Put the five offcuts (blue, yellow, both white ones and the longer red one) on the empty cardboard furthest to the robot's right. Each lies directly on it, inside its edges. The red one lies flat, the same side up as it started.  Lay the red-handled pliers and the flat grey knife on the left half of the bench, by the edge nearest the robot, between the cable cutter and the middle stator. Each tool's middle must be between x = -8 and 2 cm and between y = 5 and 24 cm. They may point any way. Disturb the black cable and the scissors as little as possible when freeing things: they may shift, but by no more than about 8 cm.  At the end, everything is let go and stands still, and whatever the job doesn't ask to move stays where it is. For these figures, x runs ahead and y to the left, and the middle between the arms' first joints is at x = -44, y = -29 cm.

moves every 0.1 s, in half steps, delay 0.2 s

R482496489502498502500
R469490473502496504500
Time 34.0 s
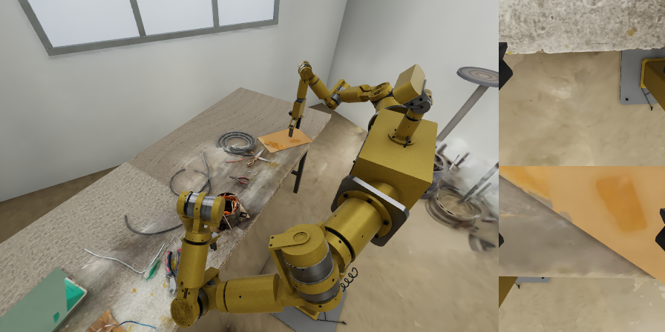C544 R570714546496600499554503584092e621663556 L462711344499600506557496582091e462667295

R438480452504494508500
R412474437506492512500e439472474
R395470422505488514500e431464468
R397466426508488512500
R391466420507490514500
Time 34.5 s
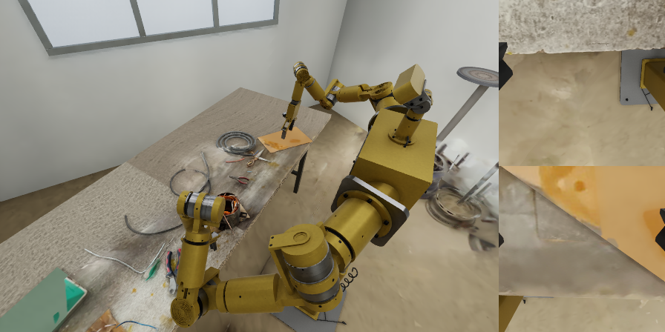C544 R555711537489599504551503586092e612661551 L462711344499600506557496582091e462667295

R391466418507488514500
R393466416507488514500
R393466416507490514500
R395468416508488512500e442462434
R397466416508488512500e446460432
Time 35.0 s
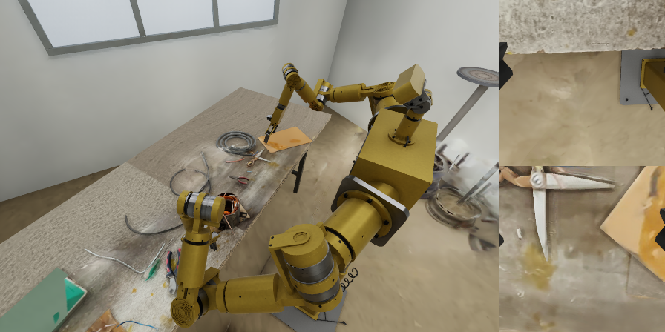C544 R526703519475596510545502589092e593654535 L462711344499600506557496582091e462667295

R403466424507490514500
R409470425506490512500
R438480442506492508500
R462484457504494504500
R483492477
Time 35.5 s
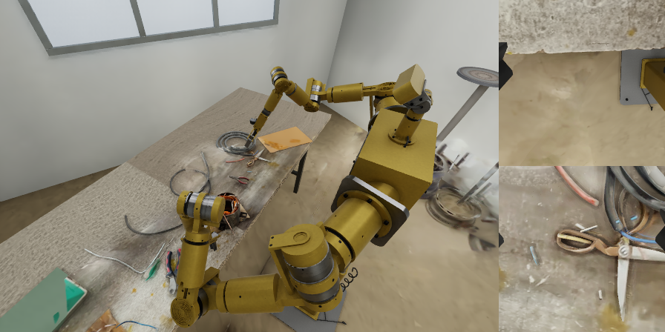C544 R499696501462592514538501593092e581646519 L462711344499600506557496582091e462667295

R498496490
R502498496
R502498494
R502498496
hold
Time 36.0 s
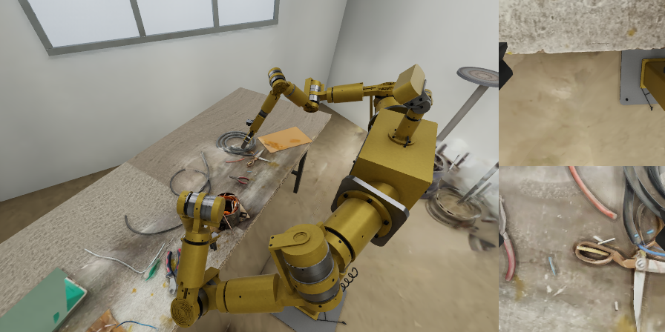C544 R495695497461591515536501593092e579644515 L462711344499600506557496582091e462667295

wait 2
R488512504500492500494
R476526507500486500494
R455548514500474498480
R437566520500462496483
R433576524498462496473
R431578522498460496484
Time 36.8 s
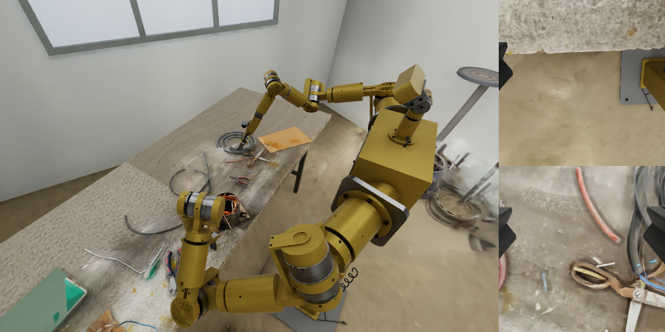C544 R489699498459590510522499597081e580645516 L462711344499600506557496582091e462667295

R451570516498472496485
R470556507498484498494
R486544501498492498500
R500536496
R500520496
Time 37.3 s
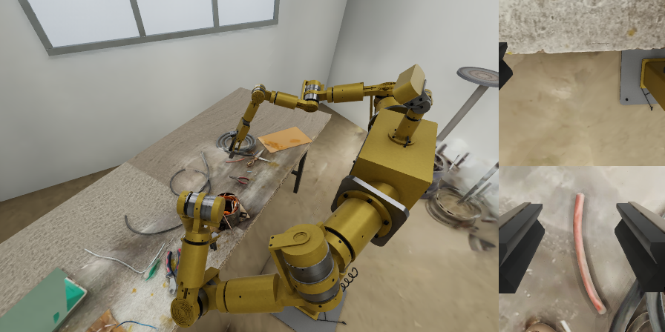C544 R474719504460592497490499600048e577642512 L462711344499600506557496582091e462667295

R502508498
hold
hold
hold
hold
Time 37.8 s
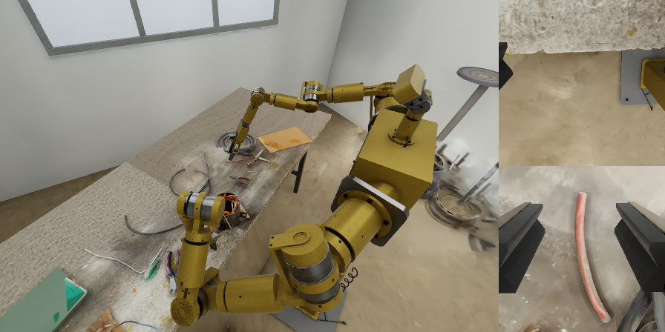C544 R473722503461592496490500600047e577642511 L462711344499600506557496582091e462667295

R500514500500500502483
R500528500500500502483
R502536502500500500477
R500534500500500500488
R502530498500500500493
R502524498
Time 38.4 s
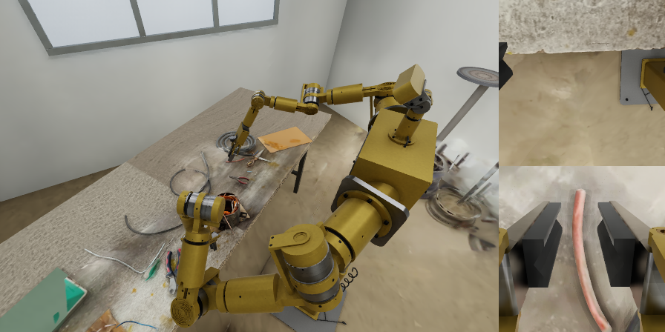C544 R473727504460591497490499600024e578645511 L462711344499600506557496582091e462667295

R502514500
R502504498
hold
hold
hold
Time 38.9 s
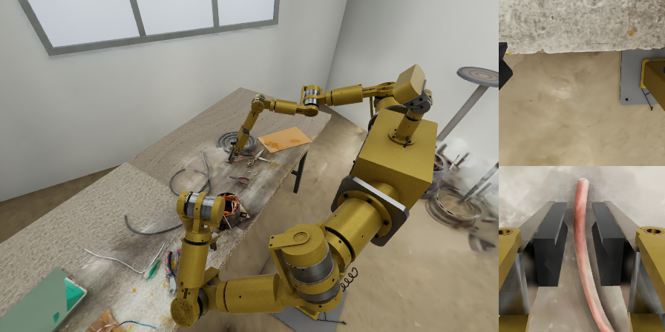C544 R473732503460591496490500600017e578647511 L462711344499600506557496582091e462667295

R500502500
hold
R500502500
R500504500
R500504500500500500483
R500502500500500500483
R500500500500500500493
R500500500500500500493
R500502500500500500493
R500486500
R500472500
R498452502
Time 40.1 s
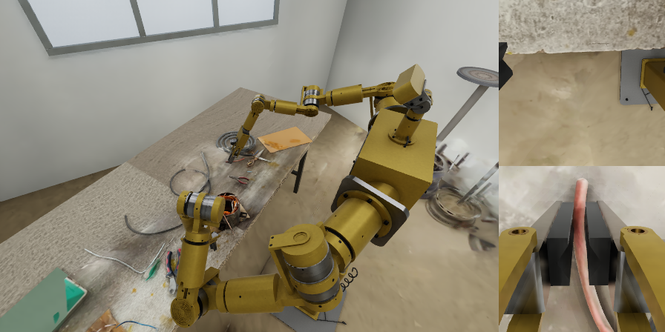C544 R473732503460591496490500600008e578647511 L462711344499600506557496582091e462667295

R498436502
R496446502
R496462502
R498480502
R498492502
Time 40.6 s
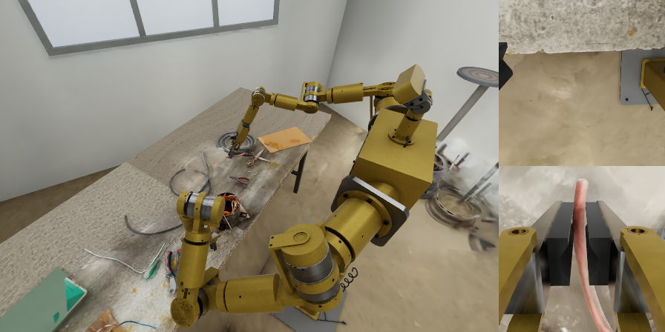C544 R474721503460592496490499600008e578644512 L462711344499600506557496582091e462667295

hold
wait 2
R520496513
R539492525
R572494557
R601498576
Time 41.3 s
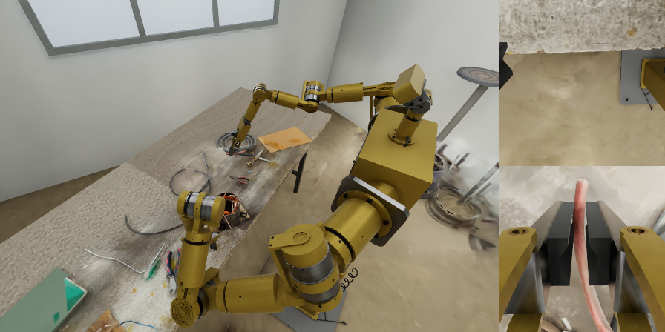C544 R474717504459591496490500600008e578644514 L462711344499600506557496582091e462667295

R617508594
R621510594
R625512595
R625512595
R625510597
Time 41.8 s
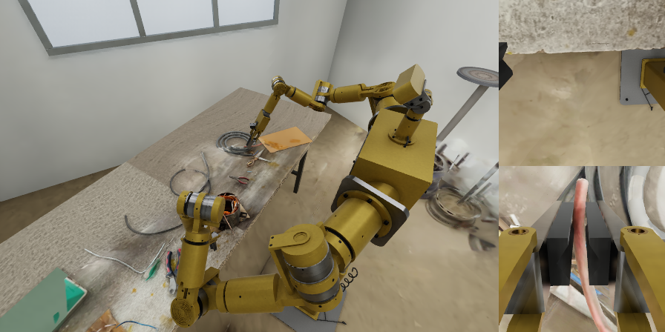C544 R503716522459591496489500599008e600658541 L462711344499600506557496582091e462667295

R625510597
R627510595
R629512595
R631512595504504496493e646452555
R633512597504504496493e654420548
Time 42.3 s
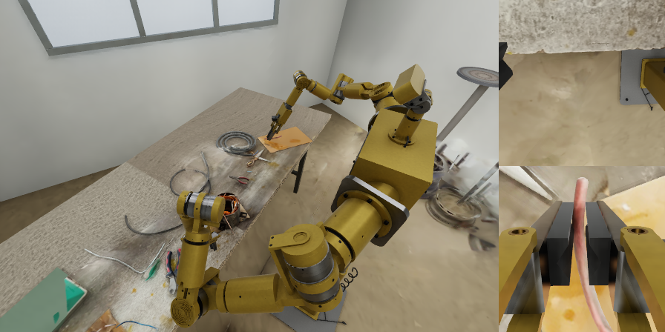C544 R531717541459591495489500599008e629659561 L462711344499600506557496582091e462667295

R625522589
R621532584504502492493
R586550559504502492493
R551564538504504492493
R522550509
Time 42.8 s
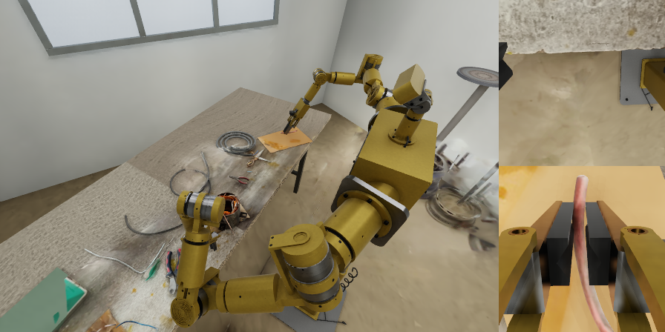C544 R562721561458591496489500599008e667633572 L462711344499600506557496582091e462667295

R508532500
R502516498500500500514
R502506498500500500514
R500500500500500500511
hold
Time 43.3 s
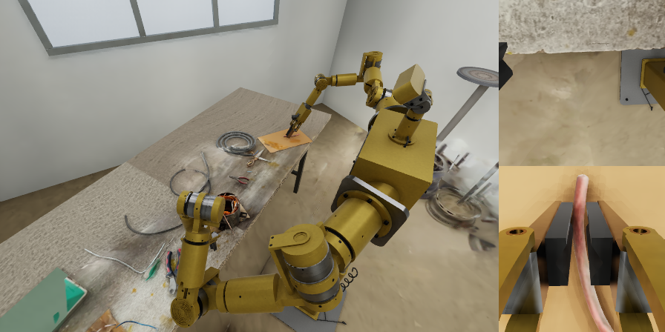C544 R566730564460592497491499600014e669630571 L462711344499600506557496582091e462667295

hold
hold
R498478496
R494454494
R461436467502486500500
R432426436502474498500
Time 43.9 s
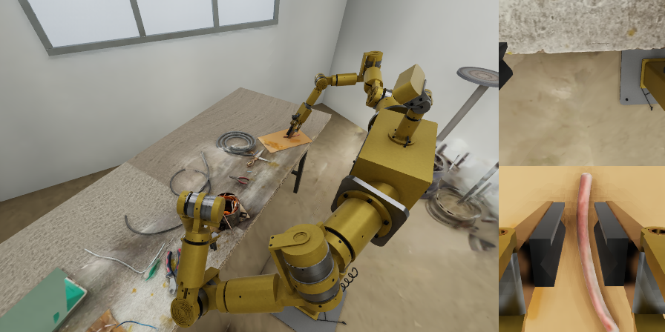C544 R567728564461592497491499600020e667632571 L462711344499600506557496582091e462667295

R395442402498468502505
R372458383498464504505
R372472373498462502509
R380480376498464500506
R386486380498464498509
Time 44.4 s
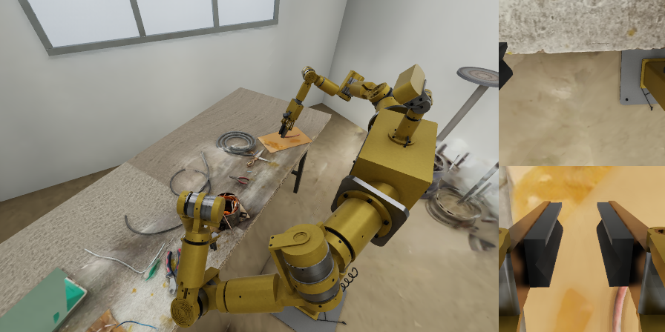C544 R552718548467594492469498595023e642656566 L462711344499600506557496582091e462667295

R390488382500464498506
R392490382500464496509
R394490382500464496506
R396490382500464496509
R400490382500464496506
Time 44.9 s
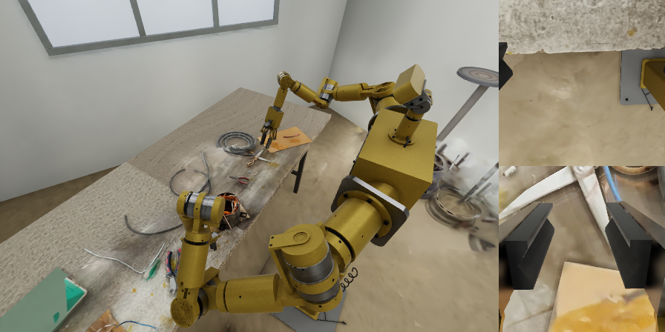C544 R524717520476595483439499580035e605657547 L462711344499600506557496582091e462667295

R418496399500472496507
R435504418500476498505
R464520451500486498500
R489532474
R498524492
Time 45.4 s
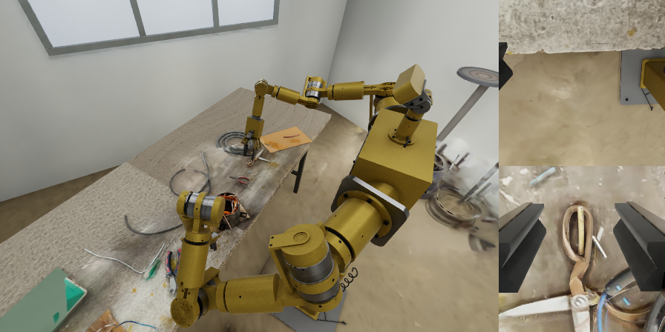C544 R501718496485597479419500558046e580642520 L462711344499600506557496582091e462667295

R502508498
hold
hold
hold
R500510500500500500482
R500518500500500500482
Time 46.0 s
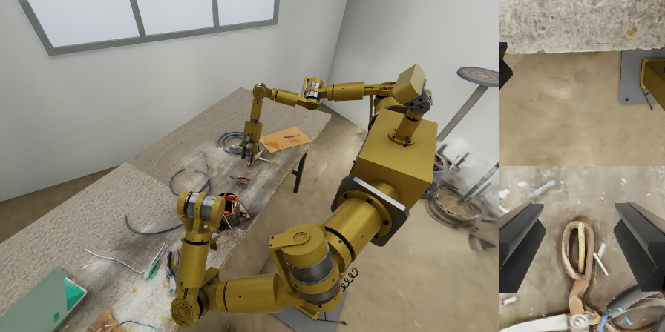C544 R499721493485597478418501557046e579641517 L462711344499600506557496582091e462667295

R502522500500500500474
R502524500500500500486
R500524500500502500492
R502524500
R502514500
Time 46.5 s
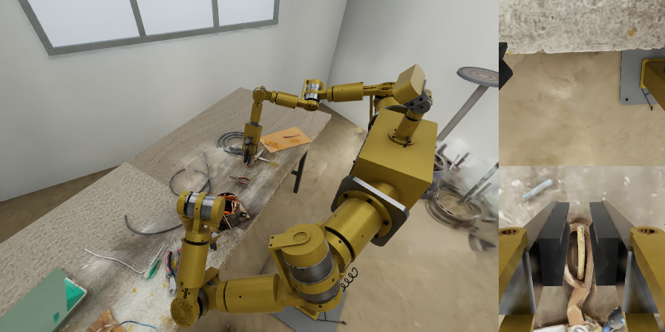C544 R499726493485596478418500558013e579643517 L462711344499600506557496582091e462667295

R502504502
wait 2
R500502500
R500504500
R500504500
R500504500
R500504500500500500487
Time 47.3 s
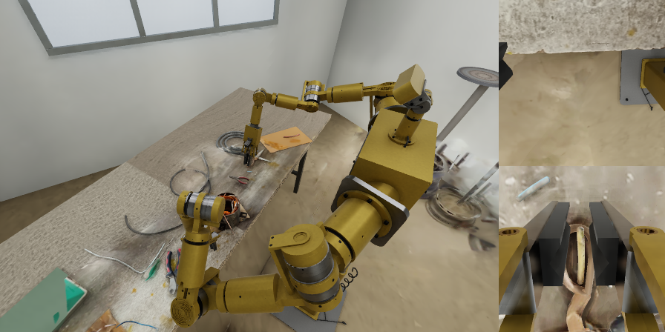C544 R499728493485596478418500558013e580645517 L462711344499600506557496582091e462667295

R500502500500500500487
hold
hold
hold
hold
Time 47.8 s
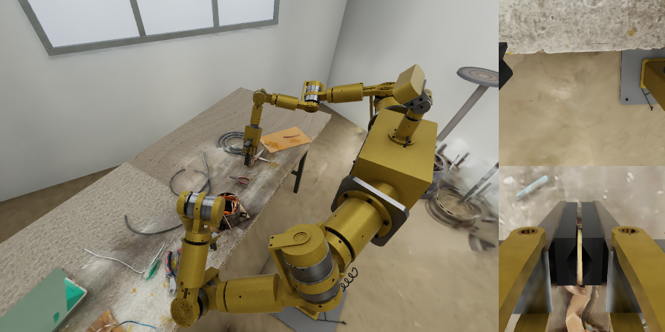C544 R499729493485596478419500558002e580645517 L462711344499600506557496582091e462667295

R500478500
R500456500
R498450500
R496450502
R496472500
R498490500
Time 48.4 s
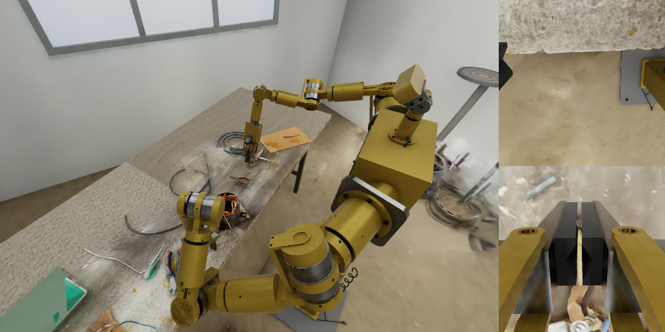C544 R500722493486597479418501558002e579642517 L462711344499600506557496582091e462667295

hold
hold
R511498520500504498498
R523494541502508496498
R543492578506516494498
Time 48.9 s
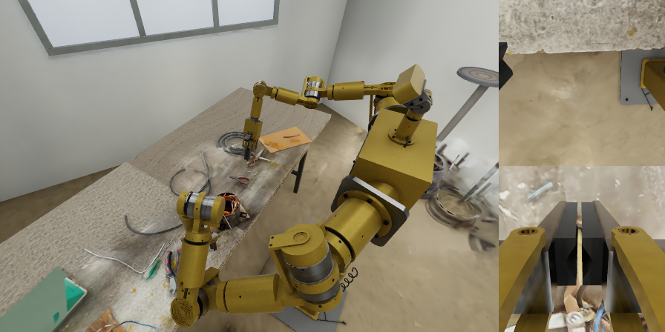C544 R499719494485597479419500558002e580640518 L462711344499600506557496582091e462667295

R560494606508522492498
R568504624510528488498
R571508629510532486498
R572508627510532488498
R574508627510534488498
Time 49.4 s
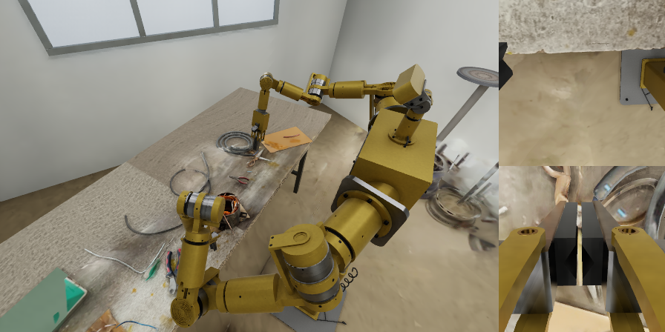C544 R513718517489599487432502573002e587643532 L462711344499600506557496582091e462667295

R574508627510534486498
R574508625510532486498
R566516612510530488498
R560524602508528490498
R538538561504514494498
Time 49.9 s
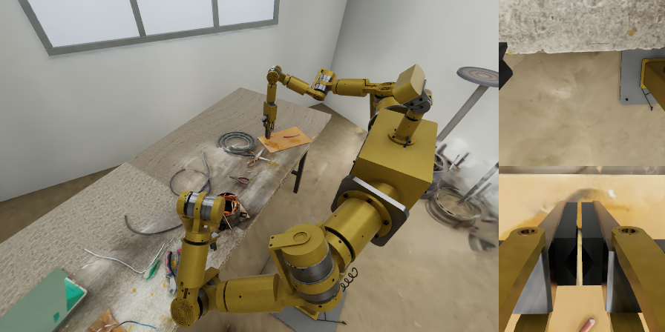C544 R531720546498600497455502589002e596643544 L462711344499600506557496582091e462667295

R517552527
R508544506
R506530500
R502514500500500500517
R502506500500500500517
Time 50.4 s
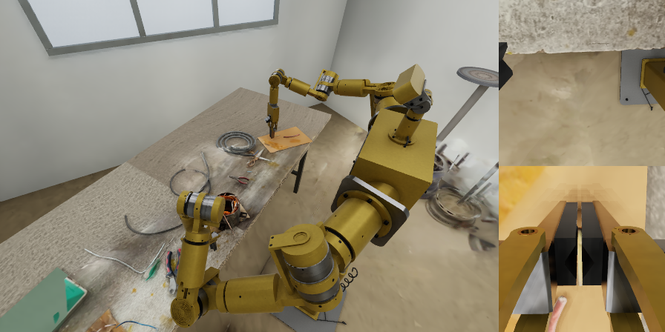C544 R539730561503600502466500594002e601646548 L462711344499600506557496582091e462667295

R500502500500500500514
hold
hold
hold
R498480498
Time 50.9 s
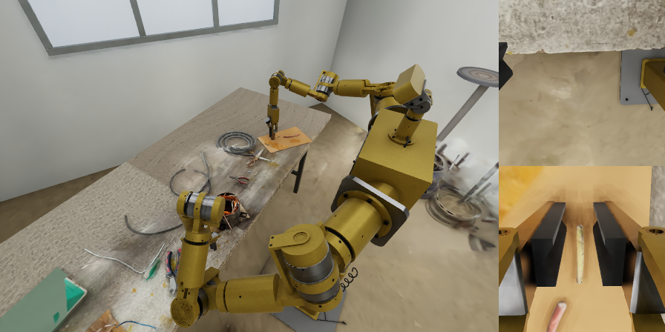C544 R539731561503600501466500594018e601647548 L462711344499600506557496582091e462667295

R498460496
R479444461500506502500
R461436427500510506500
R443452402500510508505
R438470390500514508505
R438486380498514508509
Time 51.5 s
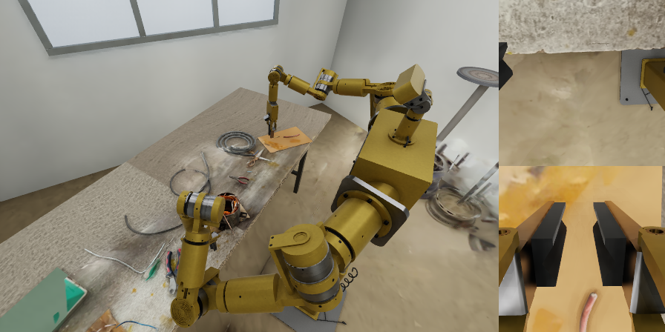C544 R535721551501600501473499596019e597644545 L462711344499600506557496582091e462667295

R438496378498512508507
R438500378498514508510
R438498376498514508507
R440498374500512508510
R440500374500512508507
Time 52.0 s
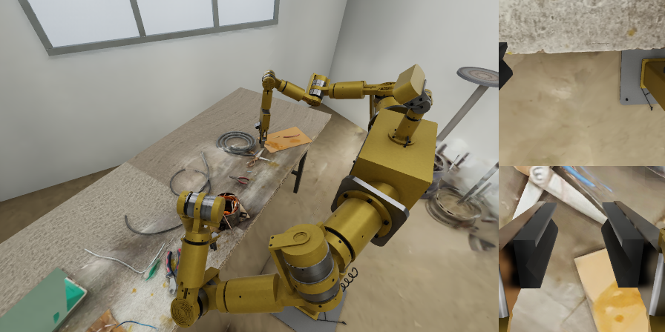C544 R518717520494600500489499599031e586645529 L462711344499600506557496582091e462667295

R442500376498512508509
R446500380498514508506
R459510406498510506506
R471520429498504502500
R487532464
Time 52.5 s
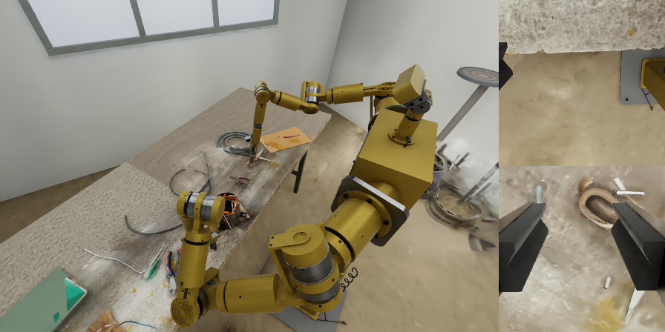C544 R503719490487599501503500600044e577644509 L462711344499600506557496582091e462667295

R499536484
R500520498
R504508500
hold
hold
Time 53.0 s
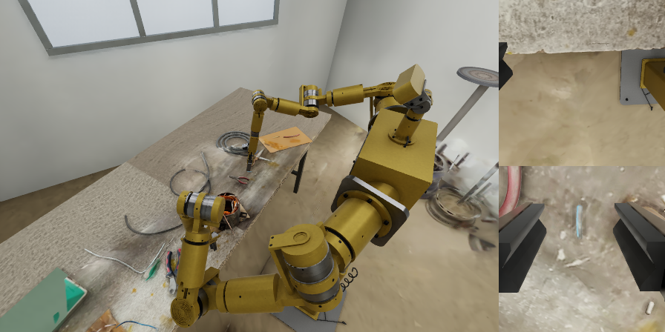C544 R500724484486599500505501600045e576644503 L462711344499600506557496582091e462667295

R500510500500500500484
R500522500500500502484
R502526500500500500475
R504528500502500500486
R502526500500500500492
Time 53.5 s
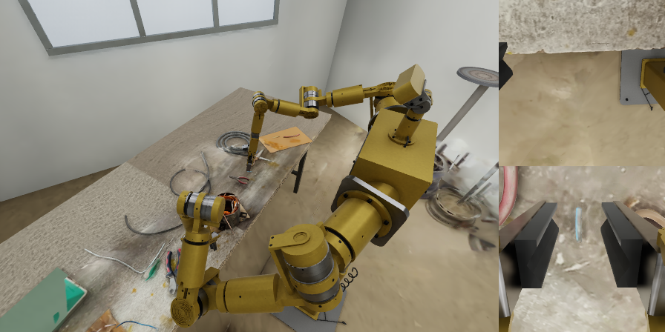C544 R500726484485599500505500600029e576646503 L462711344499600506557496582091e462667295

R502526500
R502514500
hold
hold
hold
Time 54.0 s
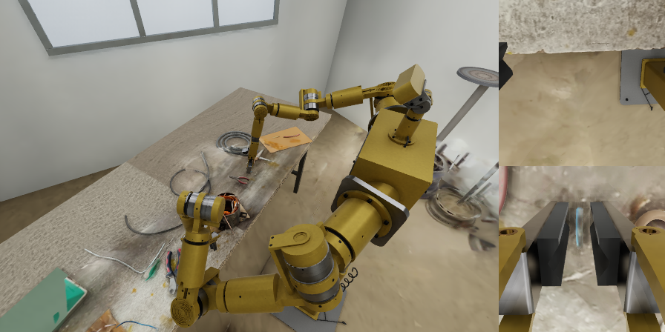C544 R500732484485599500505501600014e577649503 L462711344499600506557496582091e462667295

R500502500
R500506500
R500506498
R500504500
R500502500500500500486
R500500500500500500486
hold
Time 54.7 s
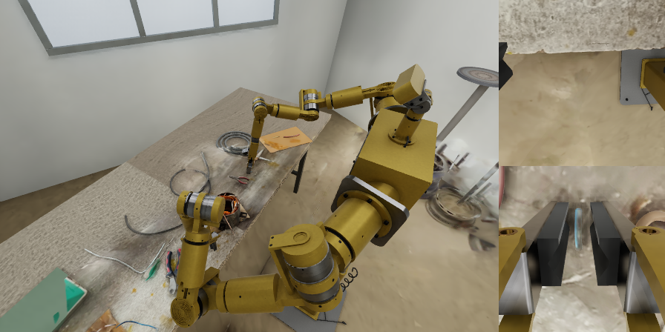C544 R500733484485599501505500600010e577649503 L462711344499600506557496582091e462667295

hold
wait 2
R500478500
R500456500
R498448502
R496448502
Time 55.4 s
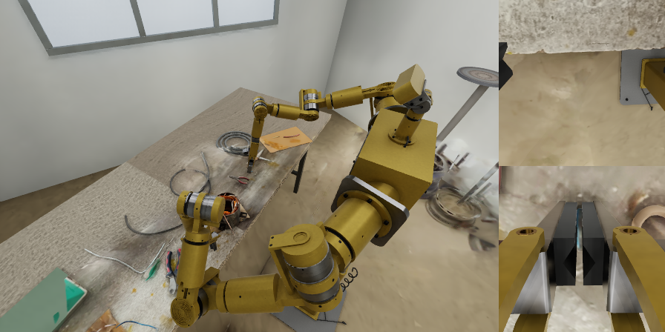C544 R501732484486599501505500600003e577649503 L462711344499600506557496582091e462667295

R496472502
R496492500
hold
hold
R511496516
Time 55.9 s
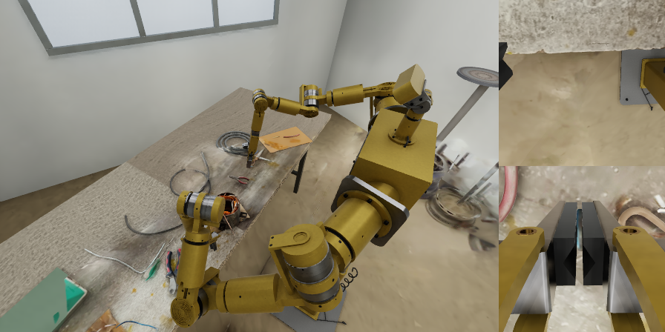C544 R500723485485599501505500600003e577645505 L462711344499600506557496582091e462667295

R523494533
R542494568
R557492592
R566498612
R570502619
R572504621
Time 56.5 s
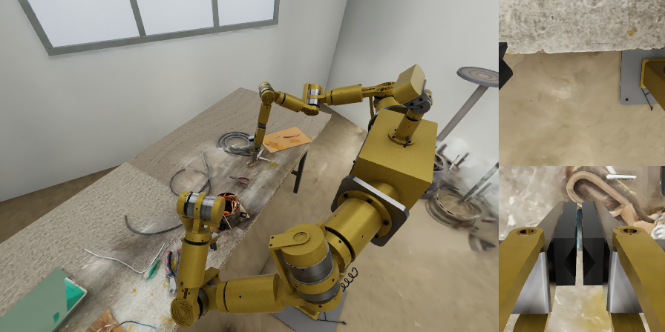C544 R510720498485599500504501600003e583651519 L462711344499600506557496582091e462667295

R574502619
R574502619
R576502621
R566516604
R555532588
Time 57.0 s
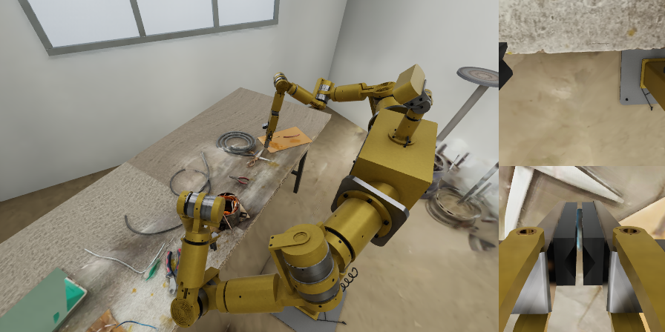C544 R529720527485599500504500600003e600656542 L462711344499600506557496582091e462667295

R534542551
R517546523
R508538504
R504528500
R502516500500500498517
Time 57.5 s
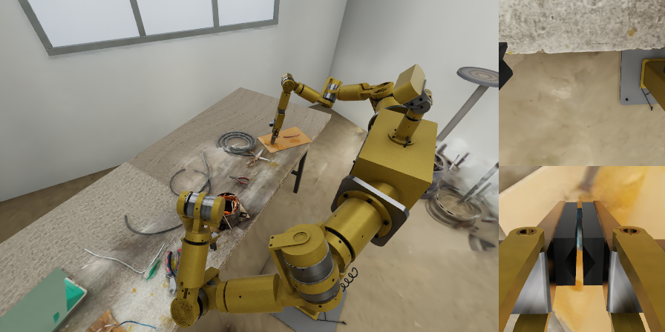C544 R538728542485599501505500600003e613659552 L462711344499600506557496582091e462667295

R502506498500500500517
R500500498500500500513
hold
hold
hold
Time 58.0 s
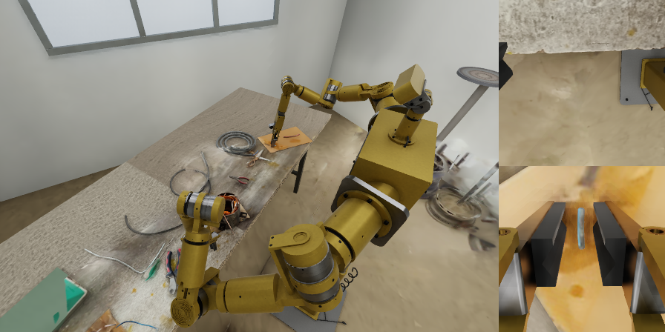C544 R539731541485599501505500600018e613661551 L462711344499600506557496582091e462667295

hold
R498480498
R498460496
R481446459502504502500
R465438423502508502500
R452452394500512502511
R446468380500518502511
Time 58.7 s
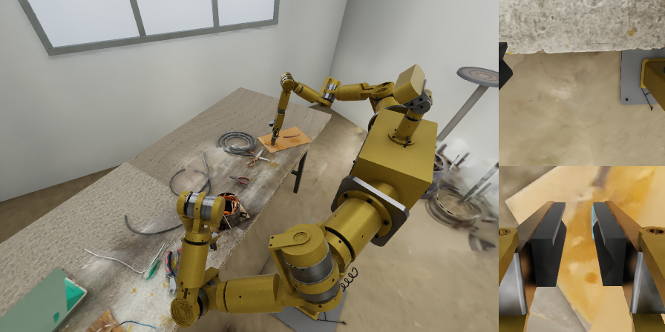C544 R538725539486599502508499600018e610658550 L462711344499600506557496582091e462667295

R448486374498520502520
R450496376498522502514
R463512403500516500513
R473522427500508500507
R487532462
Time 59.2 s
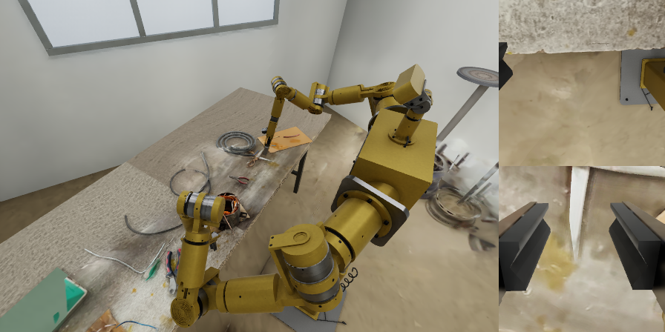C544 R526718510486599504528500596040e591657531 L462711344499600506557496582091e462667295

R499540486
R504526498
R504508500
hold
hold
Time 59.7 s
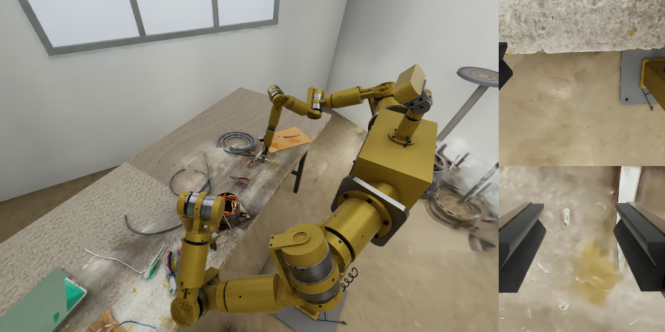C544 R522725500486599505531500595046e589660524 L462711344499600506557496582091e462667295

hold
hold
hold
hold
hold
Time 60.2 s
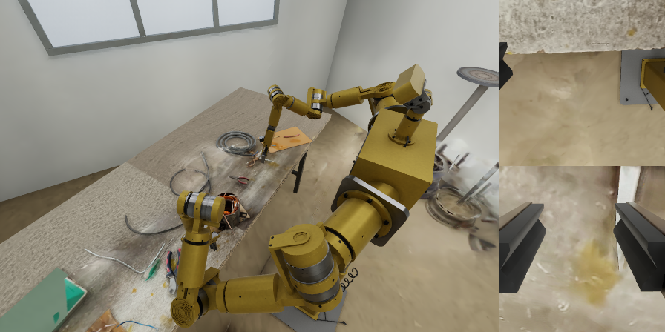C544 R522725501486599505531500595046e589660524 L462711344499600506557496582091e462667295

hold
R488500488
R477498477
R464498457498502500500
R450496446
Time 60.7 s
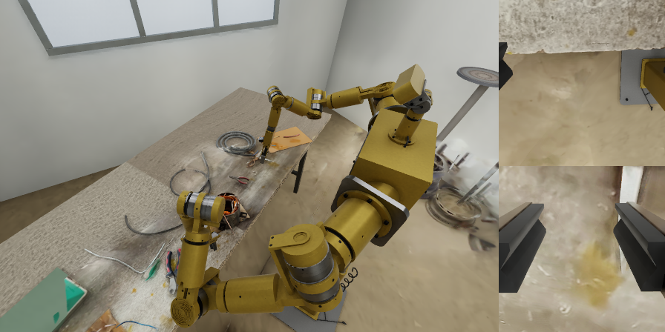C544 R522726500487599505532500595046e588660523 L462711344499600506557496582091e462667295

R448496440
R448496438
R462496453
R473494463500500500500
R487496482
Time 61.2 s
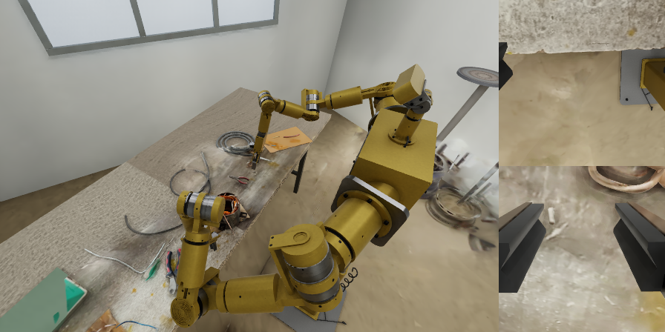C544 R509726487487599505533500594046e580653509 L462711344499600506557496582091e462667295

R496498492
hold
hold
hold
R500510498500500500484
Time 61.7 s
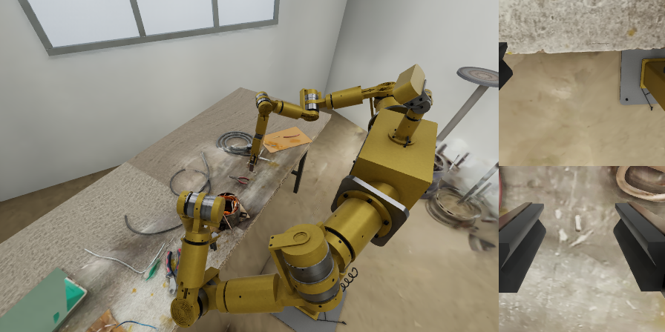C544 R506725484487599505533500594046e578651504 L462711344499600506557496582091e462667295

R502520498500500500484
R504524498500500500474
R504526500500500500485
R504526500500500500492
R502524500
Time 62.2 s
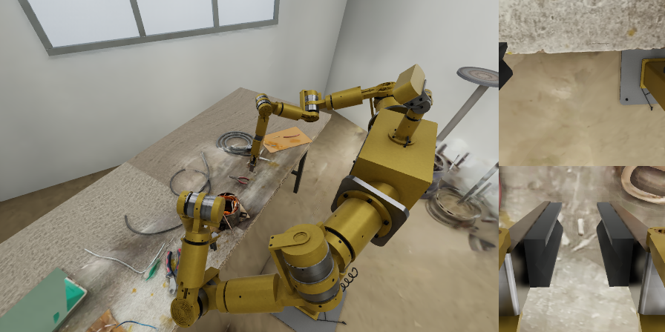C544 R506728484486599505533500594019e578652504 L462711344499600506557496582091e462667295

R502514500
R502504500
hold
hold
hold
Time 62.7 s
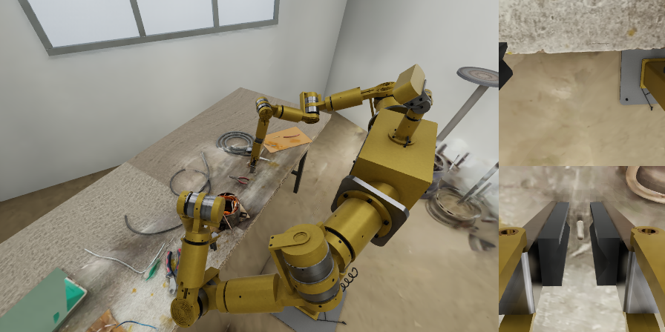C544 R506732484486599505533500594014e579654504 L462711344499600506557496582091e462667295

hold
R500506500
R500510500
R500508498
R500504500
R500502500500500498486
R500500500500500500486
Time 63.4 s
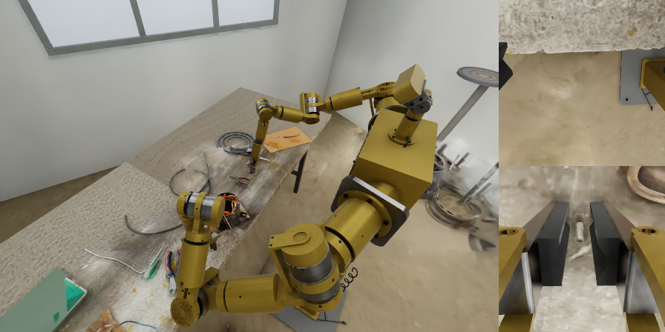C544 R506733484486599505533500594014e579655504 L462711344499600506557496582091e462667295

R500500498500500500494
R500500500
R500500500
hold
hold
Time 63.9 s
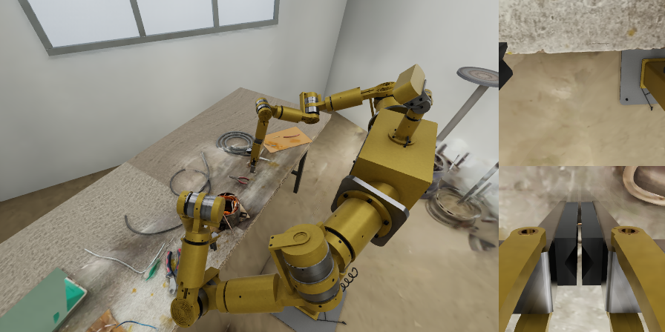C544 R506733485486599505533500594002e579654504 L462711344499600506557496582091e462667295

hold
R500478500
R500456500
R496450500
R496450500
R498470500
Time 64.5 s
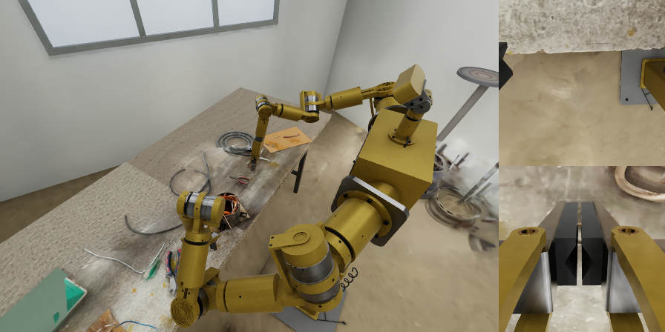C544 R507730485487599506533499594002e579653504 L462711344499600506557496582091e462667295

R496490502
hold
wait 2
R507498520
R515494541500504500498
R529492581500508500498
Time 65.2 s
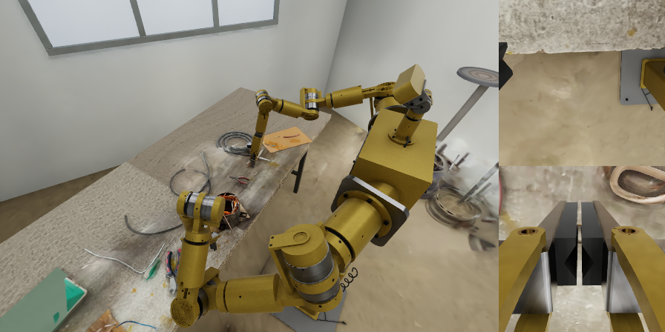C544 R506723485486599505533499594002e578650506 L462711344499600506557496582091e462667295

R540492612500510500498
R543498632502514500498
R547500636502516500498
R549502638500516500498
R551502640500518500498
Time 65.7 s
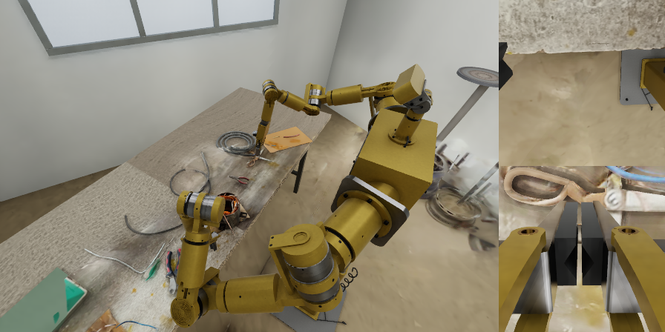C544 R515720509486599506541500591002e585653523 L462711344499600506557496582091e462667295

R551502640502518500498
R551502638502516500498
R548512624502514500498
R542522610500514500498
R528538567500508498498
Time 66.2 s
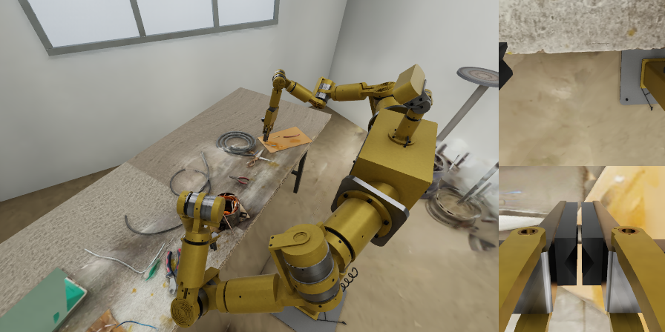C544 R528721544487599508553500585002e599655543 L462711344499600506557496582091e462667295

R515550529
R506542506
R504530502
R502516500500500500517
R502506498500500500517
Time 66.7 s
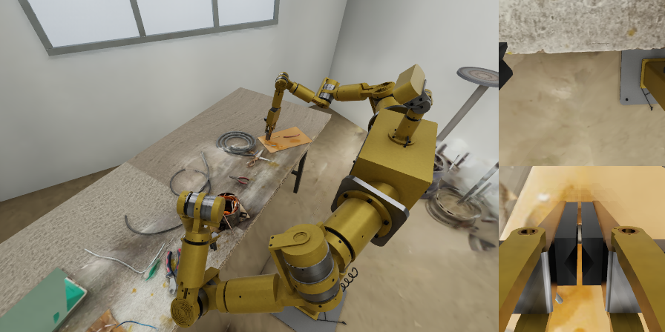C544 R532729555487599509557500582002e606658548 L462711344499600506557496582091e462667295

R502502500500500500514
hold
hold
hold
hold
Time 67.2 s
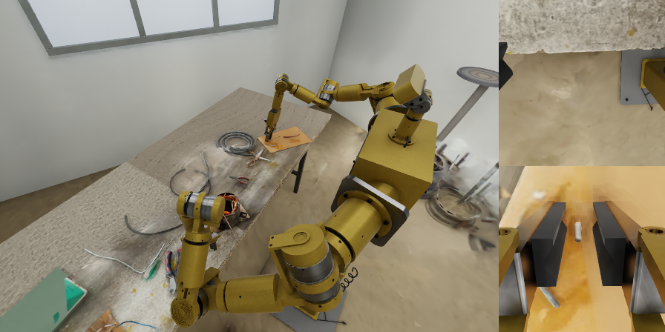C544 R532731555488599509556499583018e607659548 L462711344499600506557496582091e462667295

R498480498
R496460496
R473444465500506500500
R452436434500510502500
R431448405502514504508
R424466393502520502508
R422482383500522502514
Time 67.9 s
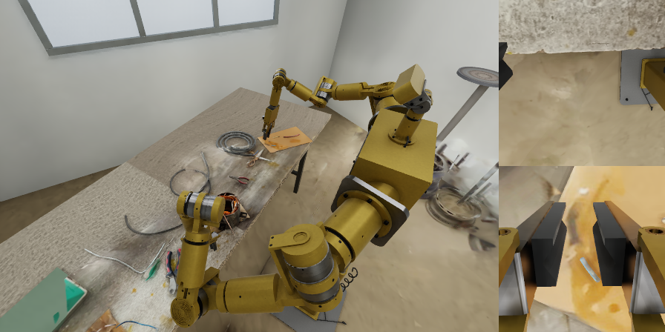C544 R526721546488599510562499578019e598653542 L462711344499600506557496582091e462667295

R422492381502524504510
R426498383502522502515
R430498385500522502510
R447506408500516502510
R462518431500508502505
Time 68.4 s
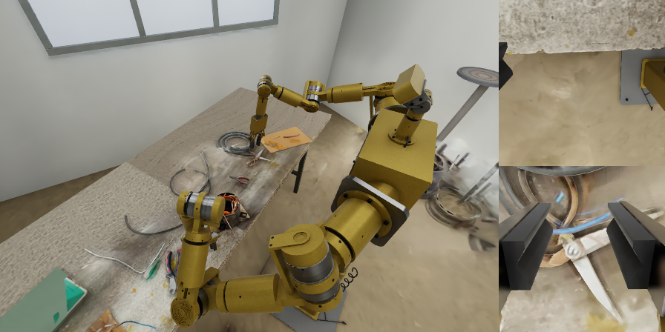C544 R509719522490598515578499562037e581646519 L462711344499600506557496582091e462667295

R481530461
R497536484
R502524498
R504508500
hold
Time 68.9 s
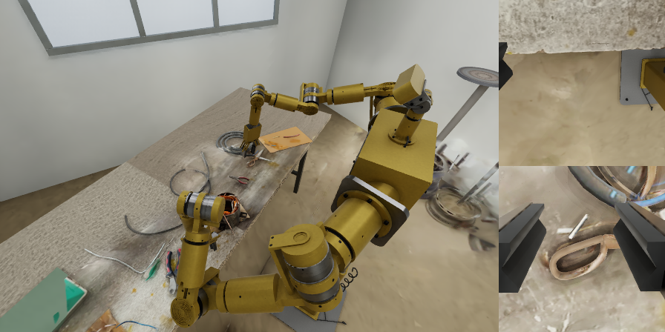C544 R500723508489598516584501555046e575641504 L462711344499600506557496582091e462667295

hold
hold
R500506498500500500487
R498512496500500500487
R500514496500500498478
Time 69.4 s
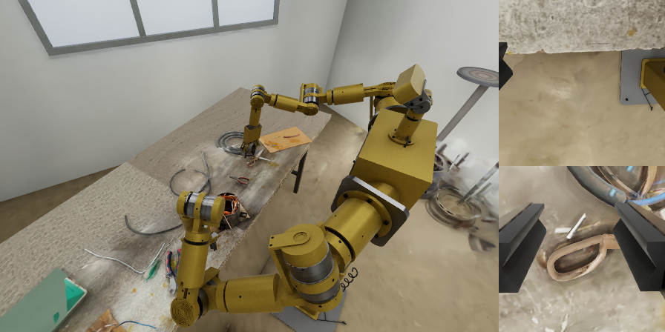C544 R500725508489598516584500555044e576642504 L462711344499600506557496582091e462667295

R500514494500500498487
R500516494500500500493
R500522498
R500524500
R502522498
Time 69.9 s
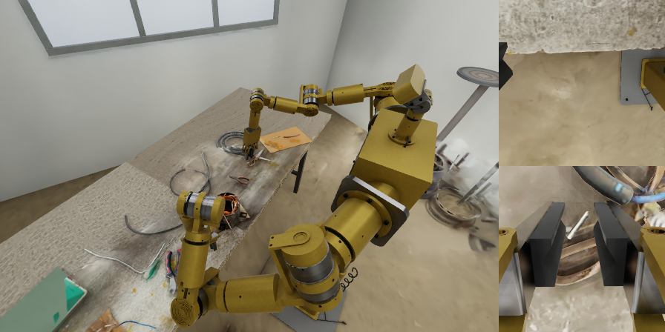C544 R500728507490598516584500554019e575642503 L462711344499600506557496582091e462667295

R502512498
hold
hold
hold
R500504500
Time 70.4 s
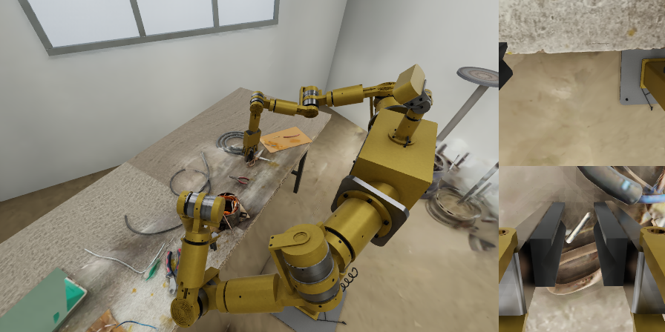C544 R500732507490598516584500554019e576644503 L462711344499600506557496582091e462667295

R500506500
R500506500
R500504500
R500502500500500500481
R500500500500500500481
R500500502500500500492
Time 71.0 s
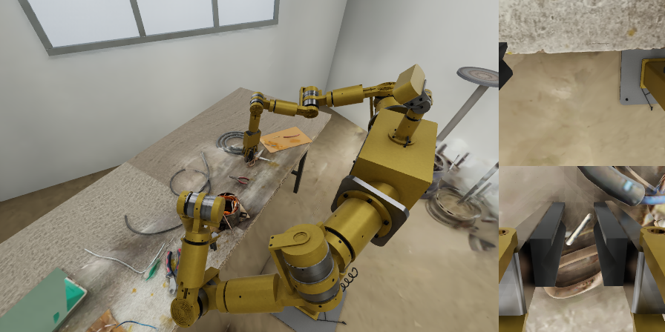C544 R500733507490598516584500554014e576644503 L462711344499600506557496582091e462667295

hold
hold
hold
R498478500
R492456500
R492446500
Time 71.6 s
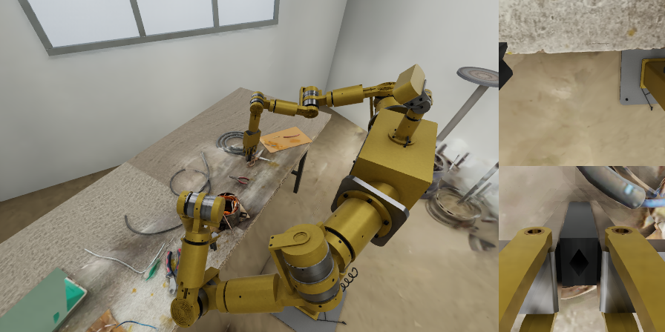C544 R500732508490598516584500554000e576644503 L462711344499600506557496582091e462667295

R496440498
R498466500
R496488502
hold
hold
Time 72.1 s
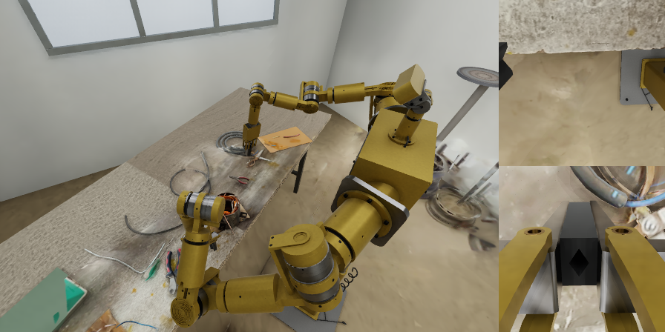C544 R499721508490598516584500554000e575638503 L462711344499600506557496582091e462667295

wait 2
R502514498500500500540
R506526496500500500540
R506520498500500500538
R504506502500500500519
R502500502500500500506
R500502500
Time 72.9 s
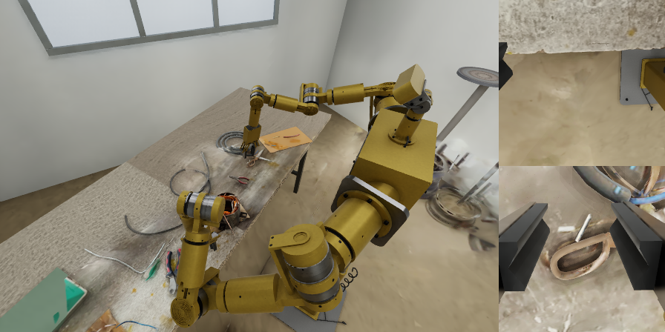C544 R500724507490598516584500555044e575641503 L462711344499600506557496582091e462667295

hold
hold
R502502500506514502482
R502504498512528506482
R500510494510522504481
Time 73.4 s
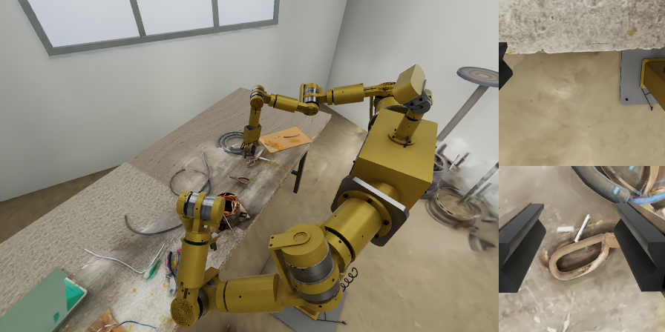C544 R500725508490598517585500552043e575641503 L462711344499600506557496582091e462667295

R500518498506514502492
R500522500504506502495
R498526504
R500526506
R500522506
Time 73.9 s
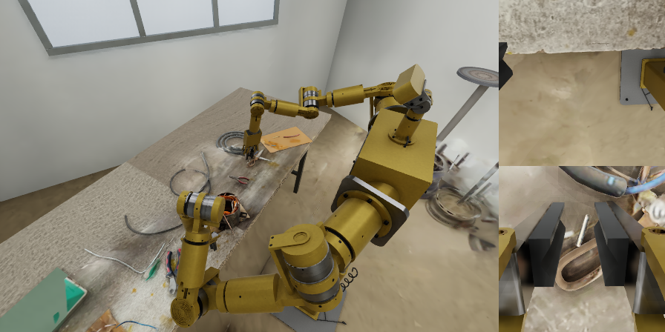C544 R500728508490596525592500539020e575644499 L462711344499600506557496582091e462667295

R500514504
R500504500
hold
hold
hold
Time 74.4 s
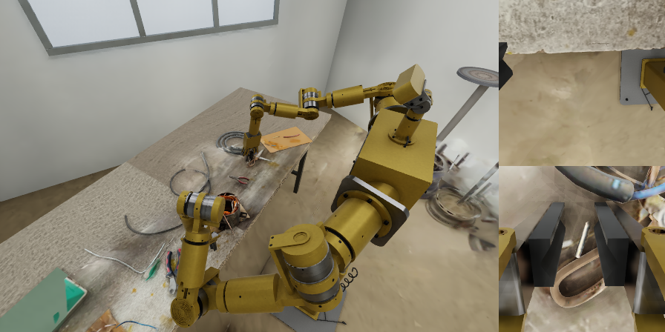C544 R500732509490596525592500538020e575645499 L462711344499600506557496582091e462667295

hold
R500504500
R500506500
R500504500
R502504500
R502502500500500500480
R500502500500500500480
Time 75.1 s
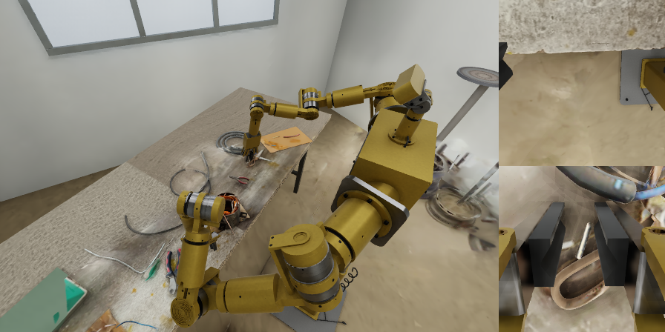C544 R500733509490596525592500539020e575645499 L462711344499600506557496582091e462667295

R498500500500500500492
R500500500
hold
hold
hold
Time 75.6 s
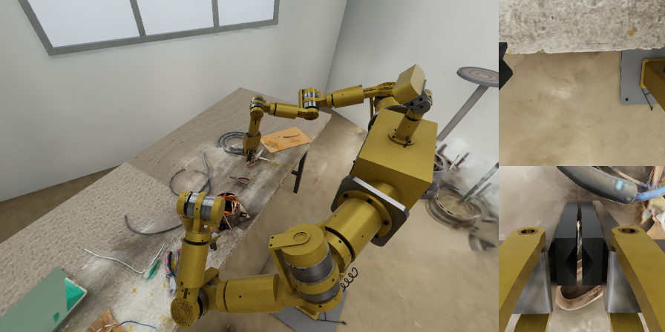C544 R499733509489596525592500538002e575645499 L462711344499600506557496582091e462667295

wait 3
R498478502
R494458502
R494446502
R498440500
R496464500
R496488502
hold
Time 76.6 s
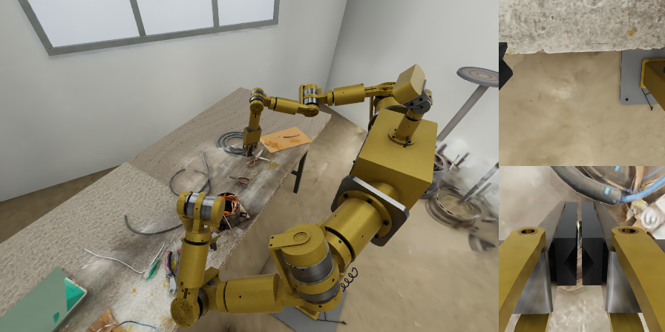C544 R500724509490596525592499538002e574641499 L462711344499600506557496582091e462667295

hold
R514496512
R529492525
R558496554
R579494573
R593502589
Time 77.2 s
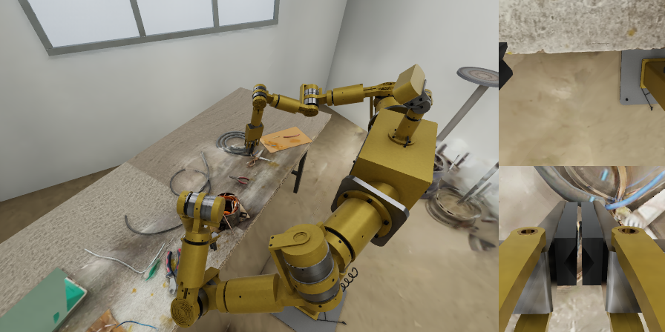C544 R504720512489596525592500539002e577645506 L462711344499600506557496582091e462667295

R599504592
R603506594
R603506594
R603506594
R603506594
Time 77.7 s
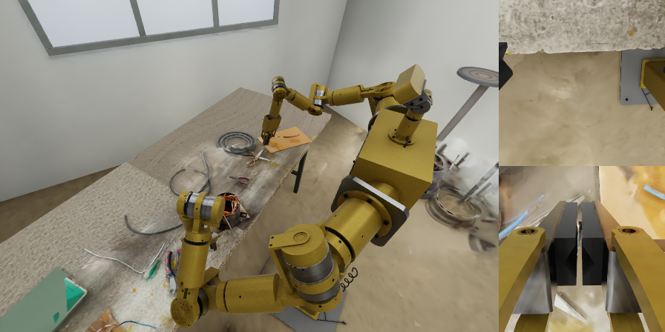C544 R529719532489596525592500540003e593659532 L462711344499600506557496582091e462667295

R589518581
R576532567
R547542540
R521548519
R508538504
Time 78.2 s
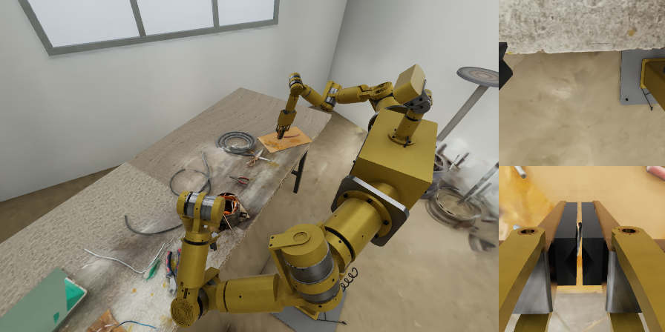C544 R550724550489596525592500539003e614664550 L462711344499600506557496582091e462667295

R506526502
R502514500498500498519
R502504500498500498519
R500500500500500500515
hold
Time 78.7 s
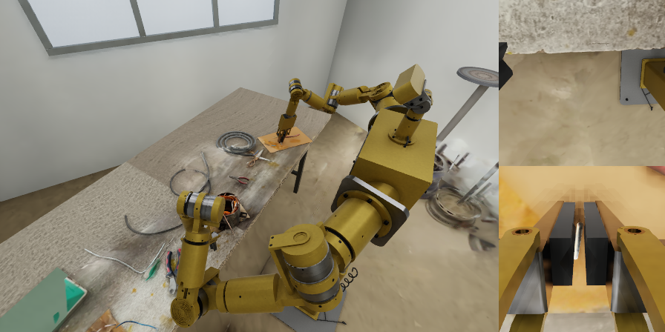C544 R552731552490596525592500539006e618668550 L462711344499600506557496582091e462667295

hold
hold
R500474500 L489496518500498502500
R500448500 L481490533502498504500
R504406496500500502540 L464480565504496508500e481460527
R512378490500500502540 L449474590506494512500e476448543
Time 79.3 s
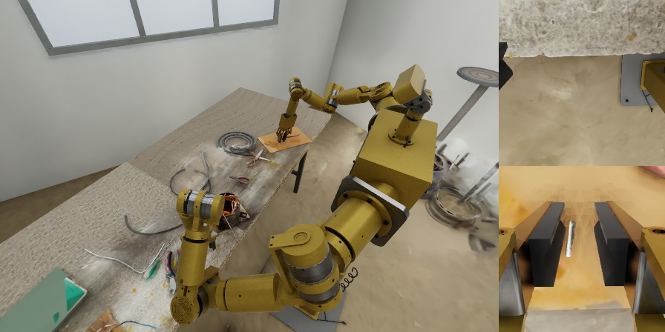C544 R553728552491596525592498538020e617666551 L460711346498600506556496583091e461665298

R504398494502500504540 L436468600505494516500
R500428496502500504539 L436468608505494514500
R500466496500500502527e498462514 L446468616505492514500
R496490500500500502513e507470516 L452470618505492516500
R502496508 L468476623505494514500e507460586
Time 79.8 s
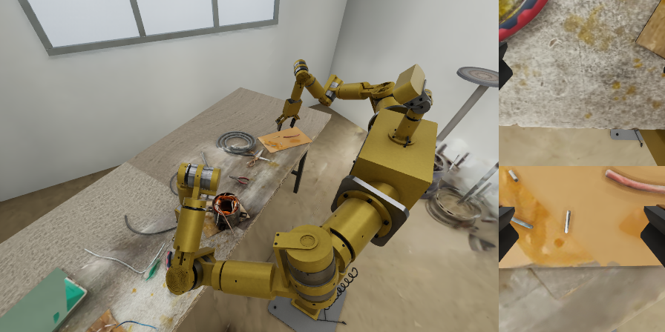C544 R556707550491596525592499538078e611656552 L447705368488599510552498586091e458657310

L483482627506494512500e517462591
L501488628504496510500
Re506480510 L519496631504496508500
Re508476512 L527498631504496510500
R502496504 L535500629504496508500
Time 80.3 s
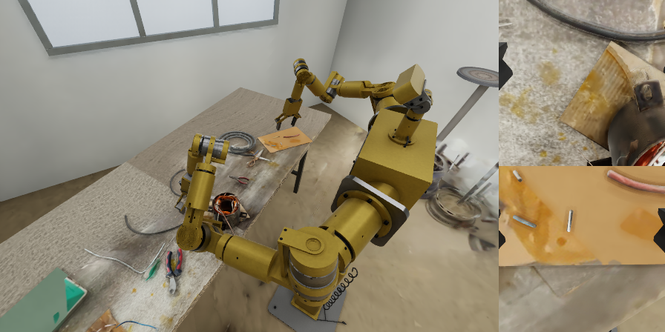C544 R556705550490596525592500539091e611652554 L439700400475596513545500589091e461648334

L534500621504496508500
L532500615504498508500
L527500583502498506500
Re508476510 L518498551
Re508478510 L509498526
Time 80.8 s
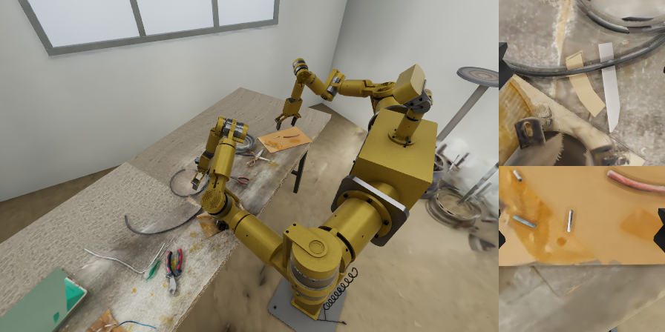C544 R556705550490596525592500539091e613650556 L446701435467593515541500591091e476640359

R502498506 L504498508
hold
hold
hold
hold
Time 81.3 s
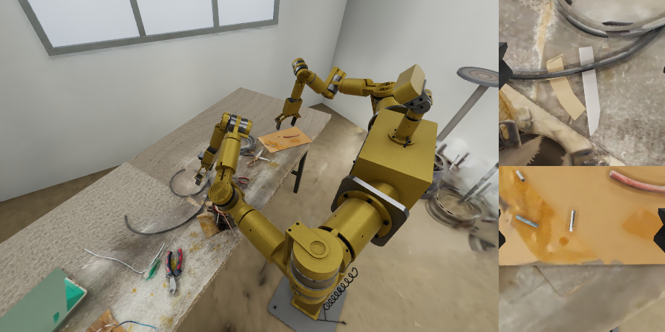C544 R555705549490596525592500539091e613648557 L448701440466593515540500592091e480638364

hold
hold
hold
L506516498500496496489
L512532496498494492489
L524560493493490484466
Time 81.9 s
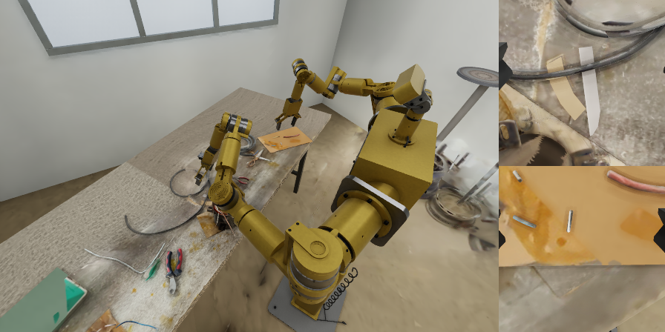C544 R556705550490596525592500539091e614647557 L448701440466593515539500592089e481638364

L534580491491484478473
L530574495495486484473
L520564497496492490489
L510552496496496494495
L504542498
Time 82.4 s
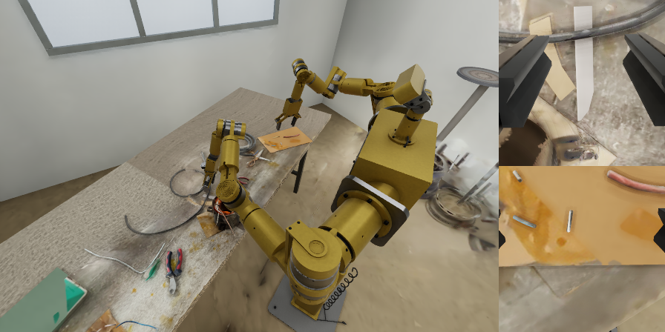C544 R556705550490596525592500539091e614647557 L454717439478597508530499595045e486640368

L502522498
L502508496
hold
hold
hold
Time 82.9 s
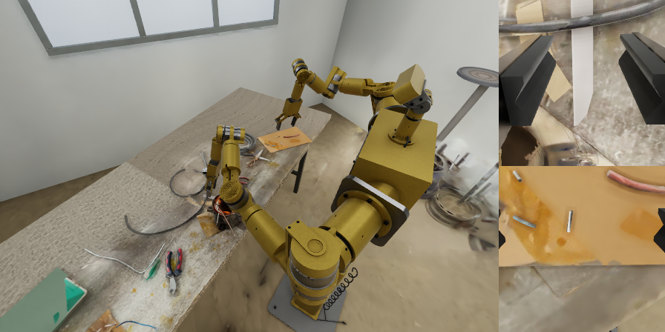C544 R556705550490596525592500539091e614647557 L455724439480598506529500596043e488643368

L500514498500500500490
L498528498500500500490
L498532496500500500487
L500532496500500500493
L500528498
L500522498
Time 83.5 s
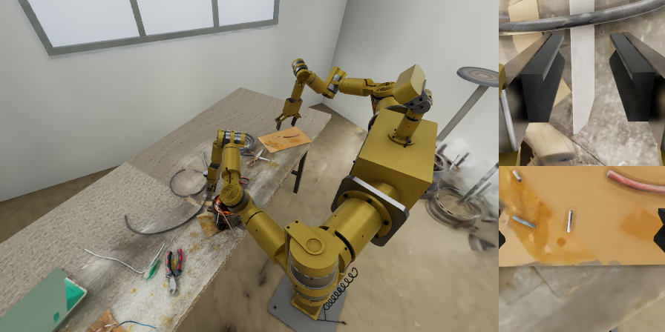C544 R556705550490596525592500539091e614647557 L455729439480598507529500596028e488646368

L500512498
hold
hold
hold
hold
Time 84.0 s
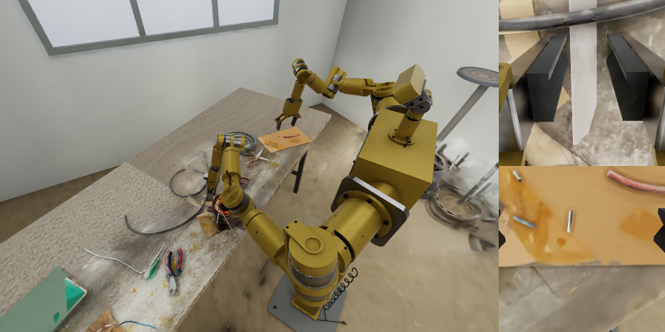C544 R556705550490596525592500539091e614647557 L455733438480598507529500596026e488648367

L500502500
hold
L500502500
L500502500
L500504500
L500504500500500500474
L500502500500500500474
L500502498498500500483
L500500498498500500483
L500500500500500500483
hold
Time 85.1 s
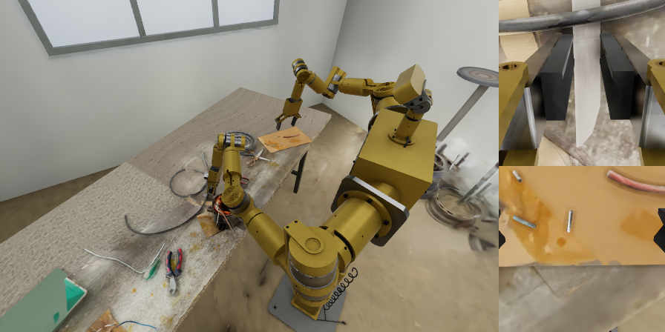C544 R556705550490596525592500539091e614647557 L455733439480598507529500596017e489648368

hold
hold
hold
L506496502498500494490
L512488506496500490490
L530486513498498494490
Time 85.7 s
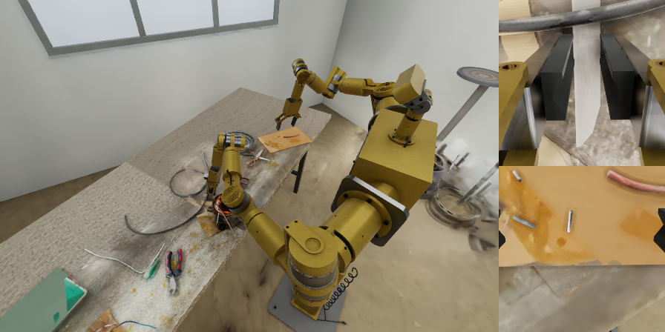C544 R556705550490596525592500539091e614647557 L455733439481598506530500595017e490647368

L547490520
L540474513502502502490
L530454509502502504490
L514452506502502506490
L504452504504500506490
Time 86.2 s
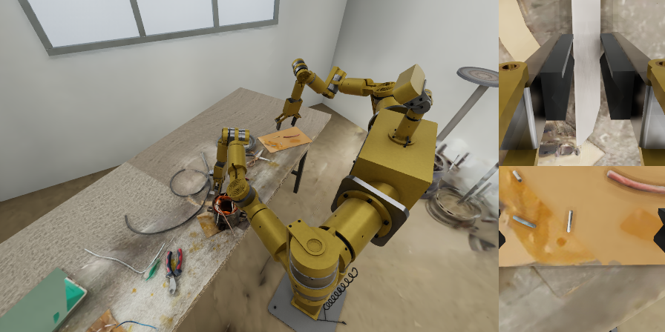C544 R556705550490596525592500539091e614647557 L463729441483598505529500596017e493644371

L500472502e480486491
L498492502e490488496
L492496498
hold
hold
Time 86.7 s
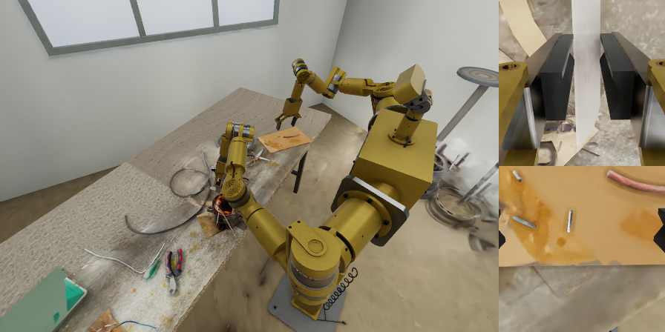C544 R556705550490596525592500539091e614647557 L465721441481598506529500596017e489642370

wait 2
L482498493
L465496485
L429494469500502502490
L401492456
L388490442
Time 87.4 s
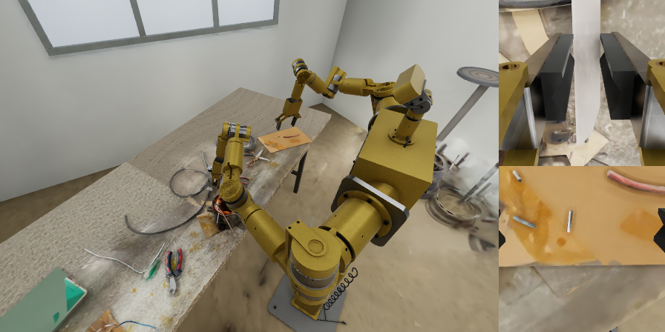C544 R556705550490596525592500539091e614647557 L461721439480598506529500596017e488642369

L384490436500500500490
L413494411
L444496386500500500490
L488504376
L521510369
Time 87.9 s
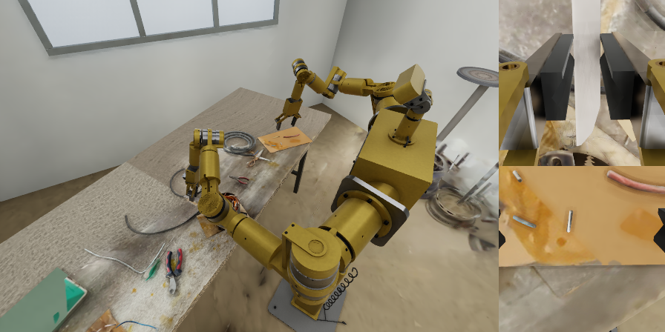C544 R556705550490596525592500539091e614647557 L435718421479598507533500595017e472643353

L542514375
L554514380498502500490
L560514382
L562512384
L552526400
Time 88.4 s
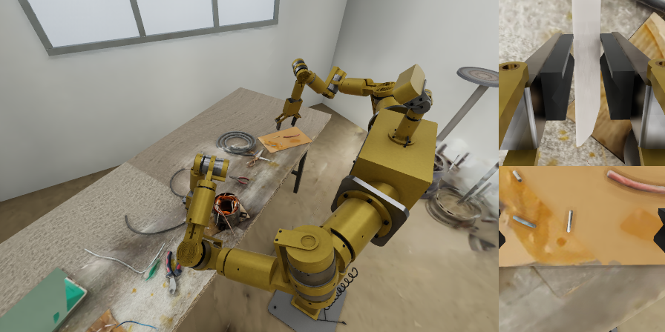C544 R556705550490596525592500539091e614647557 L442719392479598507533500594017e461656326

L541538417500502500490
L526546451
L509550478
L504540488
L504528494
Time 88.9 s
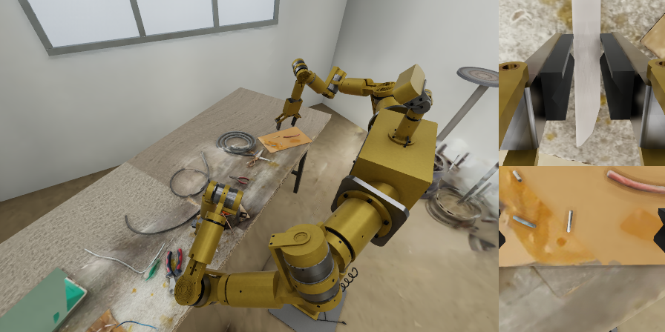C544 R556705550490596525592500539091e614647557 L454726370479597508533500594017e462666305

L502514496500500498515
L502506498500500498515e508514502
L500502498500500500513e508514506
L504502502
hold
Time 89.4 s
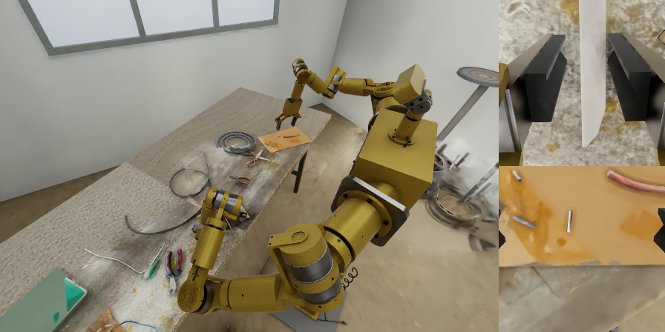C544 R556705550490596525592500539091e614647557 L454732368479598507533500594029e464670303

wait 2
L500478500
L498456502
L464446545502504502500
L435448580502508502500
L424452601502508502500
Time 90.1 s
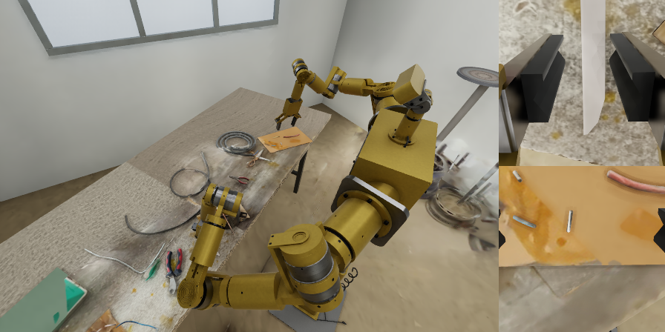C544 R556705550490596525592500539091e614647557 L453727369480598507534501594030e463667307

L422456611502508502500
L452462624504508502500
L481468633504508504500
L519480635502510502508
L545486634502512502508
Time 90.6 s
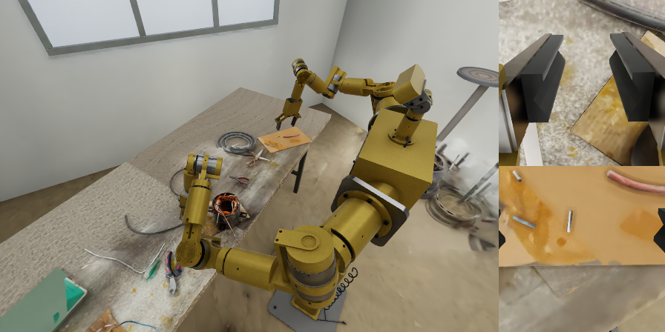C544 R556705550490596525592500539091e614647557 L437717397479597510542499591030e462655328

L567490628502512502509
L580494623502510502506
L590498617502512502509
L594500611500512502507
L602502604500510502500
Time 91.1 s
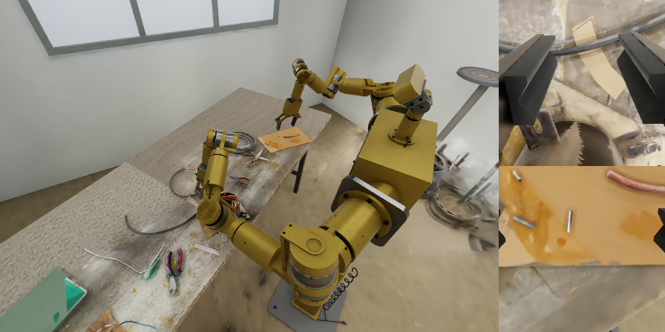C544 R556705550490596525592500539091e614647557 L451715430479597514550499587042e474646355

L609502598502510502500
L615506588502510502500
L621508576500510502500
L600516558500510502500
L575522543502508502500
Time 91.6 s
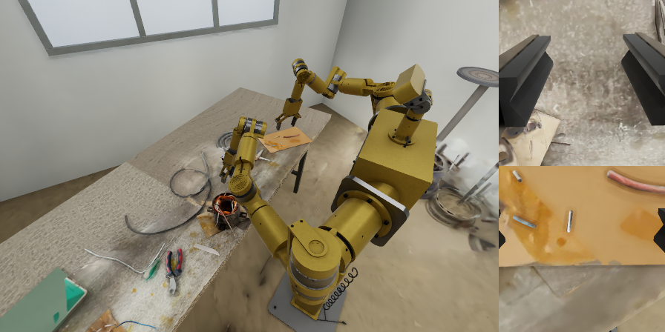C544 R556705550490596525592500539091e614647557 L477717456478596516557499582046e496640374

L541534521
L514542504e514504504
L504526498e506500502
L496506496
hold
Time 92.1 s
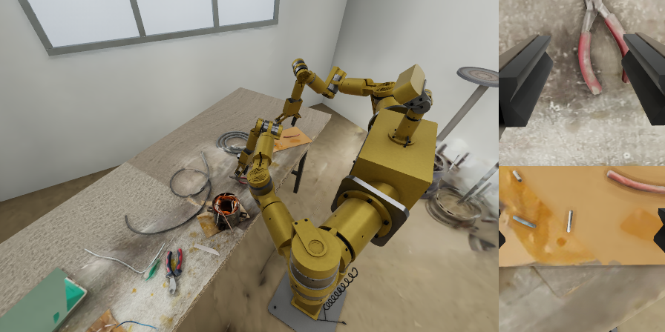C544 R556705550490596525592500539091e614647557 L491724464479596519561498579046e509639380

hold
L500512500498500500485
L500524500498500500485
L498526500500498500480
L500528500500500500489
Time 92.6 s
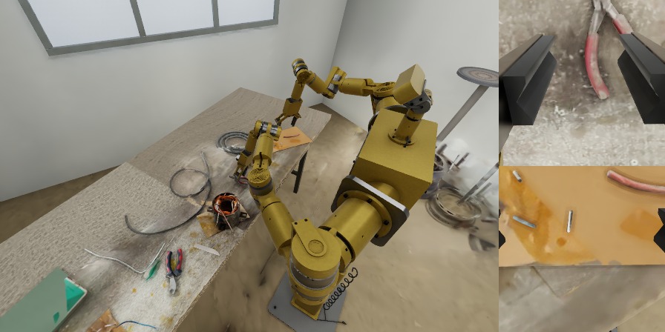C544 R556705550490596525592500539091e614647557 L490725463479596518560499580041e509639380

L500526498500500500494
L500524498
L500514498
L502504498
hold
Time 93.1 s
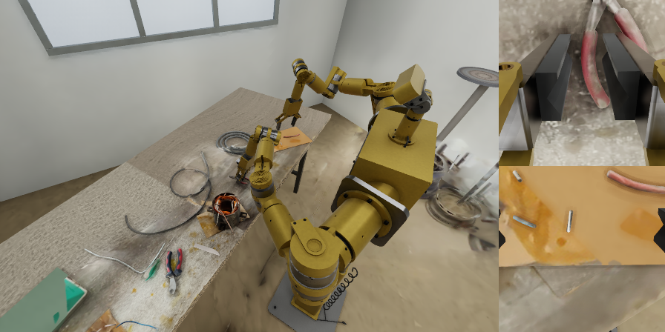C544 R556705550490596525592500539091e614647557 L491732464479596518560498580021e511642380

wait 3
L500502500
hold
L500504500
L500504500500500500479
L500502500500500500479e498490502
L500500500500500500490e498488502
L494498500500500502490
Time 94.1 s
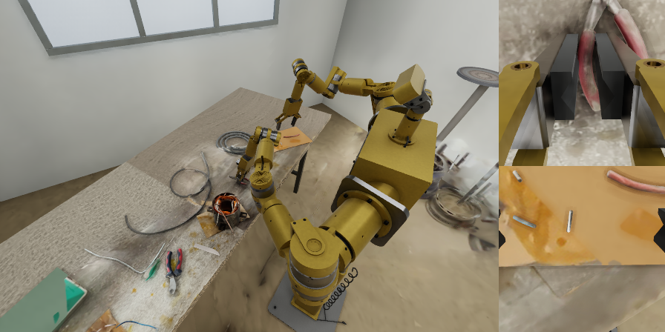C544 R556705550490596525592500539091e614647557 L490733463478596518560498580011e511642380

L498500500500500500490
L500476500
L500454500
L498444504
L498446504
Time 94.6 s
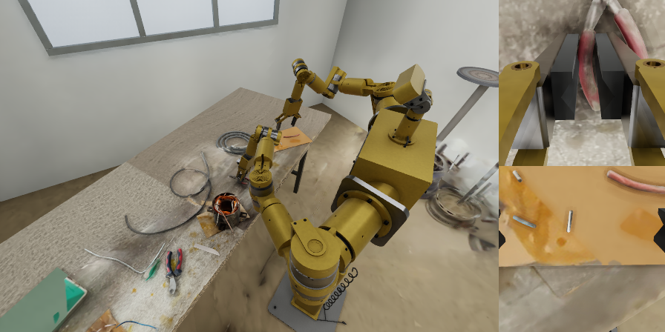C544 R556705550490596525592500539091e614647557 L491731463479596517560499580010e510641380

L498468504
L498490502
hold
Le500490502
Le502490502
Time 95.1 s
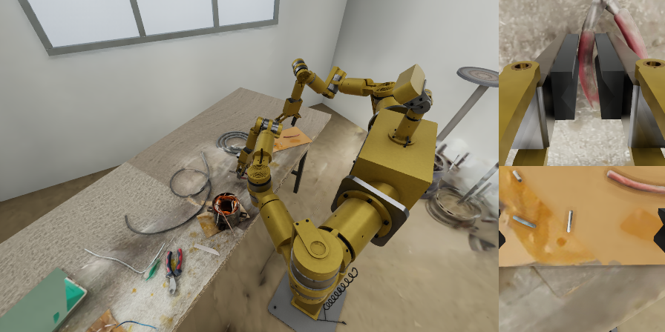C544 R556705550490596525592500539091e614647557 L491722463479596518560499580010e508635380

L494496502
L502500502
L502500500
hold
hold
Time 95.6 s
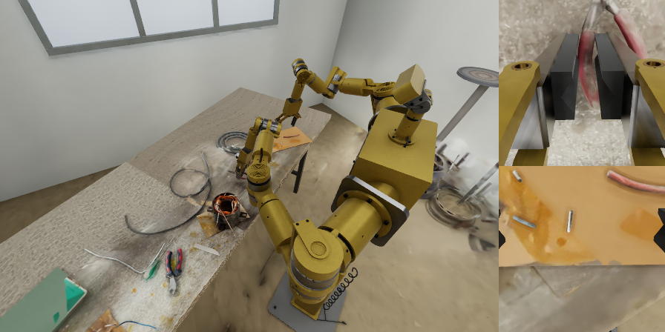C544 R556705550490596525592500539091e614647557 L490722463479596518560499580010e508635380

hold
hold
L480498489500508500490
L461494481500516500490
L421488459500526500490
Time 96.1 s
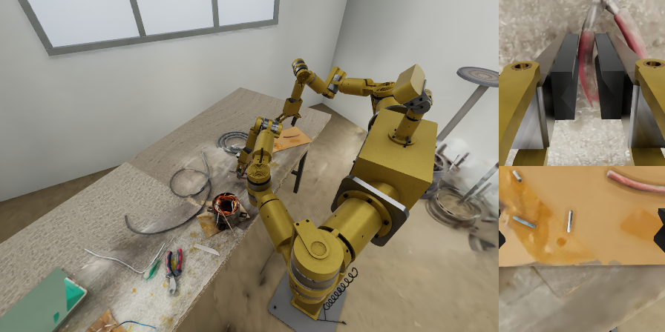C544 R556705550490596525592500539091e614647557 L491722463479596518561499579010e505635379

L394482444500534500490
L374482433500538500490
L370482429500540500490
L375482421500540498490
L381484416500540498490
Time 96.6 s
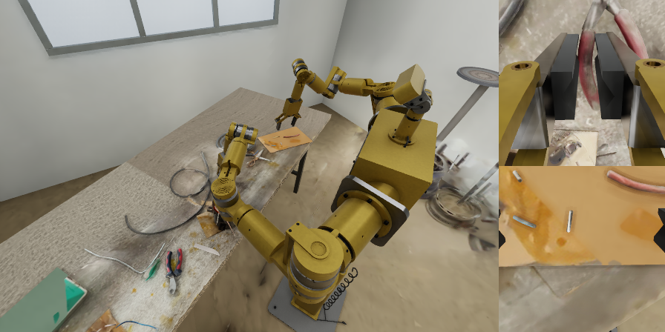C544 R556705550490596525592500539091e614647557 L468718451485596524584500554010e480636363

L389488404500538498490
L400492394500536500490
L424498381502534500490
L445504368500532498490
L467510359500540498490
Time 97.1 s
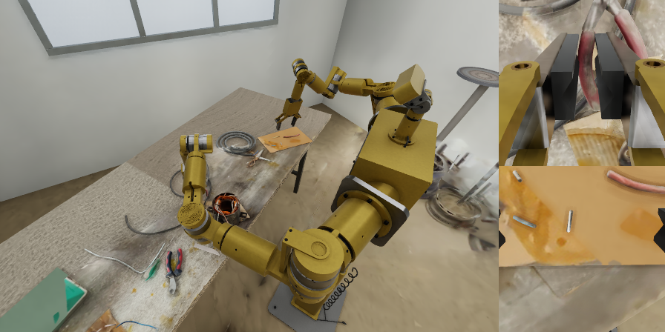C544 R556705550490596525592500539091e614647557 L442714430495596527598500518010e462635341

L485510357500546498490
L497512356500546498490
L505512358500546500490
L513514358500544500490
L517514361500542498490
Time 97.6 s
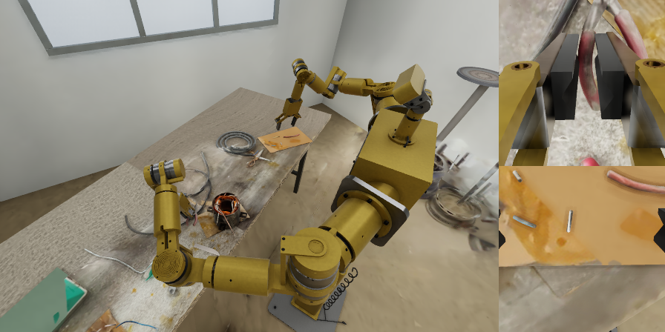C544 R556705550490596525592500539091e614647557 L436716394509596527597499474010e453640310

L517516359498540498490
L519516361498540500490e521514407
L516522375500536500490e523514417
L518532391500532498490
L510546430498514500490
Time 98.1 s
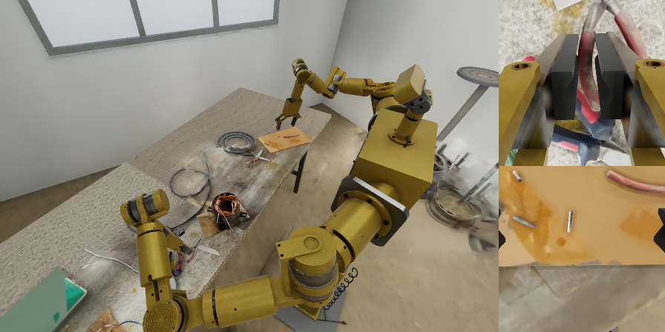C544 R556705550490596525592500539091e614647557 L441720354520596520573499432010e456643282

L503554468
L504544486
L504530492
L504514496498500498514
L502506498498500498513
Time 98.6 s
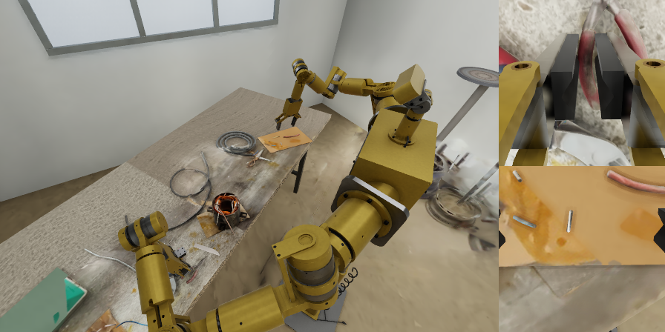C544 R556705550490596525592500539091e614647557 L442730343522596518566499425010e460646272

L500502502500502500511
hold
hold
hold
L500474500
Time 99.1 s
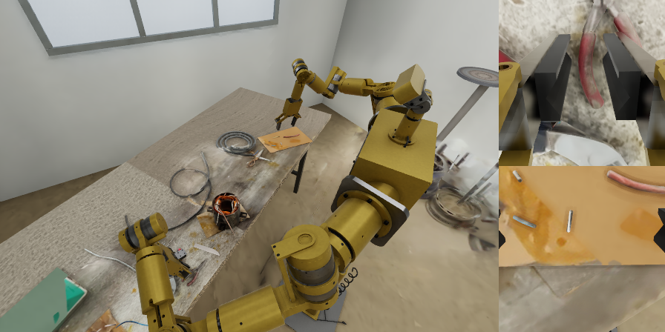C544 R556705550490596525592500539091e614647557 L442731342522596517566498425021e460646272

L500448500
L498408504502500500540
L498378504502500502540
L494400510502500502540
L494430510504500502538
L496464506502500502526
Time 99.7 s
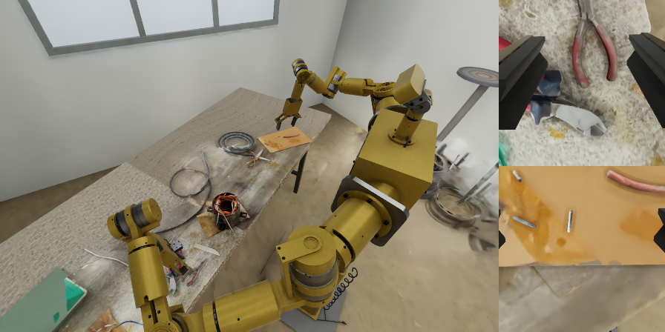C544 R556705550490596525592500539091e614647557 L443712340523596516566497425059e458641274

L496490504500500502513
hold
hold
hold
hold
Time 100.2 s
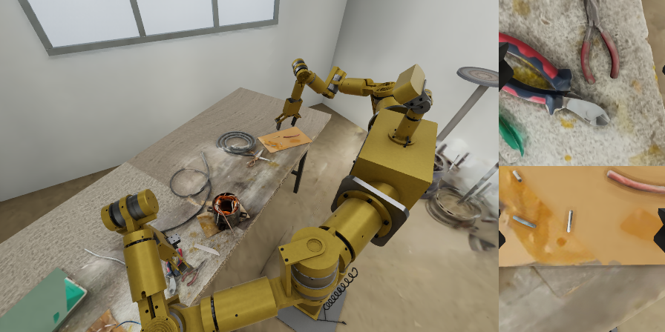C544 R556705550490596525592500539091e614647557 L443705342522596517566498425090e457639276

hold
hold
hold
hold
hold
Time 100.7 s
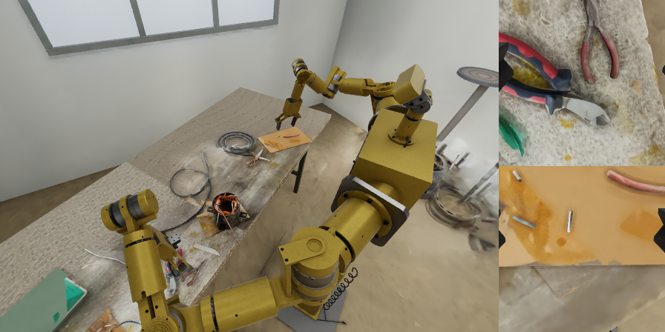C544 R556705550490596525592500539091e614647557 L443705342522596517566498425090e457639276

hold
hold
hold
hold
hold
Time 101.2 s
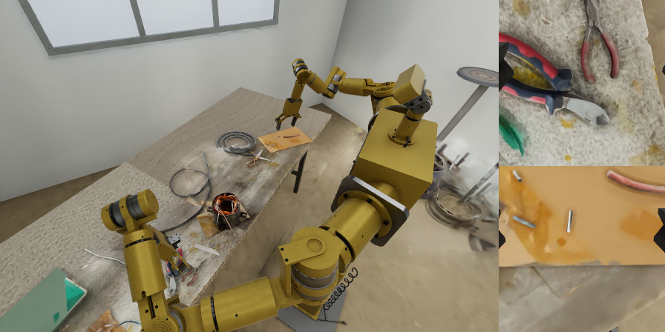C544 R556705550490596525592500539091e614647557 L443705342522596517566498425090e457639276

done
